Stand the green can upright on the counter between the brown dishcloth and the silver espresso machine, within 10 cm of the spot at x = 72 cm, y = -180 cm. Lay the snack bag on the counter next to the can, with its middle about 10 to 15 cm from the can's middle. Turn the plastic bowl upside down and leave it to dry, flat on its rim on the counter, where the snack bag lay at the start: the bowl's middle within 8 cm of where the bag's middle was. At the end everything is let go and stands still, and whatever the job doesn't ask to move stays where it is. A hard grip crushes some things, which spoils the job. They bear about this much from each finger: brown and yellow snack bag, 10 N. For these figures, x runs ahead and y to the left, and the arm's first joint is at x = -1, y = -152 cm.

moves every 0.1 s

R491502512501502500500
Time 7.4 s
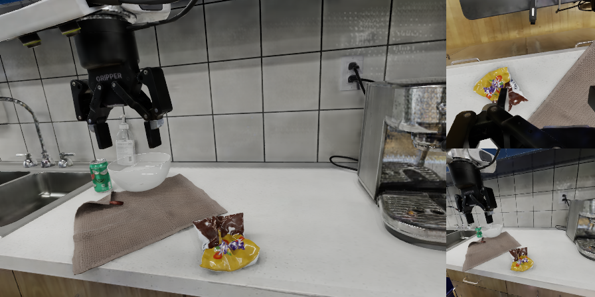C515 R463525337505600499407505536088e403439233

R483505524501505499500
R480505528502506499500
R476507535502507498500
R475508538502508499500
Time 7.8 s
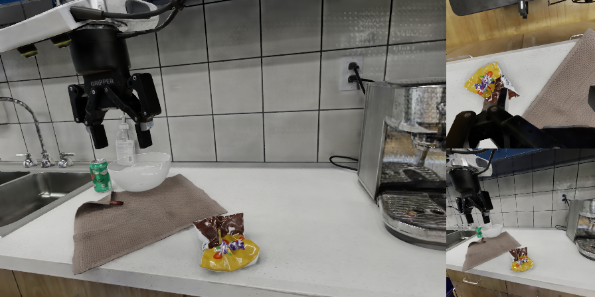C515 R457527344506600500409505541088e405437236

R473508542502508499500
R478506536502507499500
R478505538502508499500
R477505540502508499500
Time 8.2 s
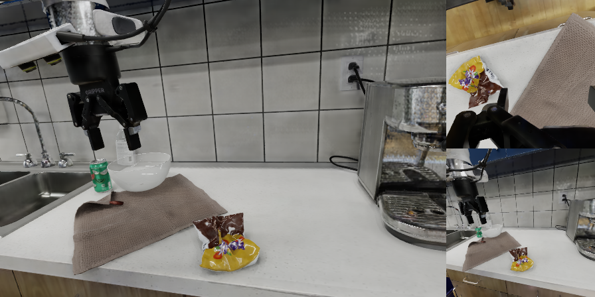C515 R450529354508600502412506546088e406434243

R474505543503509499500
R478504537502507500500
R477505538502508500500
R476505540502508500500
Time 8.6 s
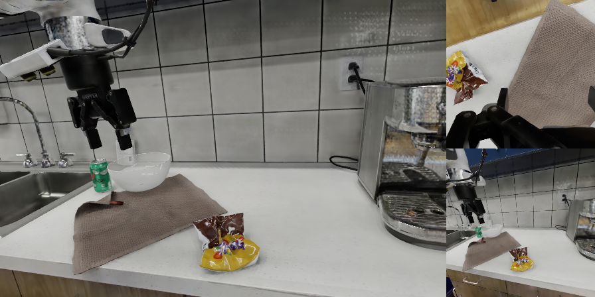C515 R444531364509600503415506552088e408431250

R473506544503509499500
R476505538502508499500
R475506539502508500500
R475506540502508500500
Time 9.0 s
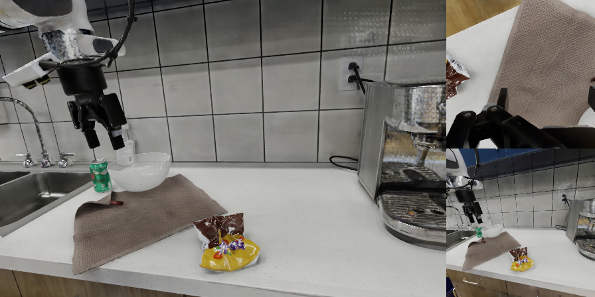C515 R437533374511599504419507558088e409429259

R472506544503509500500
R476505538502508500500
R475506539502508500500
R475506541502508500500
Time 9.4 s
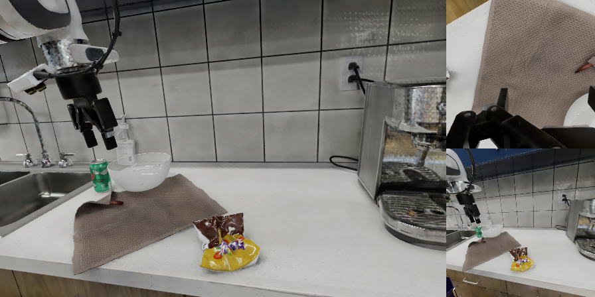C515 R429535383512599506423505564088e410428268

R474507544503508499500
R479506538502507499500
R479507539502507498500
R478506541502508498500
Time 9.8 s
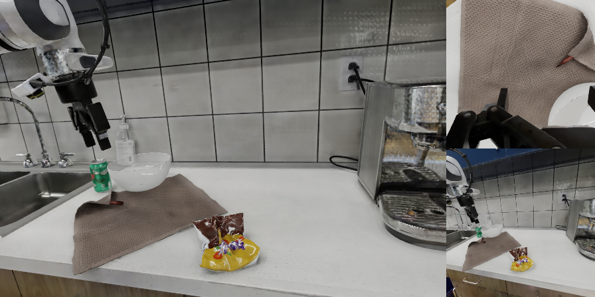C515 R422537393513599506428505569088e411428277

R475506545503508498500
R478506539503507498500
R477507540502507498500
R477507541502508498500
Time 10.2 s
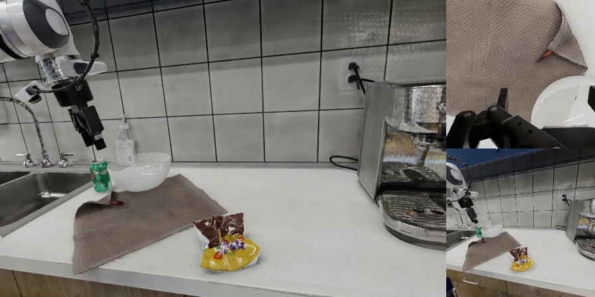C515 R416539403515599508432504574088e413429287

R474507545503508498500
R478506538502507499500
R477506539502507499500
R477506540502508498500
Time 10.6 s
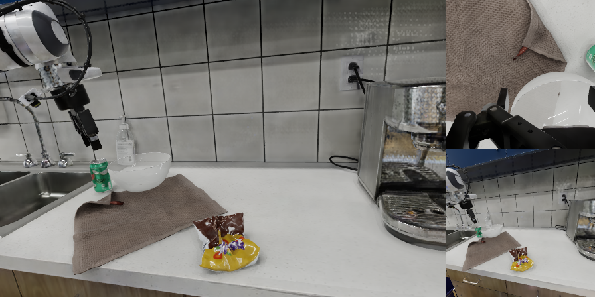C515 R409541414516598510437502578088e414431298

R474506543502509498500
R478505535501507498500
R478506536500508498500
R478506538500508498500
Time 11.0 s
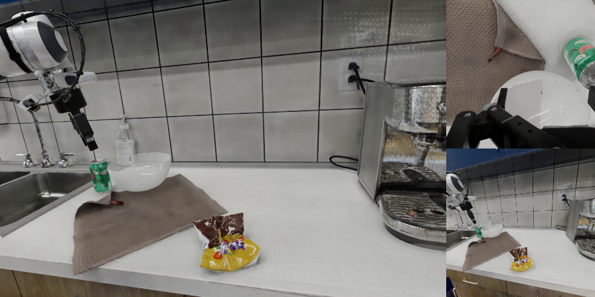C515 R402543424517598511442501582088e415435308

R475506542501509497500
R479505536500508497500
R478506537500508497500
R480506536501508498500
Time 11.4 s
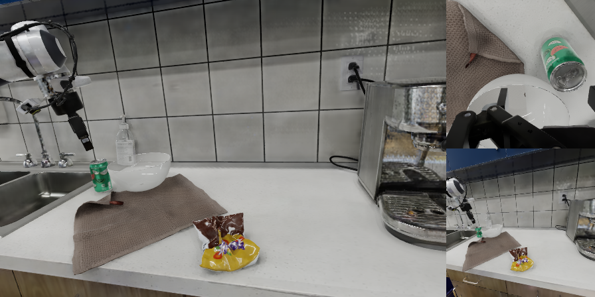C515 R394545434519598511448501585088e414441318

R482505536501508497500
R485504533501507497500
R491503525500506497500
R493502521500505497500
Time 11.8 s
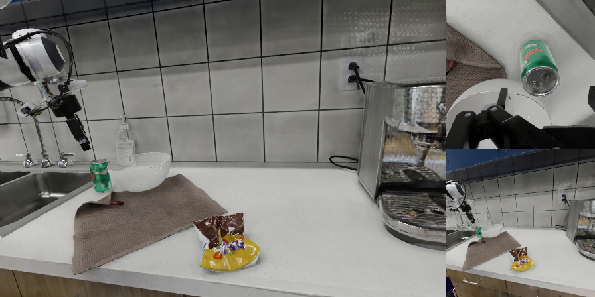C515 R389547441520597511452500588088e412446325

R495501518500505497500
R496499517501504497500
R496499515501504497500
R497499513500504497500
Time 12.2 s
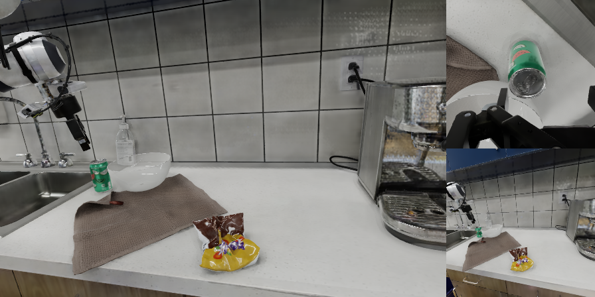C515 R386547445521597511454499589088e411450329

R498499511500504497500
R498499511500504498500
R498500511500503498500
R500499509500503497500
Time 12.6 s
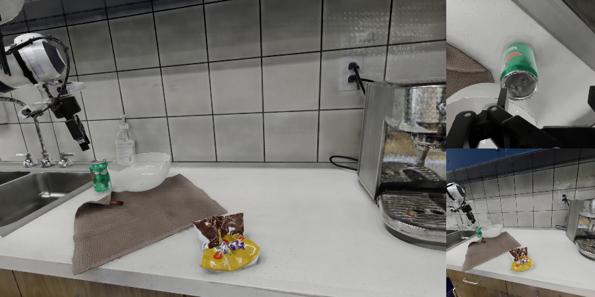C515 R385548448521597511456499590088e410452331

R502499506500502497500
R503498504500502497500
R503497503500502497500
R504497502500502497500
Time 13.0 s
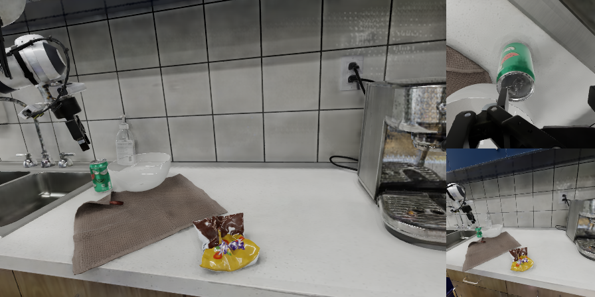C515 R384548449522597511457499590088e410453332

R504497502500502497500
R503498501
hold
hold
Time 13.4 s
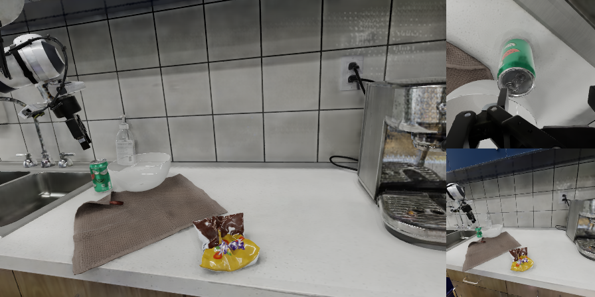C515 R385547449524597511458500591088e409453332

hold
hold
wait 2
R508510492500506501500
R516520485500512501500
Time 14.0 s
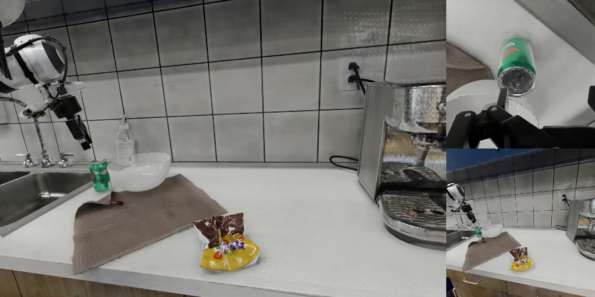C515 R386548449525596510461500592088e409453333

R516521483500511501500
R515527484500509501500
R512529488501506502500
R510529491502505502500
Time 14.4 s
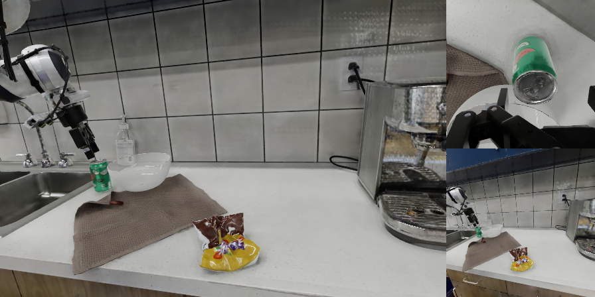C515 R391555445527596506470502595088e409454333

R508526493502504502500
R506523495502502502500
R504519497
R503516498
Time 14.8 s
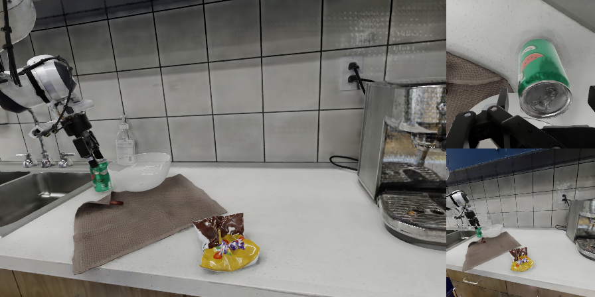C515 R393562444527596505473502596088e410455334

R502513499
R502512499
R502512500
R502512500
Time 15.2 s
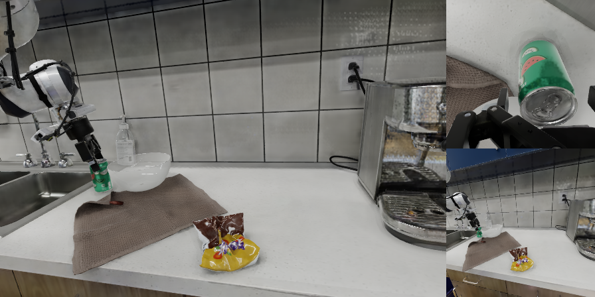C515 R394565444527596505473502596088e410456335

R502511499
R501508499
R500505499
R500503499
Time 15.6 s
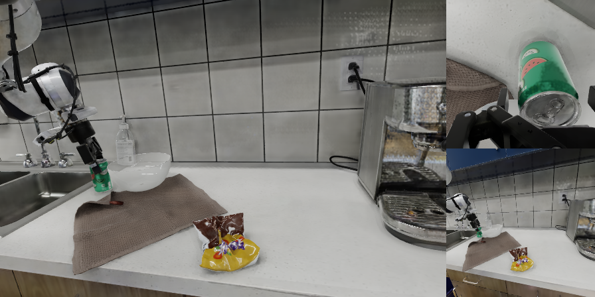C515 R395567444527596505473502596088e410457335

R499502499
R499502499
R500502498
R501500497
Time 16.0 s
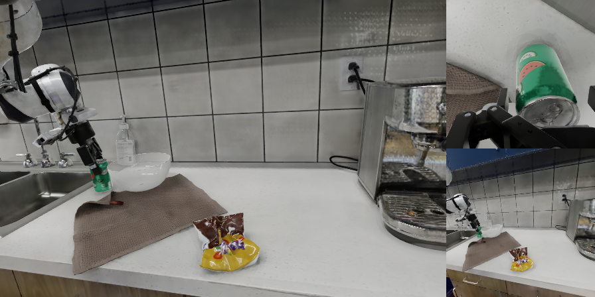C515 R394568445525596507473501596088e410457335

R502498497
R501497497
R501496497
R500496497
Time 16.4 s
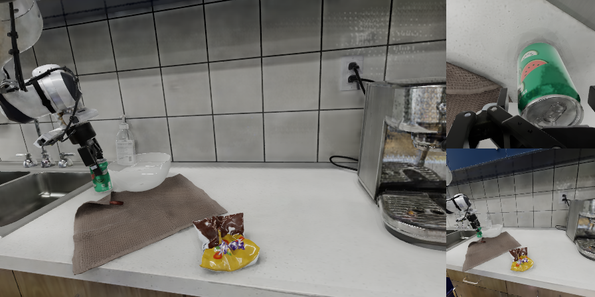C515 R395568444525597507473500596088e411456335

R499497498
R499499499
hold
hold
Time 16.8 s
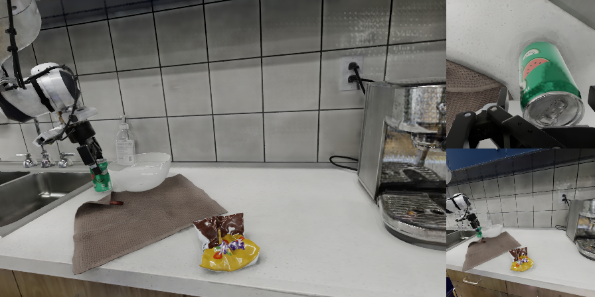C515 R395567444525596507472500596088e411455334

hold
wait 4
R500501501500500500460
R500501501500500500460
R499501501500500500460
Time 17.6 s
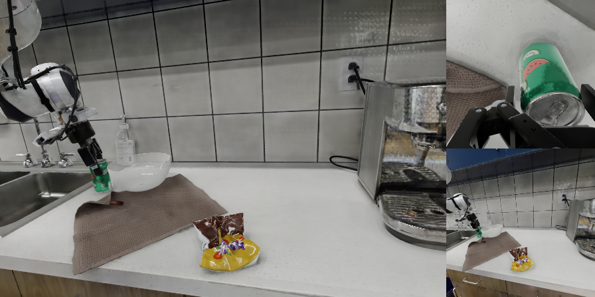C515 R395567444525597507472500596069e411455334

R499501501500500500460
R499501501500500500460
R500501501500500500460
R500501501500500500460
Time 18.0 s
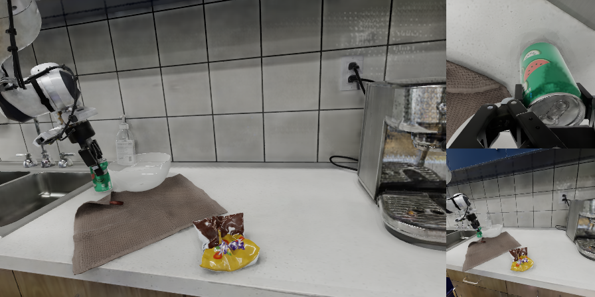C515 R395567444525597507472500596058e411455334

R500501501500500500460
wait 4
R498483501
R497466501
R495442501
R494421499
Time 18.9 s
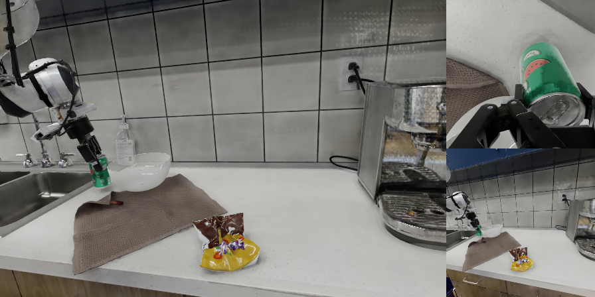C515 R394561446525596508473499596058e411454333

R496413495
R497414493
R509431491497496501490
R520449490497493501490
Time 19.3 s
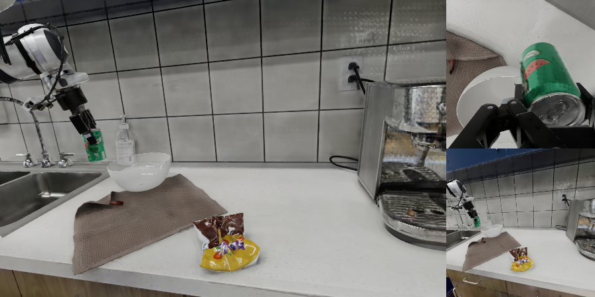C515 R394540446526596510473498596058e411449328

R534469490496491501490
R544483489496490501490
R548490487496490501490
R549493487498490501490
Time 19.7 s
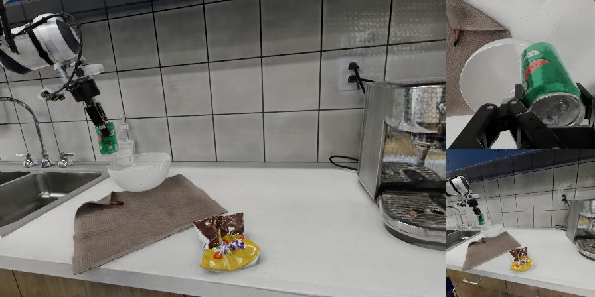C515 R407536446526596509467500594058e414446325

R547492487499489502490
R546491487500488502490
R535489487500490502490
R536488487500490501490
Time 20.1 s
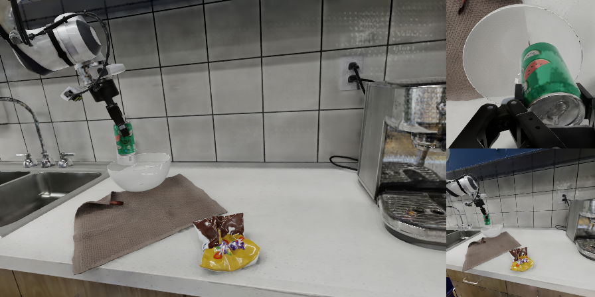C515 R421537445525596510459501591058e419444322

R537489487500490501490
R542489488500489501490
R535489489500491502490
R537489489500491502490
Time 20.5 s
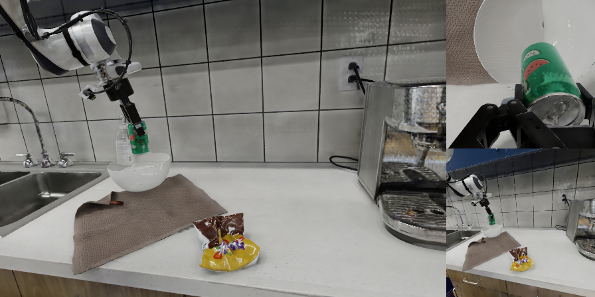C515 R433537443524596511453501588058e422442320

R538489490501490502490
R542489490501489501490
R534489490501491501490
R536490490501491501490
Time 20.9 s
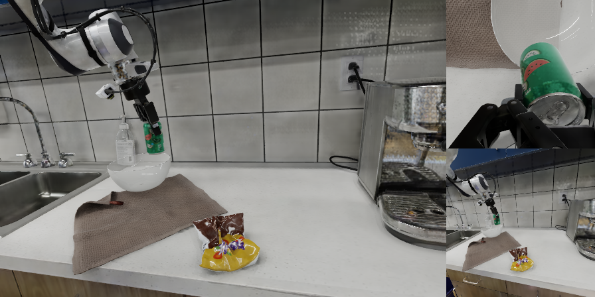C515 R445537442523596513447501585058e425442318

R537491490501490501490
R541492490501489501490
R534491491501490501490
R535492491501490501490
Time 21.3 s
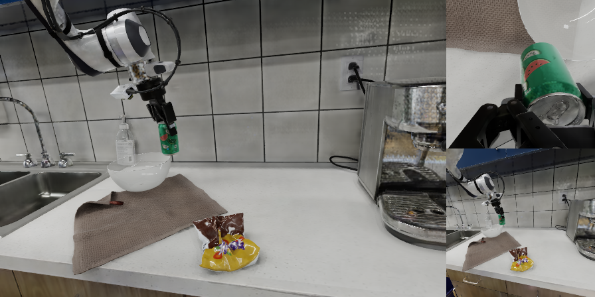C515 R457538441522596514441501581058e428442317

R536494492501490501490
R541495492501489501490
R533495494501491501490
R535498495501491501490
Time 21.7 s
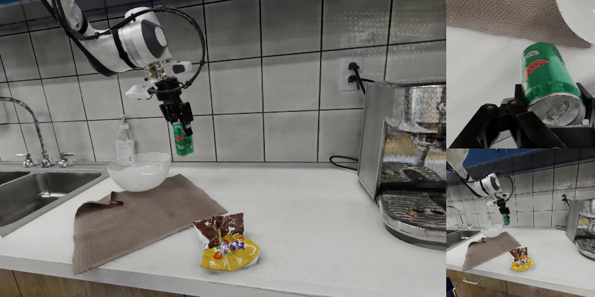C515 R469539439521597516435502576058e432442317

R536501497501490502490
R540504498501489502490
R534503500501491501490
R536504501502491501490
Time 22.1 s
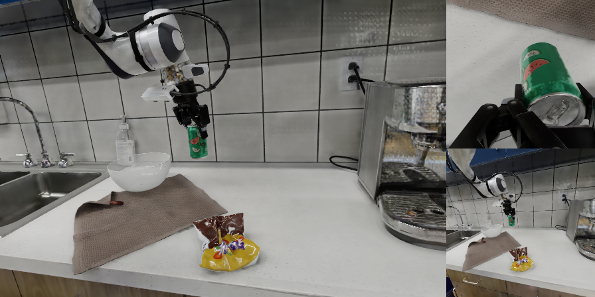C515 R480542437519597517430502571058e436443316

R537505503502490501490
R542506504502489501490
R536503505502490501490
R539503506502490501490
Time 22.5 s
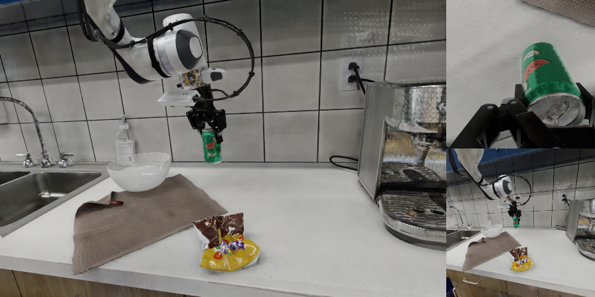C515 R491546435517597518425501566058e440445317

R540503507502490500490
R544504507502489500490
R537503508502491500490
R538504508502491501490
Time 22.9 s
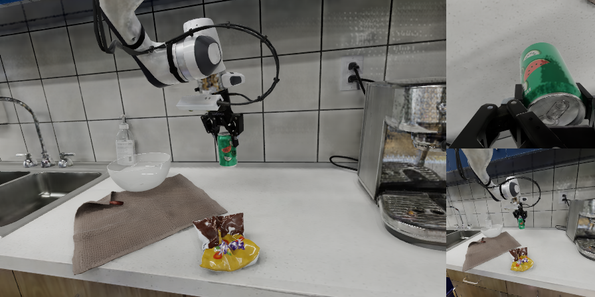C515 R502550434516597519420501560058e445448319

R540504509502490501490
R544505509502489501490
R537503509502491500490
R538504509502490500490
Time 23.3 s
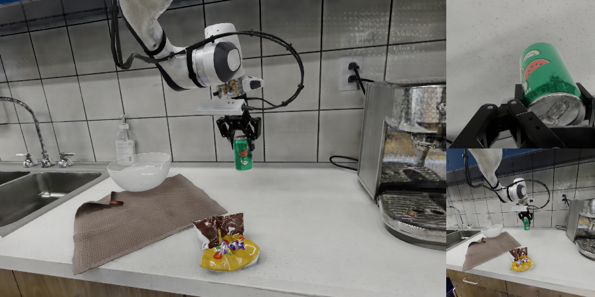C515 R514554433515597520416502555058e451453320

R538505509502490501490
R539505509502489501490
R536510509502490501490
R530513509502492501490
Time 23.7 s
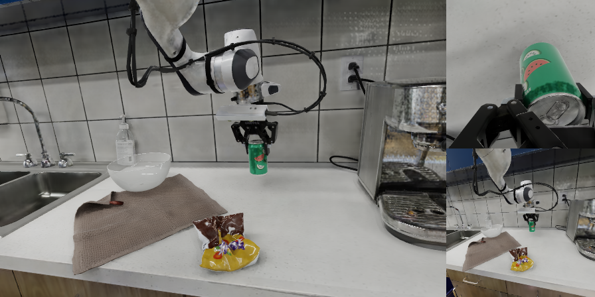C515 R525558432514597521413502549058e457458322

R520511509502493502490
R510510511502494501490
R504507511502495501490
R501505511502496501490
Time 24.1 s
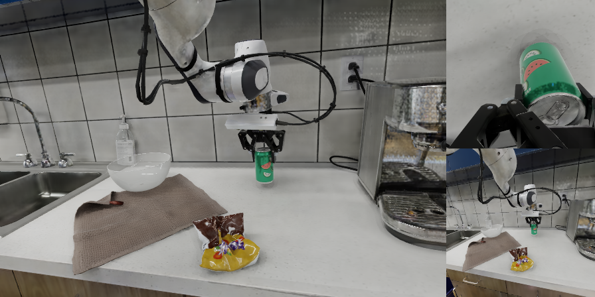C515 R528564432512597521411501546058e460462323

R501503510502497500490
R502499510503497500490
R502499509503497500490
R502499509502497500490
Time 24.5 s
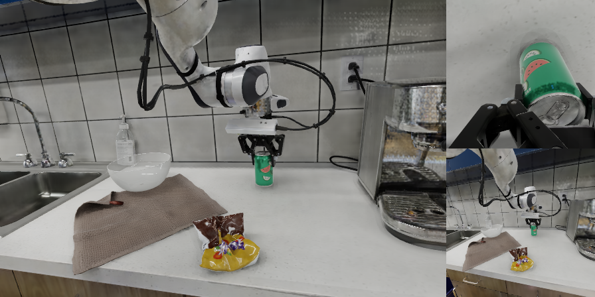C515 R528567432512597521411500546058e461464324

R502500508502497500490
R502503508502497500490
R502503508502497500490
R502503508502497500490
R502503507502497500490
R502503507502497500490
R502503507502497500490
R501503506
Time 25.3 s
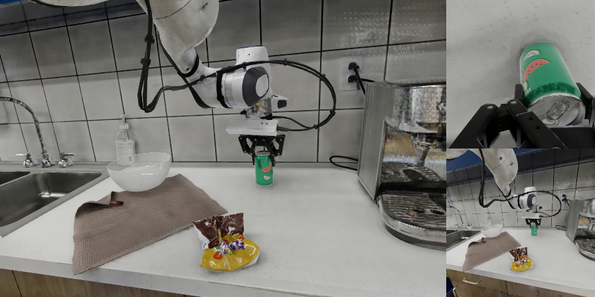C515 R529567434511597523411500545058e461464324

R501502504
R500502503
R500502502
R500502501
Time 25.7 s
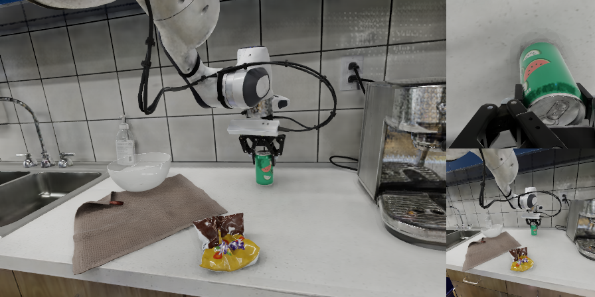C515 R529567434511597524410499544058e461465325

R500502500
R500502500
R500502500
R500502500
R500502500
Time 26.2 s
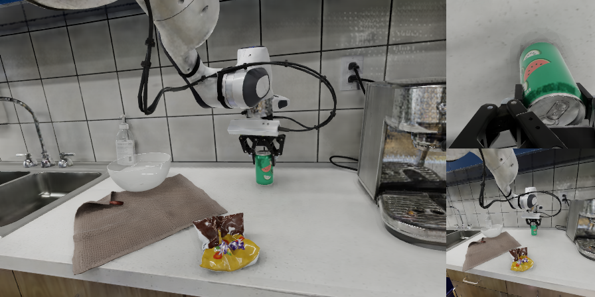C515 R529567435511597524410500544058e461465325

R500502500
R500502499
R500502499
R500502499
R500502499500500500529
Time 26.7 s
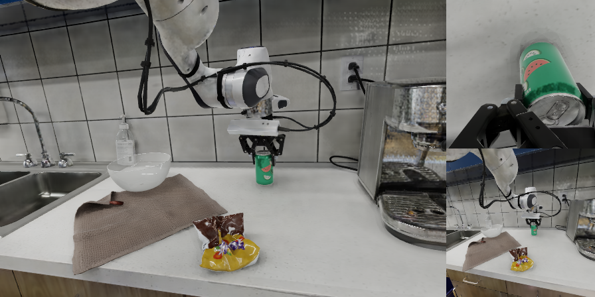C515 R529567435511597524410500544058e461465325

R500502499500500500529
R500502499500500500529
R500499499500500500522
R501493499500500499512
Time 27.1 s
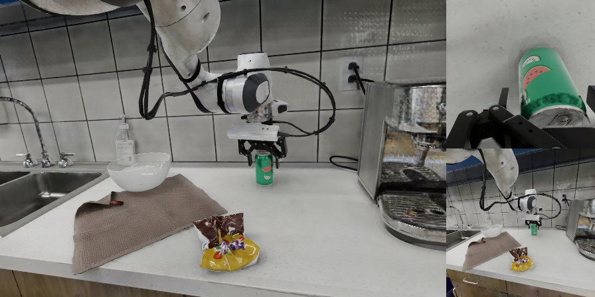C515 R529570435511597523410499544087e461466326

R501489499
R501489499
R500492497
R498495496
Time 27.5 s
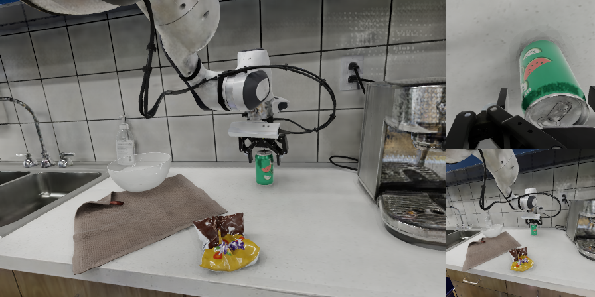C515 R530568436512596524410500544088e461466325

R498497495
R497499495
R497501495
R497501494
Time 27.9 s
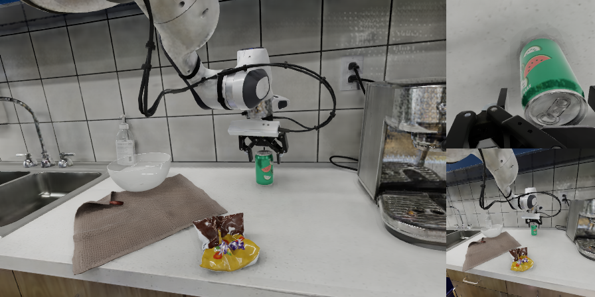C515 R529567436512596524410500544088e461465325

R493487486
R490472479
R485462468
R480457458500502501500
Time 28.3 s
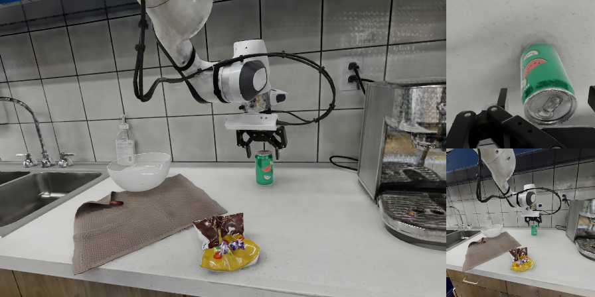C515 R528561431513596523410501544088e458459322

R476468450500503501500
R473481447501504501500
R472493449501504501500
R473499452503505500500
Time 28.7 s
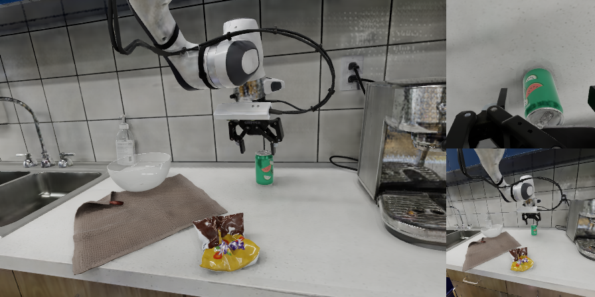C515 R521555417512597521411501546088e451447312

R474501454503506500500
R475501455504506499500
R481498467504506499500
R482497467504506499500
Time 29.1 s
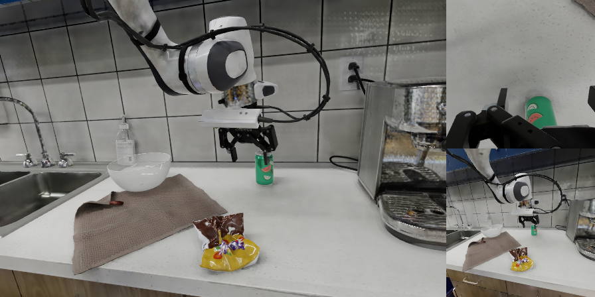C515 R514557404513597521413501549088e445440305

R481496467504507499500
R480496463504507499500
R484495472504506499500
R484495471504506498500
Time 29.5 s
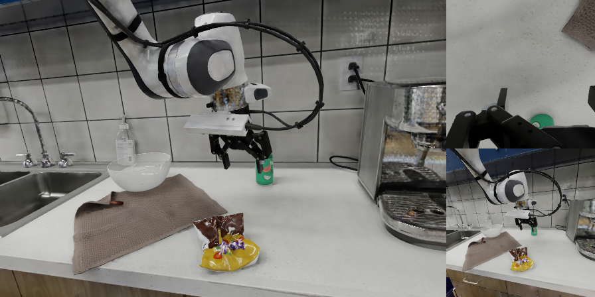C515 R508557392514597521415501552088e439435299

R484494469505507498500
R482495465505507498500
R486494473504506498500
R486493472504506498500
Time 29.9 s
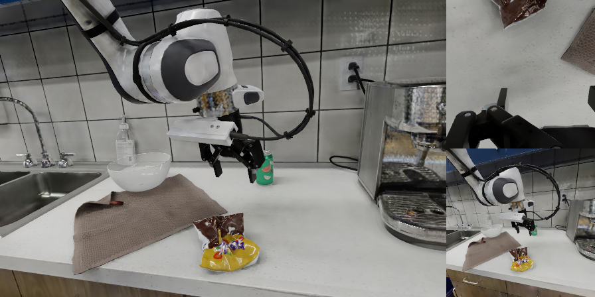C515 R503558381515597521417501556088e432431292

R485493471504506498500
R483494467504507497500
R488493475504505497500
R487493473504505497500
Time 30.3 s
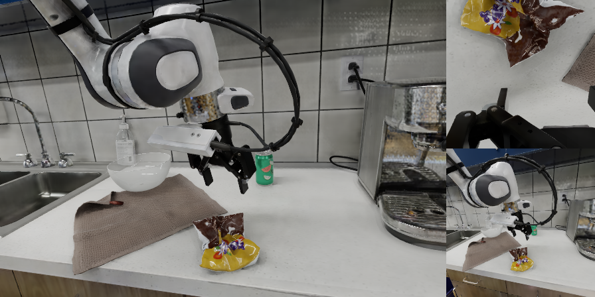C515 R497559371516597521420501560088e426429286

R487492471505506497500
R485492467504506497500
R489492475504504497500
R488491474504504497500
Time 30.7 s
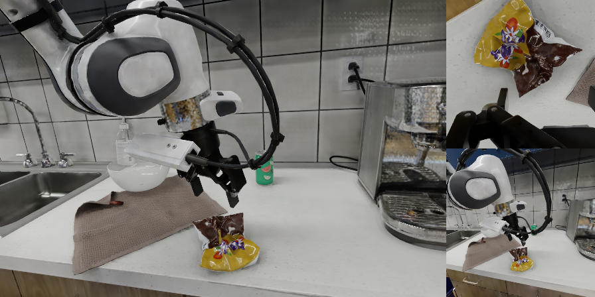C515 R492560360517596520423500564088e419428279

R488490473504504496500
R486491469504504496500
R489490478504503496500
R489489477504503496500
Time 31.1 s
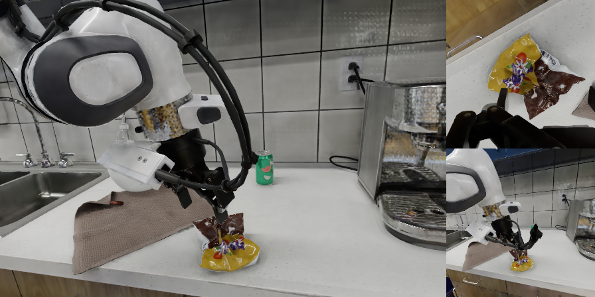C515 R486561349518596520426500567088e411427272

R489489478505503496500
R490489479505503496500
R492489482504503496500
R497488490504501496500
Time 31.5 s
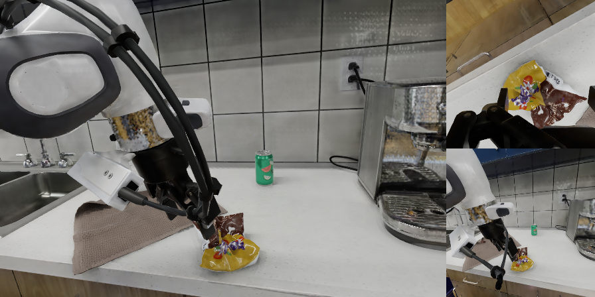C515 R482561340520596520428500570088e403429265

R499488494504501496500
R499491494503501497500
R496496492
R494501488
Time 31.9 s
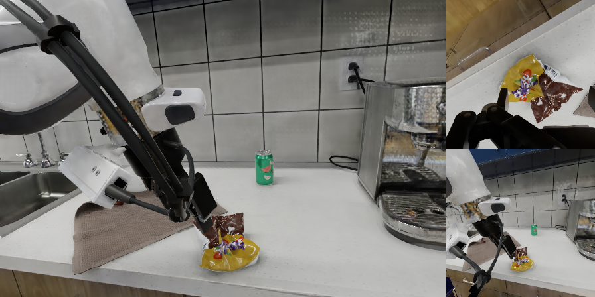C515 R481557340522594525430497571088e396430263

R495504484498500498500e444515532
R496505481497500498500
R497504481497500498500
R497503483497500499500
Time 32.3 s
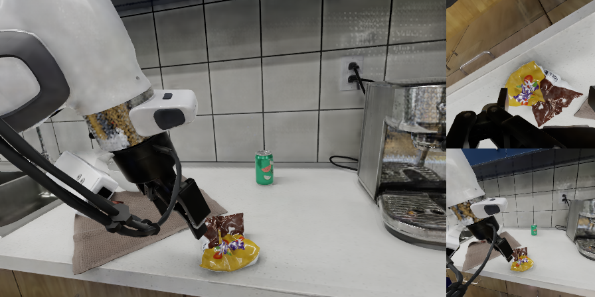C515 R479557337523594525430497572088e383434270

R498503487497500499500
R499503490497500499500
R499504493
R499505494
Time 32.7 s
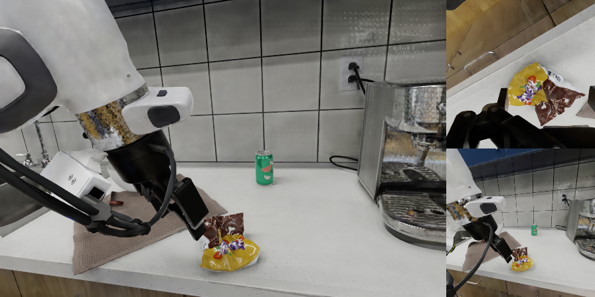C515 R479557336524594525431499572088e376437273

R499506494
R499506495
R499505496
R500503498
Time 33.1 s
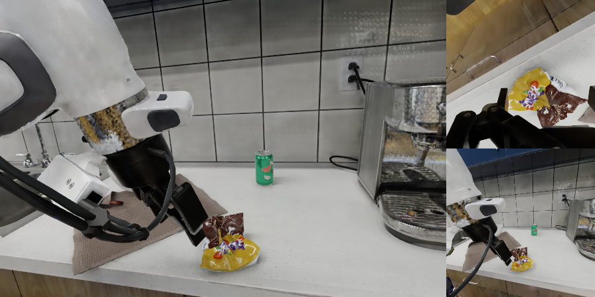C515 R479558334524594523431500572088e375438274

hold
R500499502
R500498503
R500498503
R500498503
R500498503
R500498503
R500498503
R500498503
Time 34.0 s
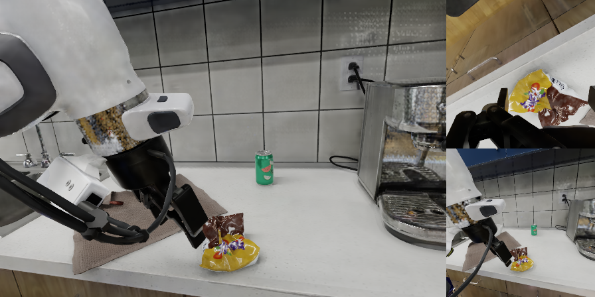C515 R479559334523595522430500572088e375438275

R500505503495499505482
R500512502489498511482
R503518503484498515467
R508520508483499517478
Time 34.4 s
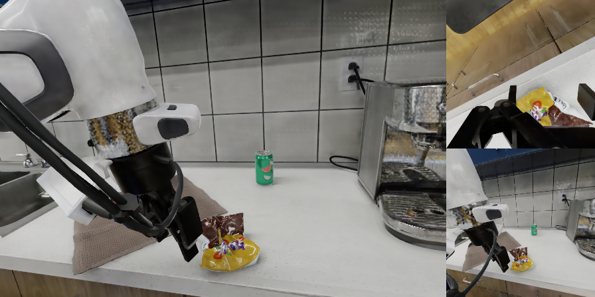C515 R477563330514598511428503569066e378437281

R509522514486500516474
R509525519490501514480
R508526521496501510491
R507526522499501506500
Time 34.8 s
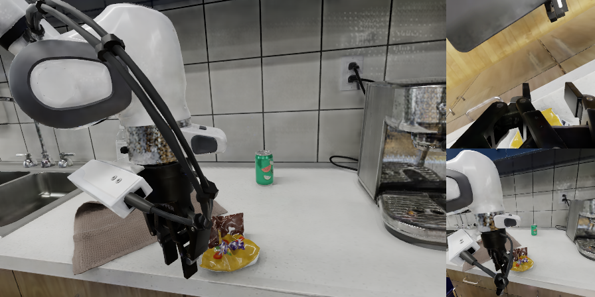C515 R477570329502600498427502568043e391433290

R508523522502501503500
R509520522
R510517522503502500500
R510515522503502499500
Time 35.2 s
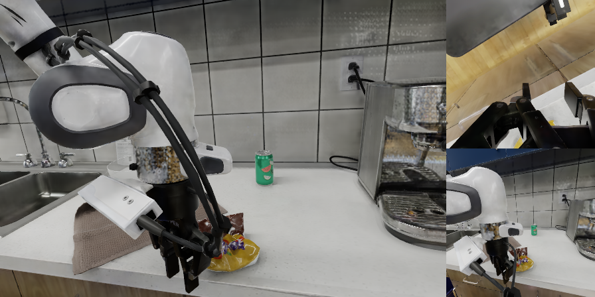C515 R477577329499600497427501568043e403431292

R512512523503502499500
R514510525504502499500
R517506529504502499500
R519504532505502499500
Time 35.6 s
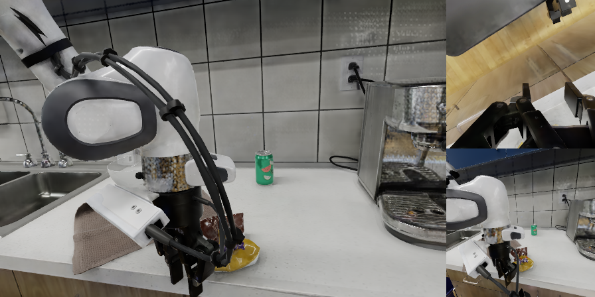C515 R479580330499600496427502568043e411430293

R523501536505501499500
R525500539505501499500
R530498545506499499500
R534498551507497500500
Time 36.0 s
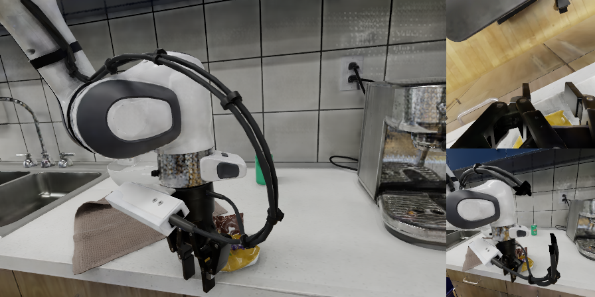C515 R484581334501600492425506565043e422430291

R536497557509495501500
R536498560510495502500
R535498559509496504500
R534500556507496504500
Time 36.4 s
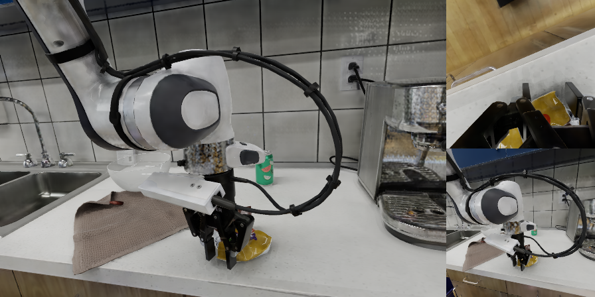C515 R493580345502600496419504559043e440432284

R533501555506495503500
R533502554504495502500
R532502553504495501500
R533503552503495501500
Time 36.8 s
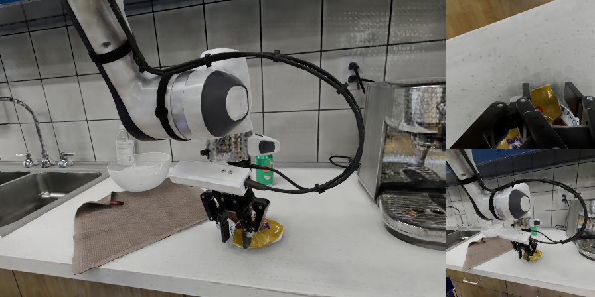C515 R501579356501600498414502552043e453437282

R533504551503495501500
R534506551502494501500
R533507550502494501500
R533509549502493501500
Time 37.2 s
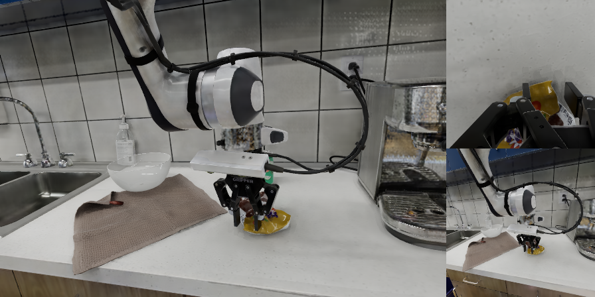C515 R508578368501600498411501546043e461442285

R531510546502493501500
R529511542502493501500
R526511537502494500500
R522511528502496500500
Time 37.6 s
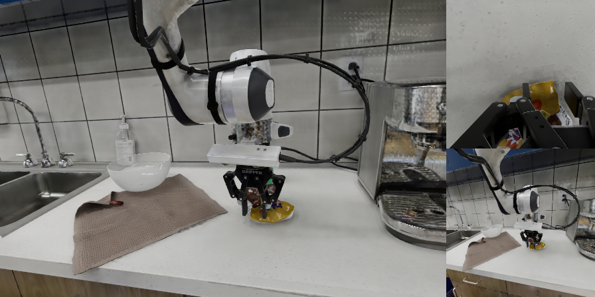C515 R513578377500600499408500540043e468448288

R519511524501497500500
R518511520
R518510519501498499500
R517511519
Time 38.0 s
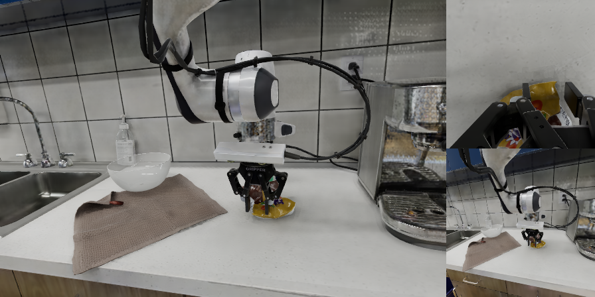C515 R515578381499600499407499537043e470451290

R517511518501498499500
R516511517501497499500
R516511517
R515511514
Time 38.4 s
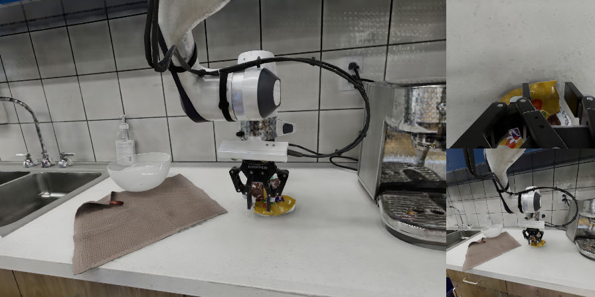C515 R516577384499600500406499535043e471452292

R514511511
R513512509
R512512507
R510511506
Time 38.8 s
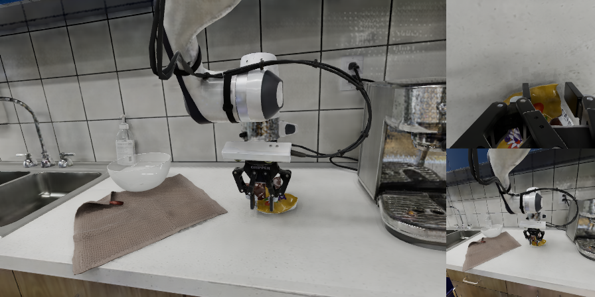C515 R518579385500600500406500534043e473454293

R506508505
R503504504
R501500503
R500497501
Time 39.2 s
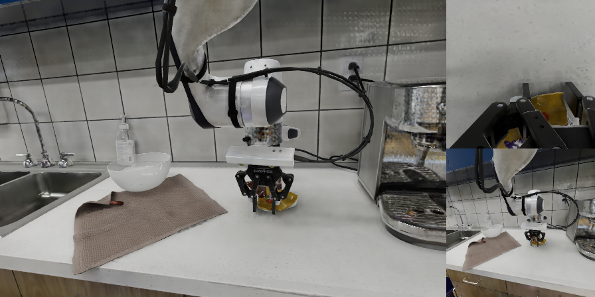C515 R520581387499600500406499534043e475456294

R500497500
R499497499
R499497499
R499497499
R499498499
R499498499
R499498499
R499498498
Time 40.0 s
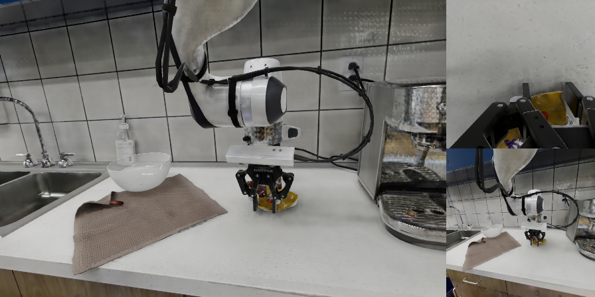C515 R520581387499600500406499535043e475456294

R499498498
R498499498
R498500498
R498500498
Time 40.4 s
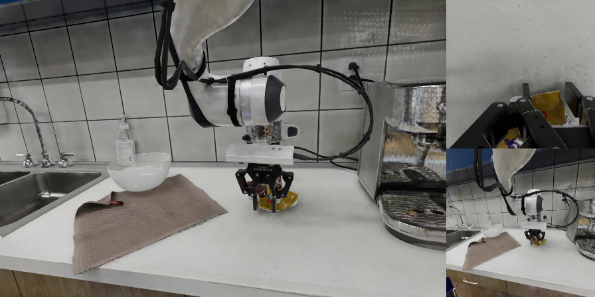C515 R520580387500600500406500535043e474456294

R498501498
R499500499
hold
hold
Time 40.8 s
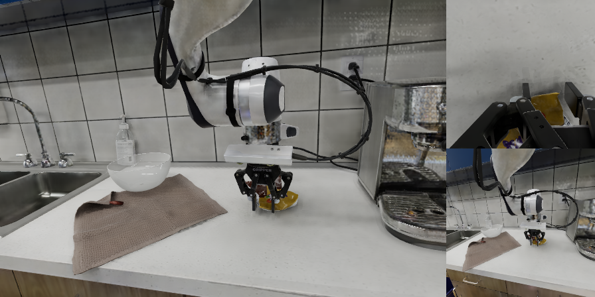C515 R519580387500600500406500535043e474455293

hold
R497494489
R493488479
R492473474
R490459475
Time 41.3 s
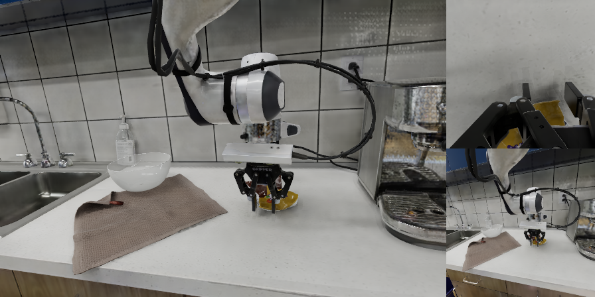C515 R519577383500600500407500537043e471452291

R486449483
R482447489500496501500
R472457501499495502500
R465467511498494503500
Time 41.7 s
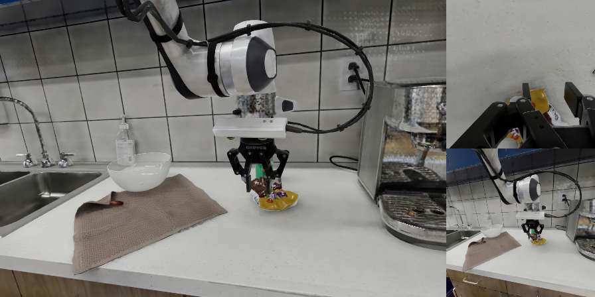C515 R515564382501600502407500537043e462444288

R468479513498494504500
R468486519499494505500
R467489524499494505500
R465489529500494506500
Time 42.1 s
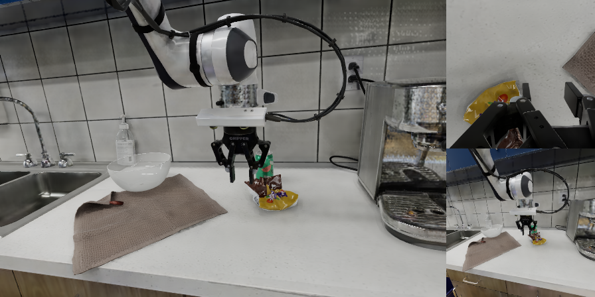C515 R505560387499600502406499533043e458441290

R472489525499495505500
R472487528500496505500
R471486531500496505500
R467486535500496506500
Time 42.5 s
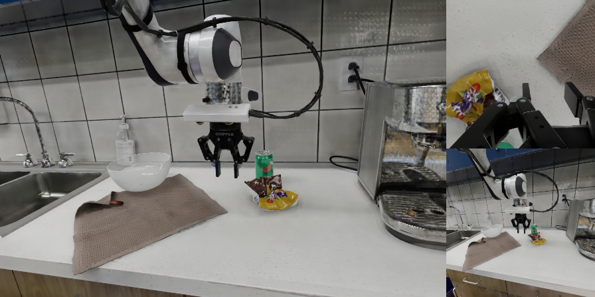C515 R497558395497600502404497529043e457441293

R473488530499497506500
R471488532500498506500
R470489534500498507500
R466490538500497508500
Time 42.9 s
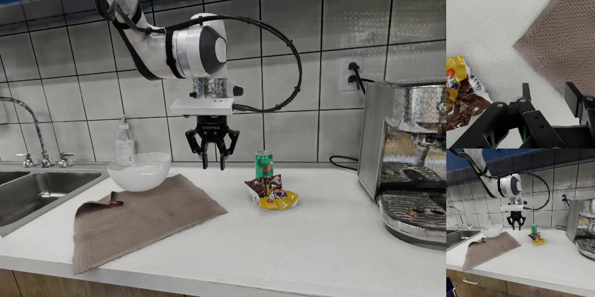C515 R489555402497600502404496526043e456442296

R472492532500497508500
R471492534500497508500
R470492535500498508500
R467491539500497509500
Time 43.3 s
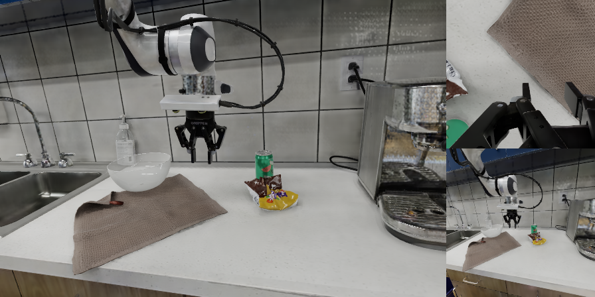C515 R480553410494600503403493524043e456443300

R473493532500498508500
R472493533499498508500
R471493534499498508500
R467492538499497508500
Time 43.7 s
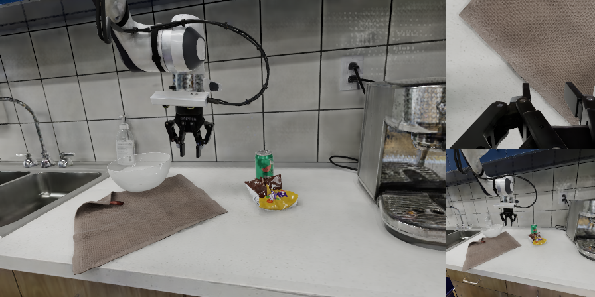C515 R472551419491600504403491521043e456446304

R474494532499498508500
R474495532499498507500
R477496530499498507500
R477496529499498507500
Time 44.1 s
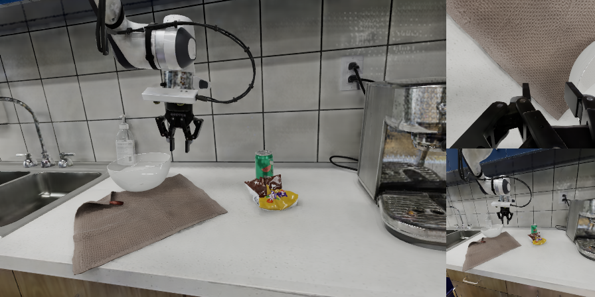C515 R463548427489599505402488518043e456448309

R479497527498498507500
R486498521498499506500
R489499518498499506500
R492500516498499506500
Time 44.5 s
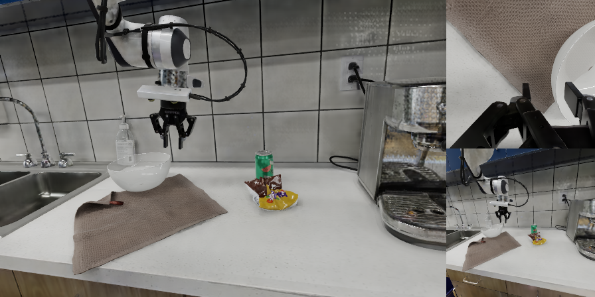C515 R458547432487599505402486517043e456450313

R492500514498499506500
R492501513498499505500
R493501512498499505500
R493501512497500505500
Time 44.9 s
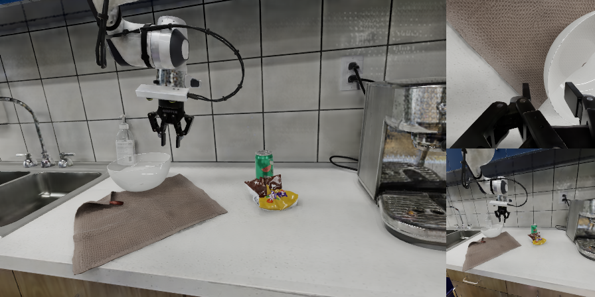C515 R456546435485599505402485515043e456452315

R494501511497500505500
R494501511497500505500
R496502509498500505500
R498503507498500504500
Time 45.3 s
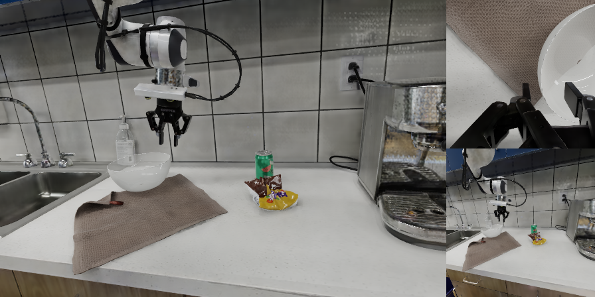C515 R454546437485599505402484515043e456453316

R500503505498500504500
R501503504498500504500
R501503504498500504500
R501503504498500504500
R501503504498500504500
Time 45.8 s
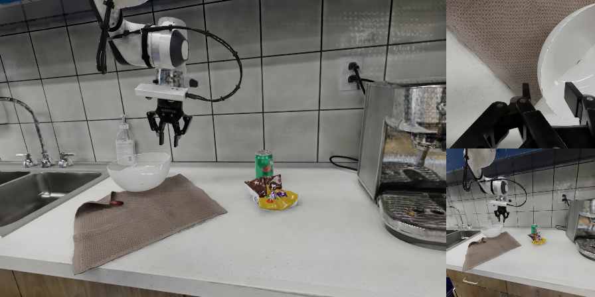C515 R454546437483599504403483516043e456454317

R500502504499500503500
R500500503
hold
R500498500
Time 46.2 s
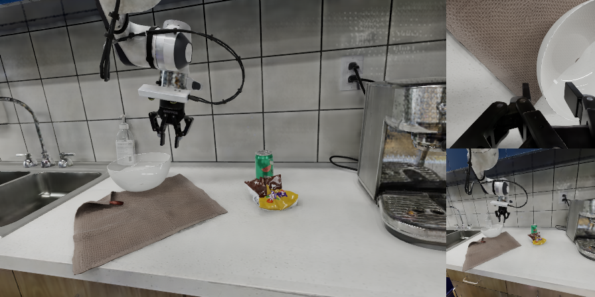C515 R454547438481598503403480517043e458456319

R500498498
R500498498
R500499497
R501499497
R501499497
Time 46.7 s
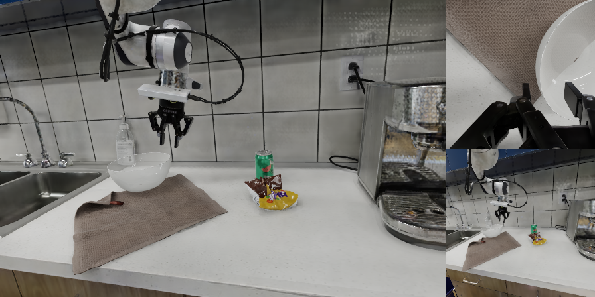C515 R454547438480598504403480516043e458456319

R501499497
R501499497
R498513498
R496527498
R494537499
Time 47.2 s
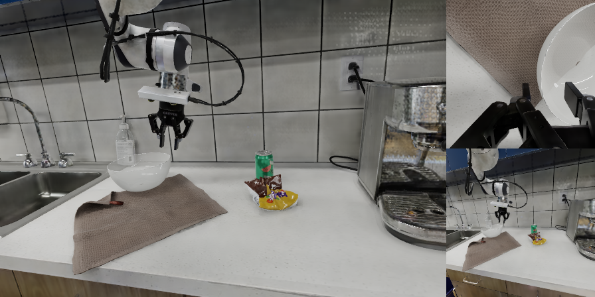C515 R454550437481598502403481516043e458456319

R492541502
R492539505
R493534507
R495524508
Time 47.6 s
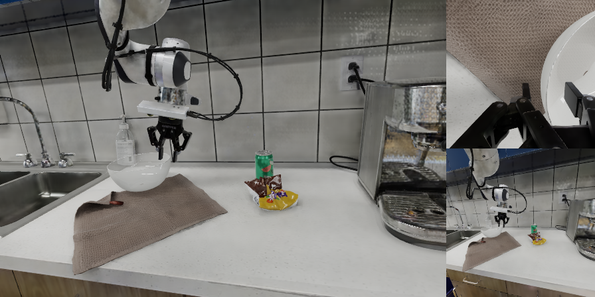C515 R452559436480598501403480516043e458458321

R497520508
R497518508
R497518508
R497519508
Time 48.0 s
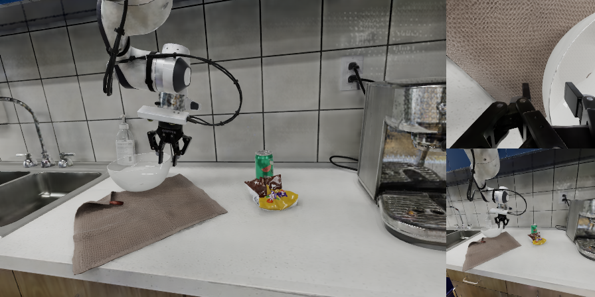C515 R451562436480598501403480515043e458459322

R496519508
R496519508
R496519508
R497516508
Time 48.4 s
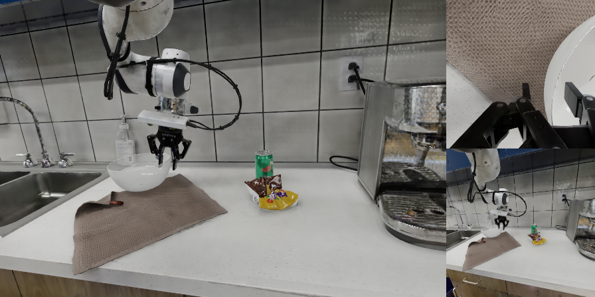C515 R451565437480598501403480515043e458460322

R498513507
R498510507
R498509507
R498508507
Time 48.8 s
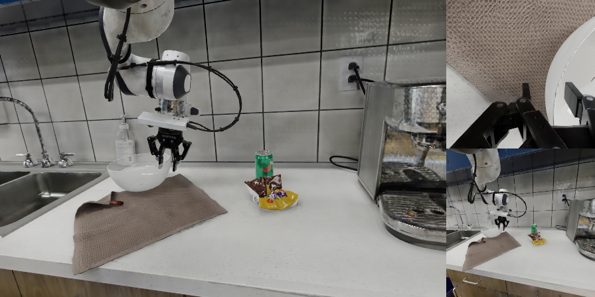C515 R451566437480598502403480515043e459460323

R498508507
R497508506
R497506504
R498503502
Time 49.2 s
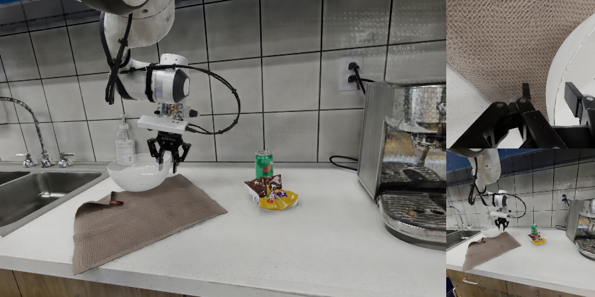C515 R450568438481598503403481515043e459461323

hold
hold
R500498500
R500498500
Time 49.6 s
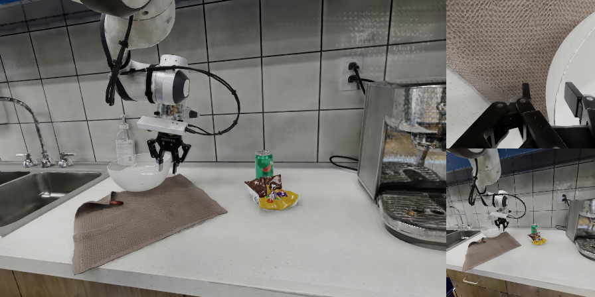C515 R450568439481598504403481516043e459462324

R500498500
R500498500
R500498500
R500498500
R500498500
R501498500
R501498500
R501498499
R501499499
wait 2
R501499499499500500460
R501499499499500500460
R500499499499500500460
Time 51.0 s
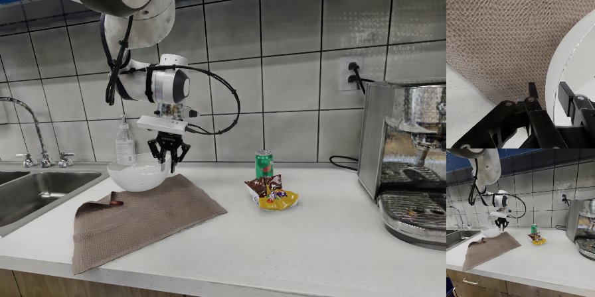C515 R450568439481598504403481516025e459462324

R500500498499500500470
R500500498499499500480
R500500498499499500490
R500500498499499500495
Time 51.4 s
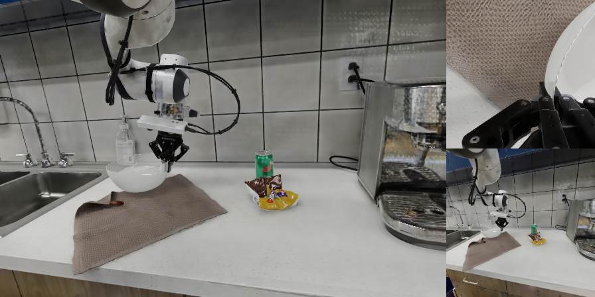C515 R450568439481598503403481516005e459462323

R500500499500500500495
R500500500500500500495
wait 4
R501484498500500498495
R502469496500499497495
R508454488498499489495
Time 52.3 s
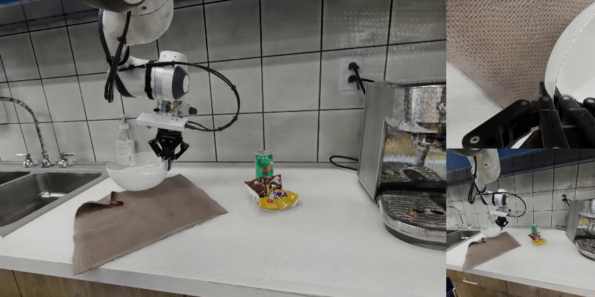C515 R451565438483599503403483515005e458460323

R512445480497499482495
R518445471497500476495
R520449464497500472495
R523458457496500470495
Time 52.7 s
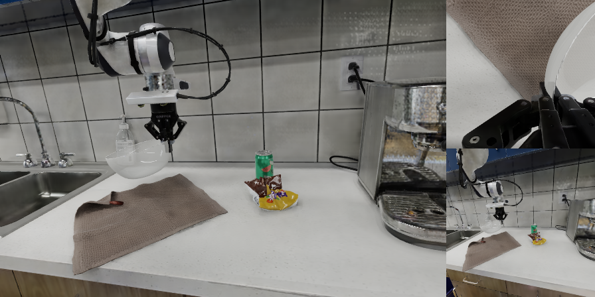C515 R455549432503600499401503514005e449449317

R527465453496500469495
R530472452497500470495
R531475453498500471495
R525482461498500478495
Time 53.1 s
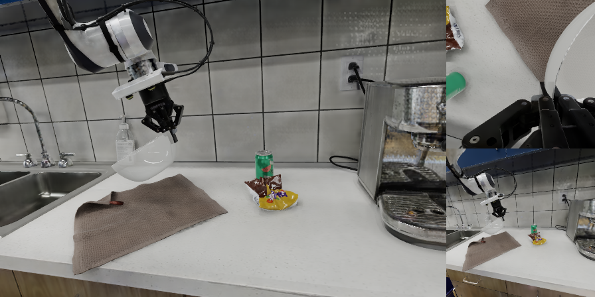C515 R463540421531595495406531512005e438440310

R525483461498500479495
R526483461499499478495
R523485466499499480495
R523484464499499480495
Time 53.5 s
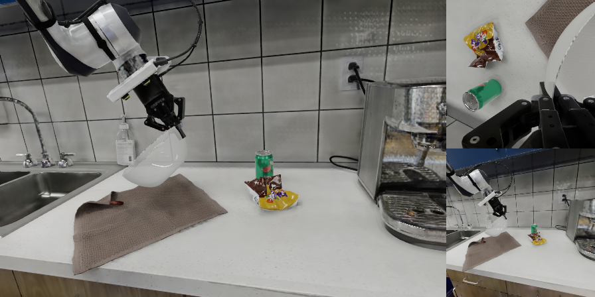C515 R471535411549587493414550511005e431435304

R524483463499499479495
R522485466499499481495
R523485465499499481495
R525485464499498480495
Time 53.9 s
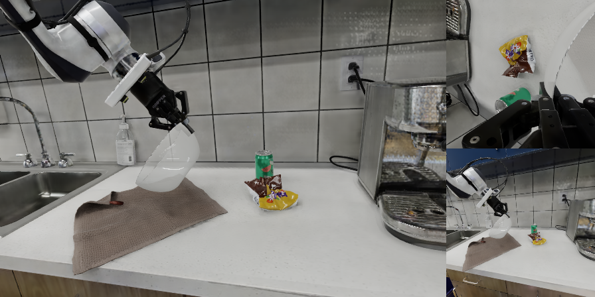C515 R479531401565575491425566509005e425432298

R522486467500498482495
R523487466500498481495
R525488465499498480495
R523490468499498481495
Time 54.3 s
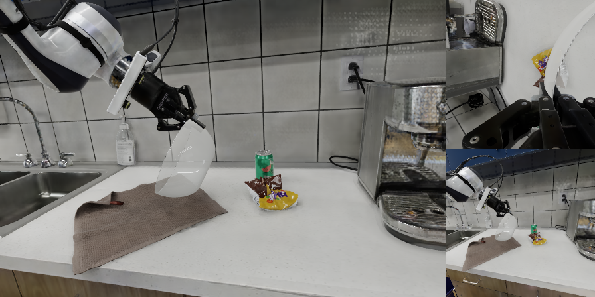C515 R487527392579561489440579507005e420430294

R524492467499497481495
R526492467499497480495
R523494471499497483495
R525496470499497482495
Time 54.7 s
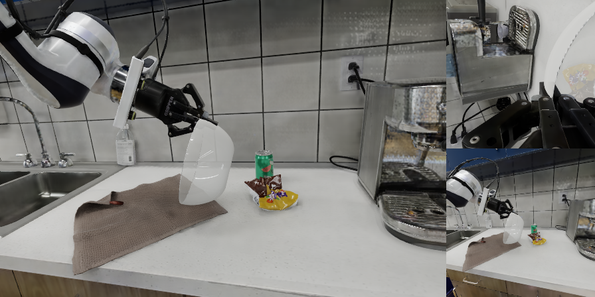C515 R495524383589543489457590504005e417429291

R527497469499497480495
R522499475500497483495
R524503474499497482495
R526504473499497480495
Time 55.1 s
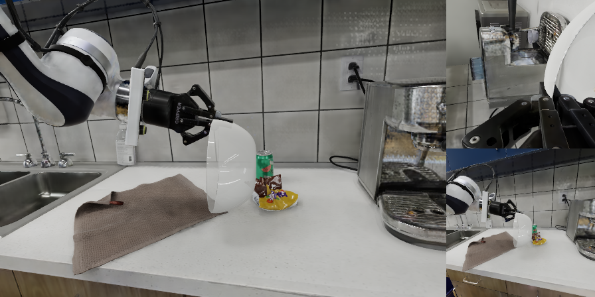C515 R503521373597523489477597502005e418429291

R520506481499498485495
R521514481499497484495
R524518482499497482495
R527525481498497479495
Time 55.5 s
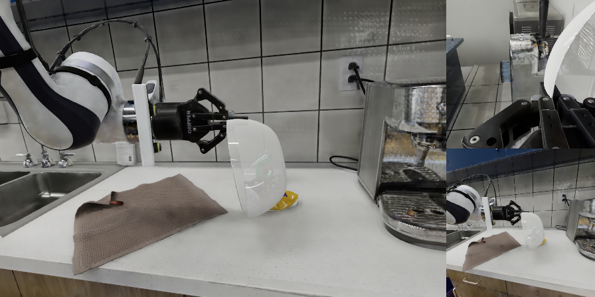C515 R511520365600501490499600501005e423431294

R526532483498497480495
R520534489499498485495
R516535494499498489495
R512532497499498491495e539527535
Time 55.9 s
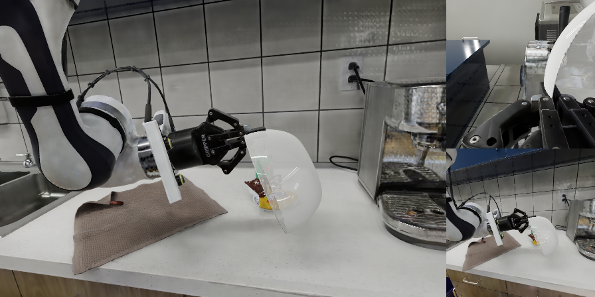C515 R517525359598481491519598499005e436436303

R510527500499498492495e531526532
R508524502499498493495
R505522504499498494495
R504522505499499497495
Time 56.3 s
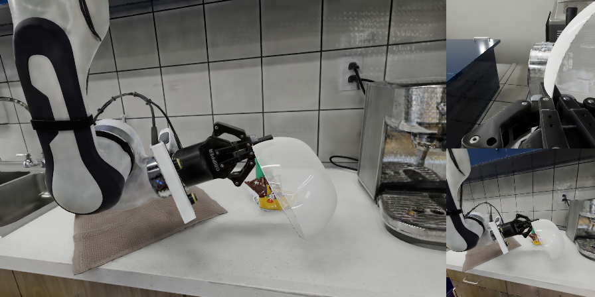C515 R520528357596472492528596498005e443441309

R503523505
R502523505500499500495
R502522505500499500495
R501520505
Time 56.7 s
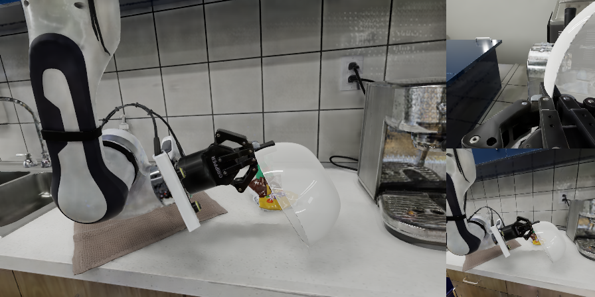C515 R520531357595470492530595498005e446444312

R501518505
R500515506
R500513506
R500512505
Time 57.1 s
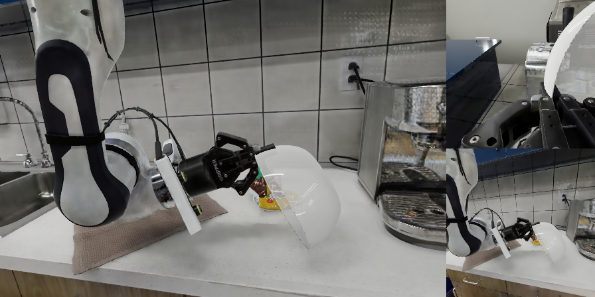C515 R520532357595470492530595498005e447445313

R500511504
R500509503
R500506501
R500502501
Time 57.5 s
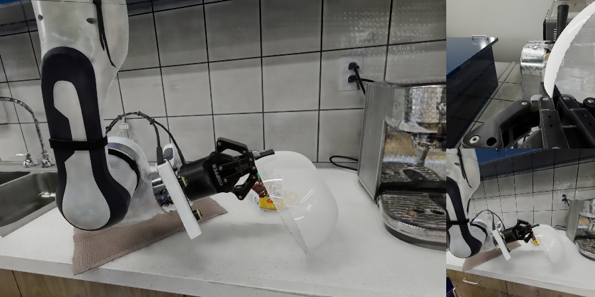C515 R520535358595471493529596498005e448447315

hold
hold
hold
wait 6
R492502500500500507530
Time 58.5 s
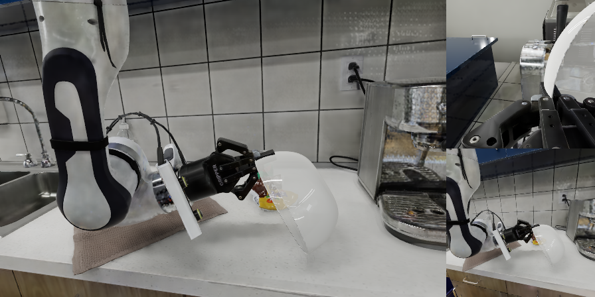C515 R520535359596471493529596498006e448446314

R485505500500500514530
R478509499501500521540
R474508497500500525535
R474509494499500526540
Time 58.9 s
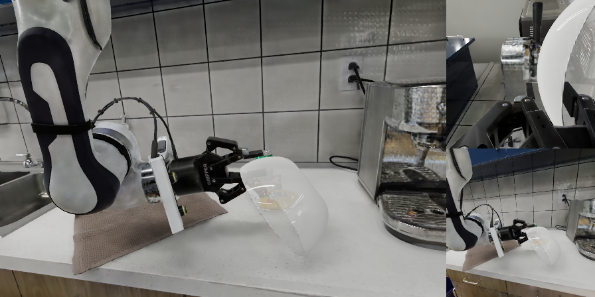C515 R515540361599490493510599502041e442441310

R476510492499500527531
R478514491498500527540
R479517491498500527533
R479520491498500524523
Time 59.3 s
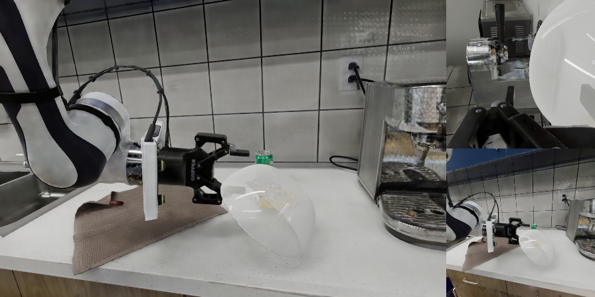C515 R509545361598517494483599503079e433434301

R481521492498500521513
R483520492498500517500
R485518493498500512500
R487515494498501508500
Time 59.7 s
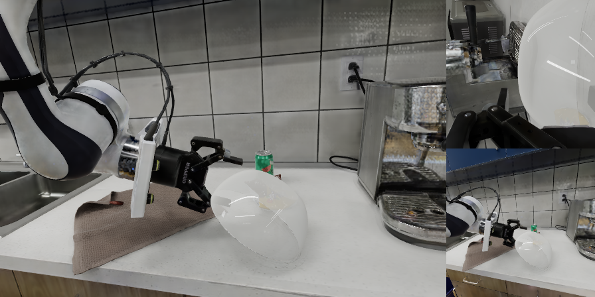C515 R505551361595531495469595504087e428432297

R488513494498501506500
R489512495498501505500
R490513496498501505500
R490513497498501505500
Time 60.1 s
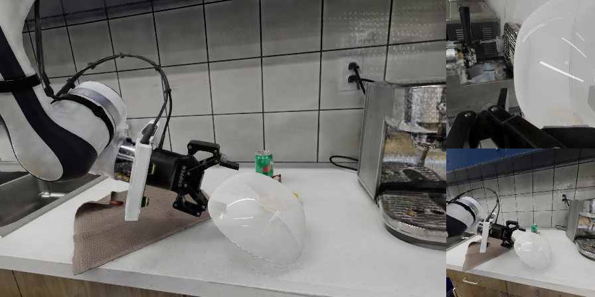C515 R503553360594534494467594504087e428432297

R490514497498501505500
R491514498498501505500
R493512498498501504500
R494510498499501504500
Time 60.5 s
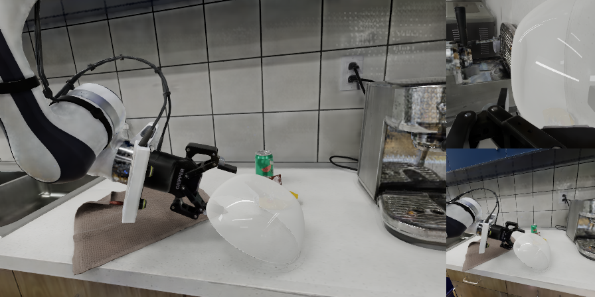C515 R501554360594535494465594503087e429432297

R495509498499501503500
R495508498499501503500
R495508498499501503500
R496507498499501503500
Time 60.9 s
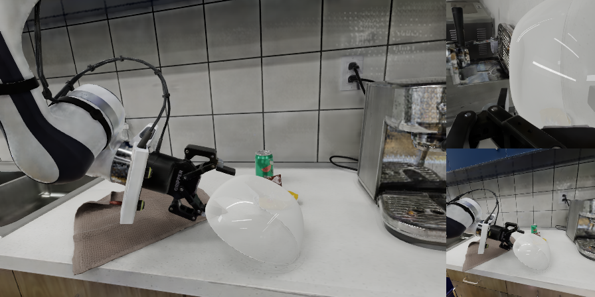C515 R500555360593536494464593503087e429432298

R499505498
R501503498
R501501499
hold
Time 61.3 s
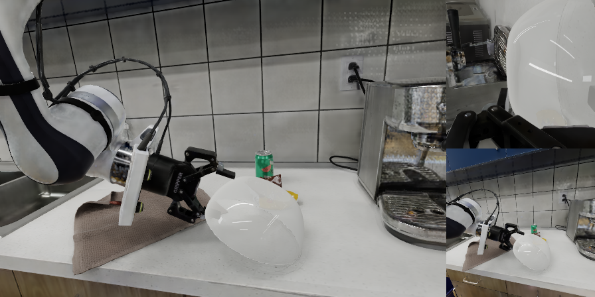C515 R500557360592538493463593503087e429432298

hold
hold
hold
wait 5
R492504501500500501500
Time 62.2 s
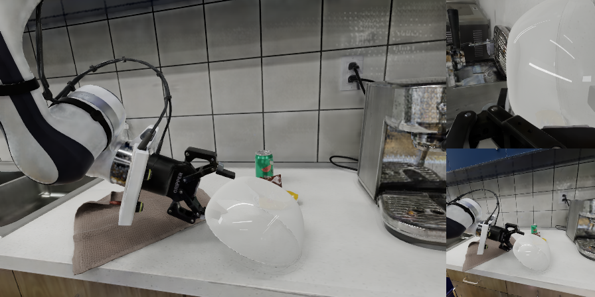C515 R500557360592538493462593503087e430432298

R483510502500500503500
R478519502500500502500
R477525502500499500500
R477525501500500498500
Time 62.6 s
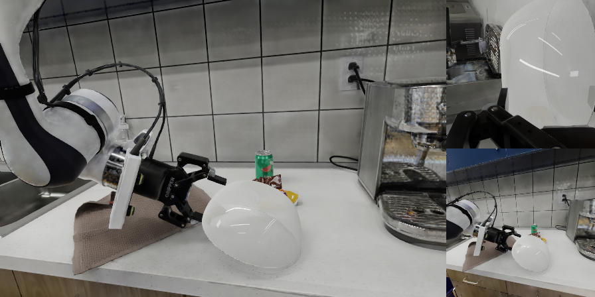C515 R495561360591541494459591501087e430433300

R478522500501501496500
R469514501502501496500
R461506503502501496500
R466499503503501496500
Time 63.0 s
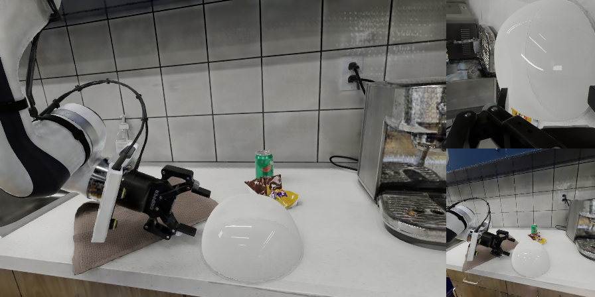C515 R485566361591540493460591500087e433435304

R465490503503501497500
R465484502503501499500
R466468501503501502500
R469451501503500505500
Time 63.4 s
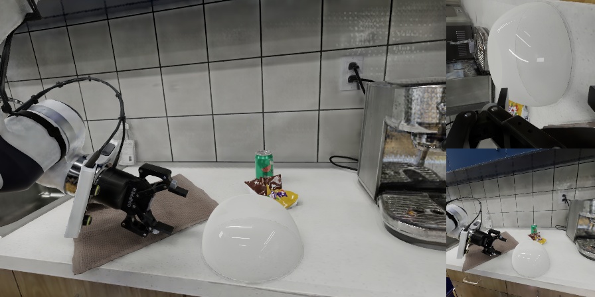C515 R474564362589544491455590502087e427434303

R473441501503499506500
R479435499503498505500
R489449495503497501500
R496466491502497498500
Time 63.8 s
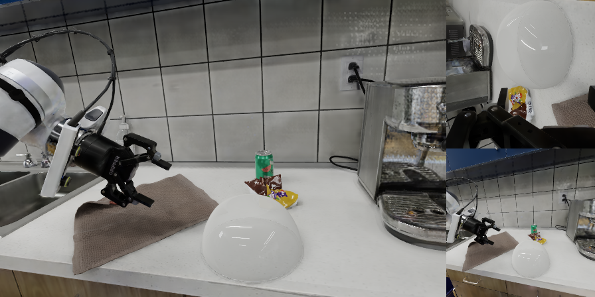C515 R466550365585552493448586504087e409429288

R501483489501498497500
R502494489
R502499491
R501499493
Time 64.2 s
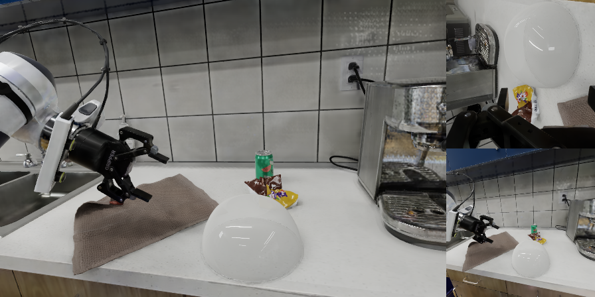C515 R467548363586551494450586503087e404429284

R501498495
R501497497
R501497498
R500498499
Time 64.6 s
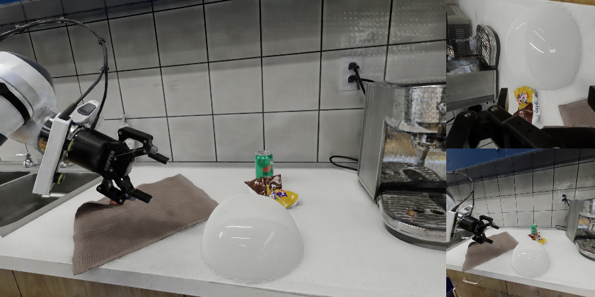C515 R467547362586550494450587503087e404429283

hold
hold
hold
hold
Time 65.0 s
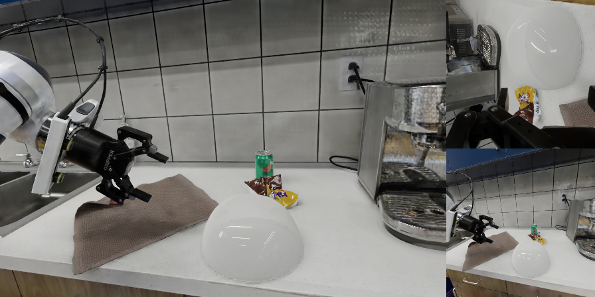C515 R467547362587550494450587503087e403429282

hold
hold
hold
hold
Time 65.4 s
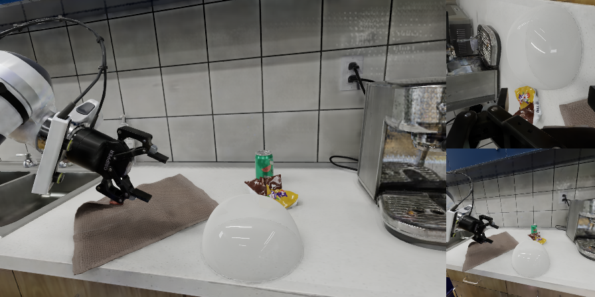C515 R467547362587550494450587503087e403429282

hold
hold
hold
hold
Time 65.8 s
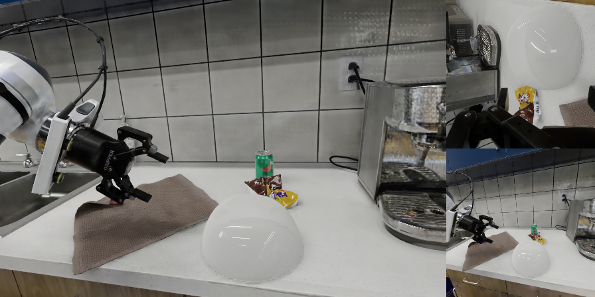C515 R467547362587550494450587503087e403429282

hold
hold
hold
hold
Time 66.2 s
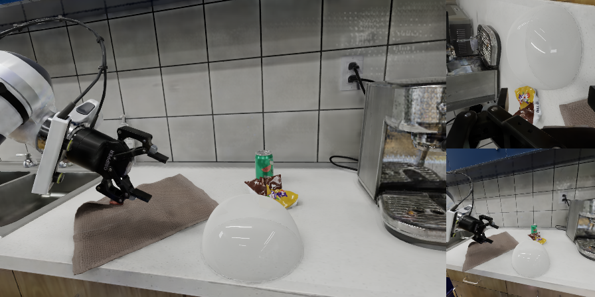C515 R467547362587550494450587503087e403429282

done
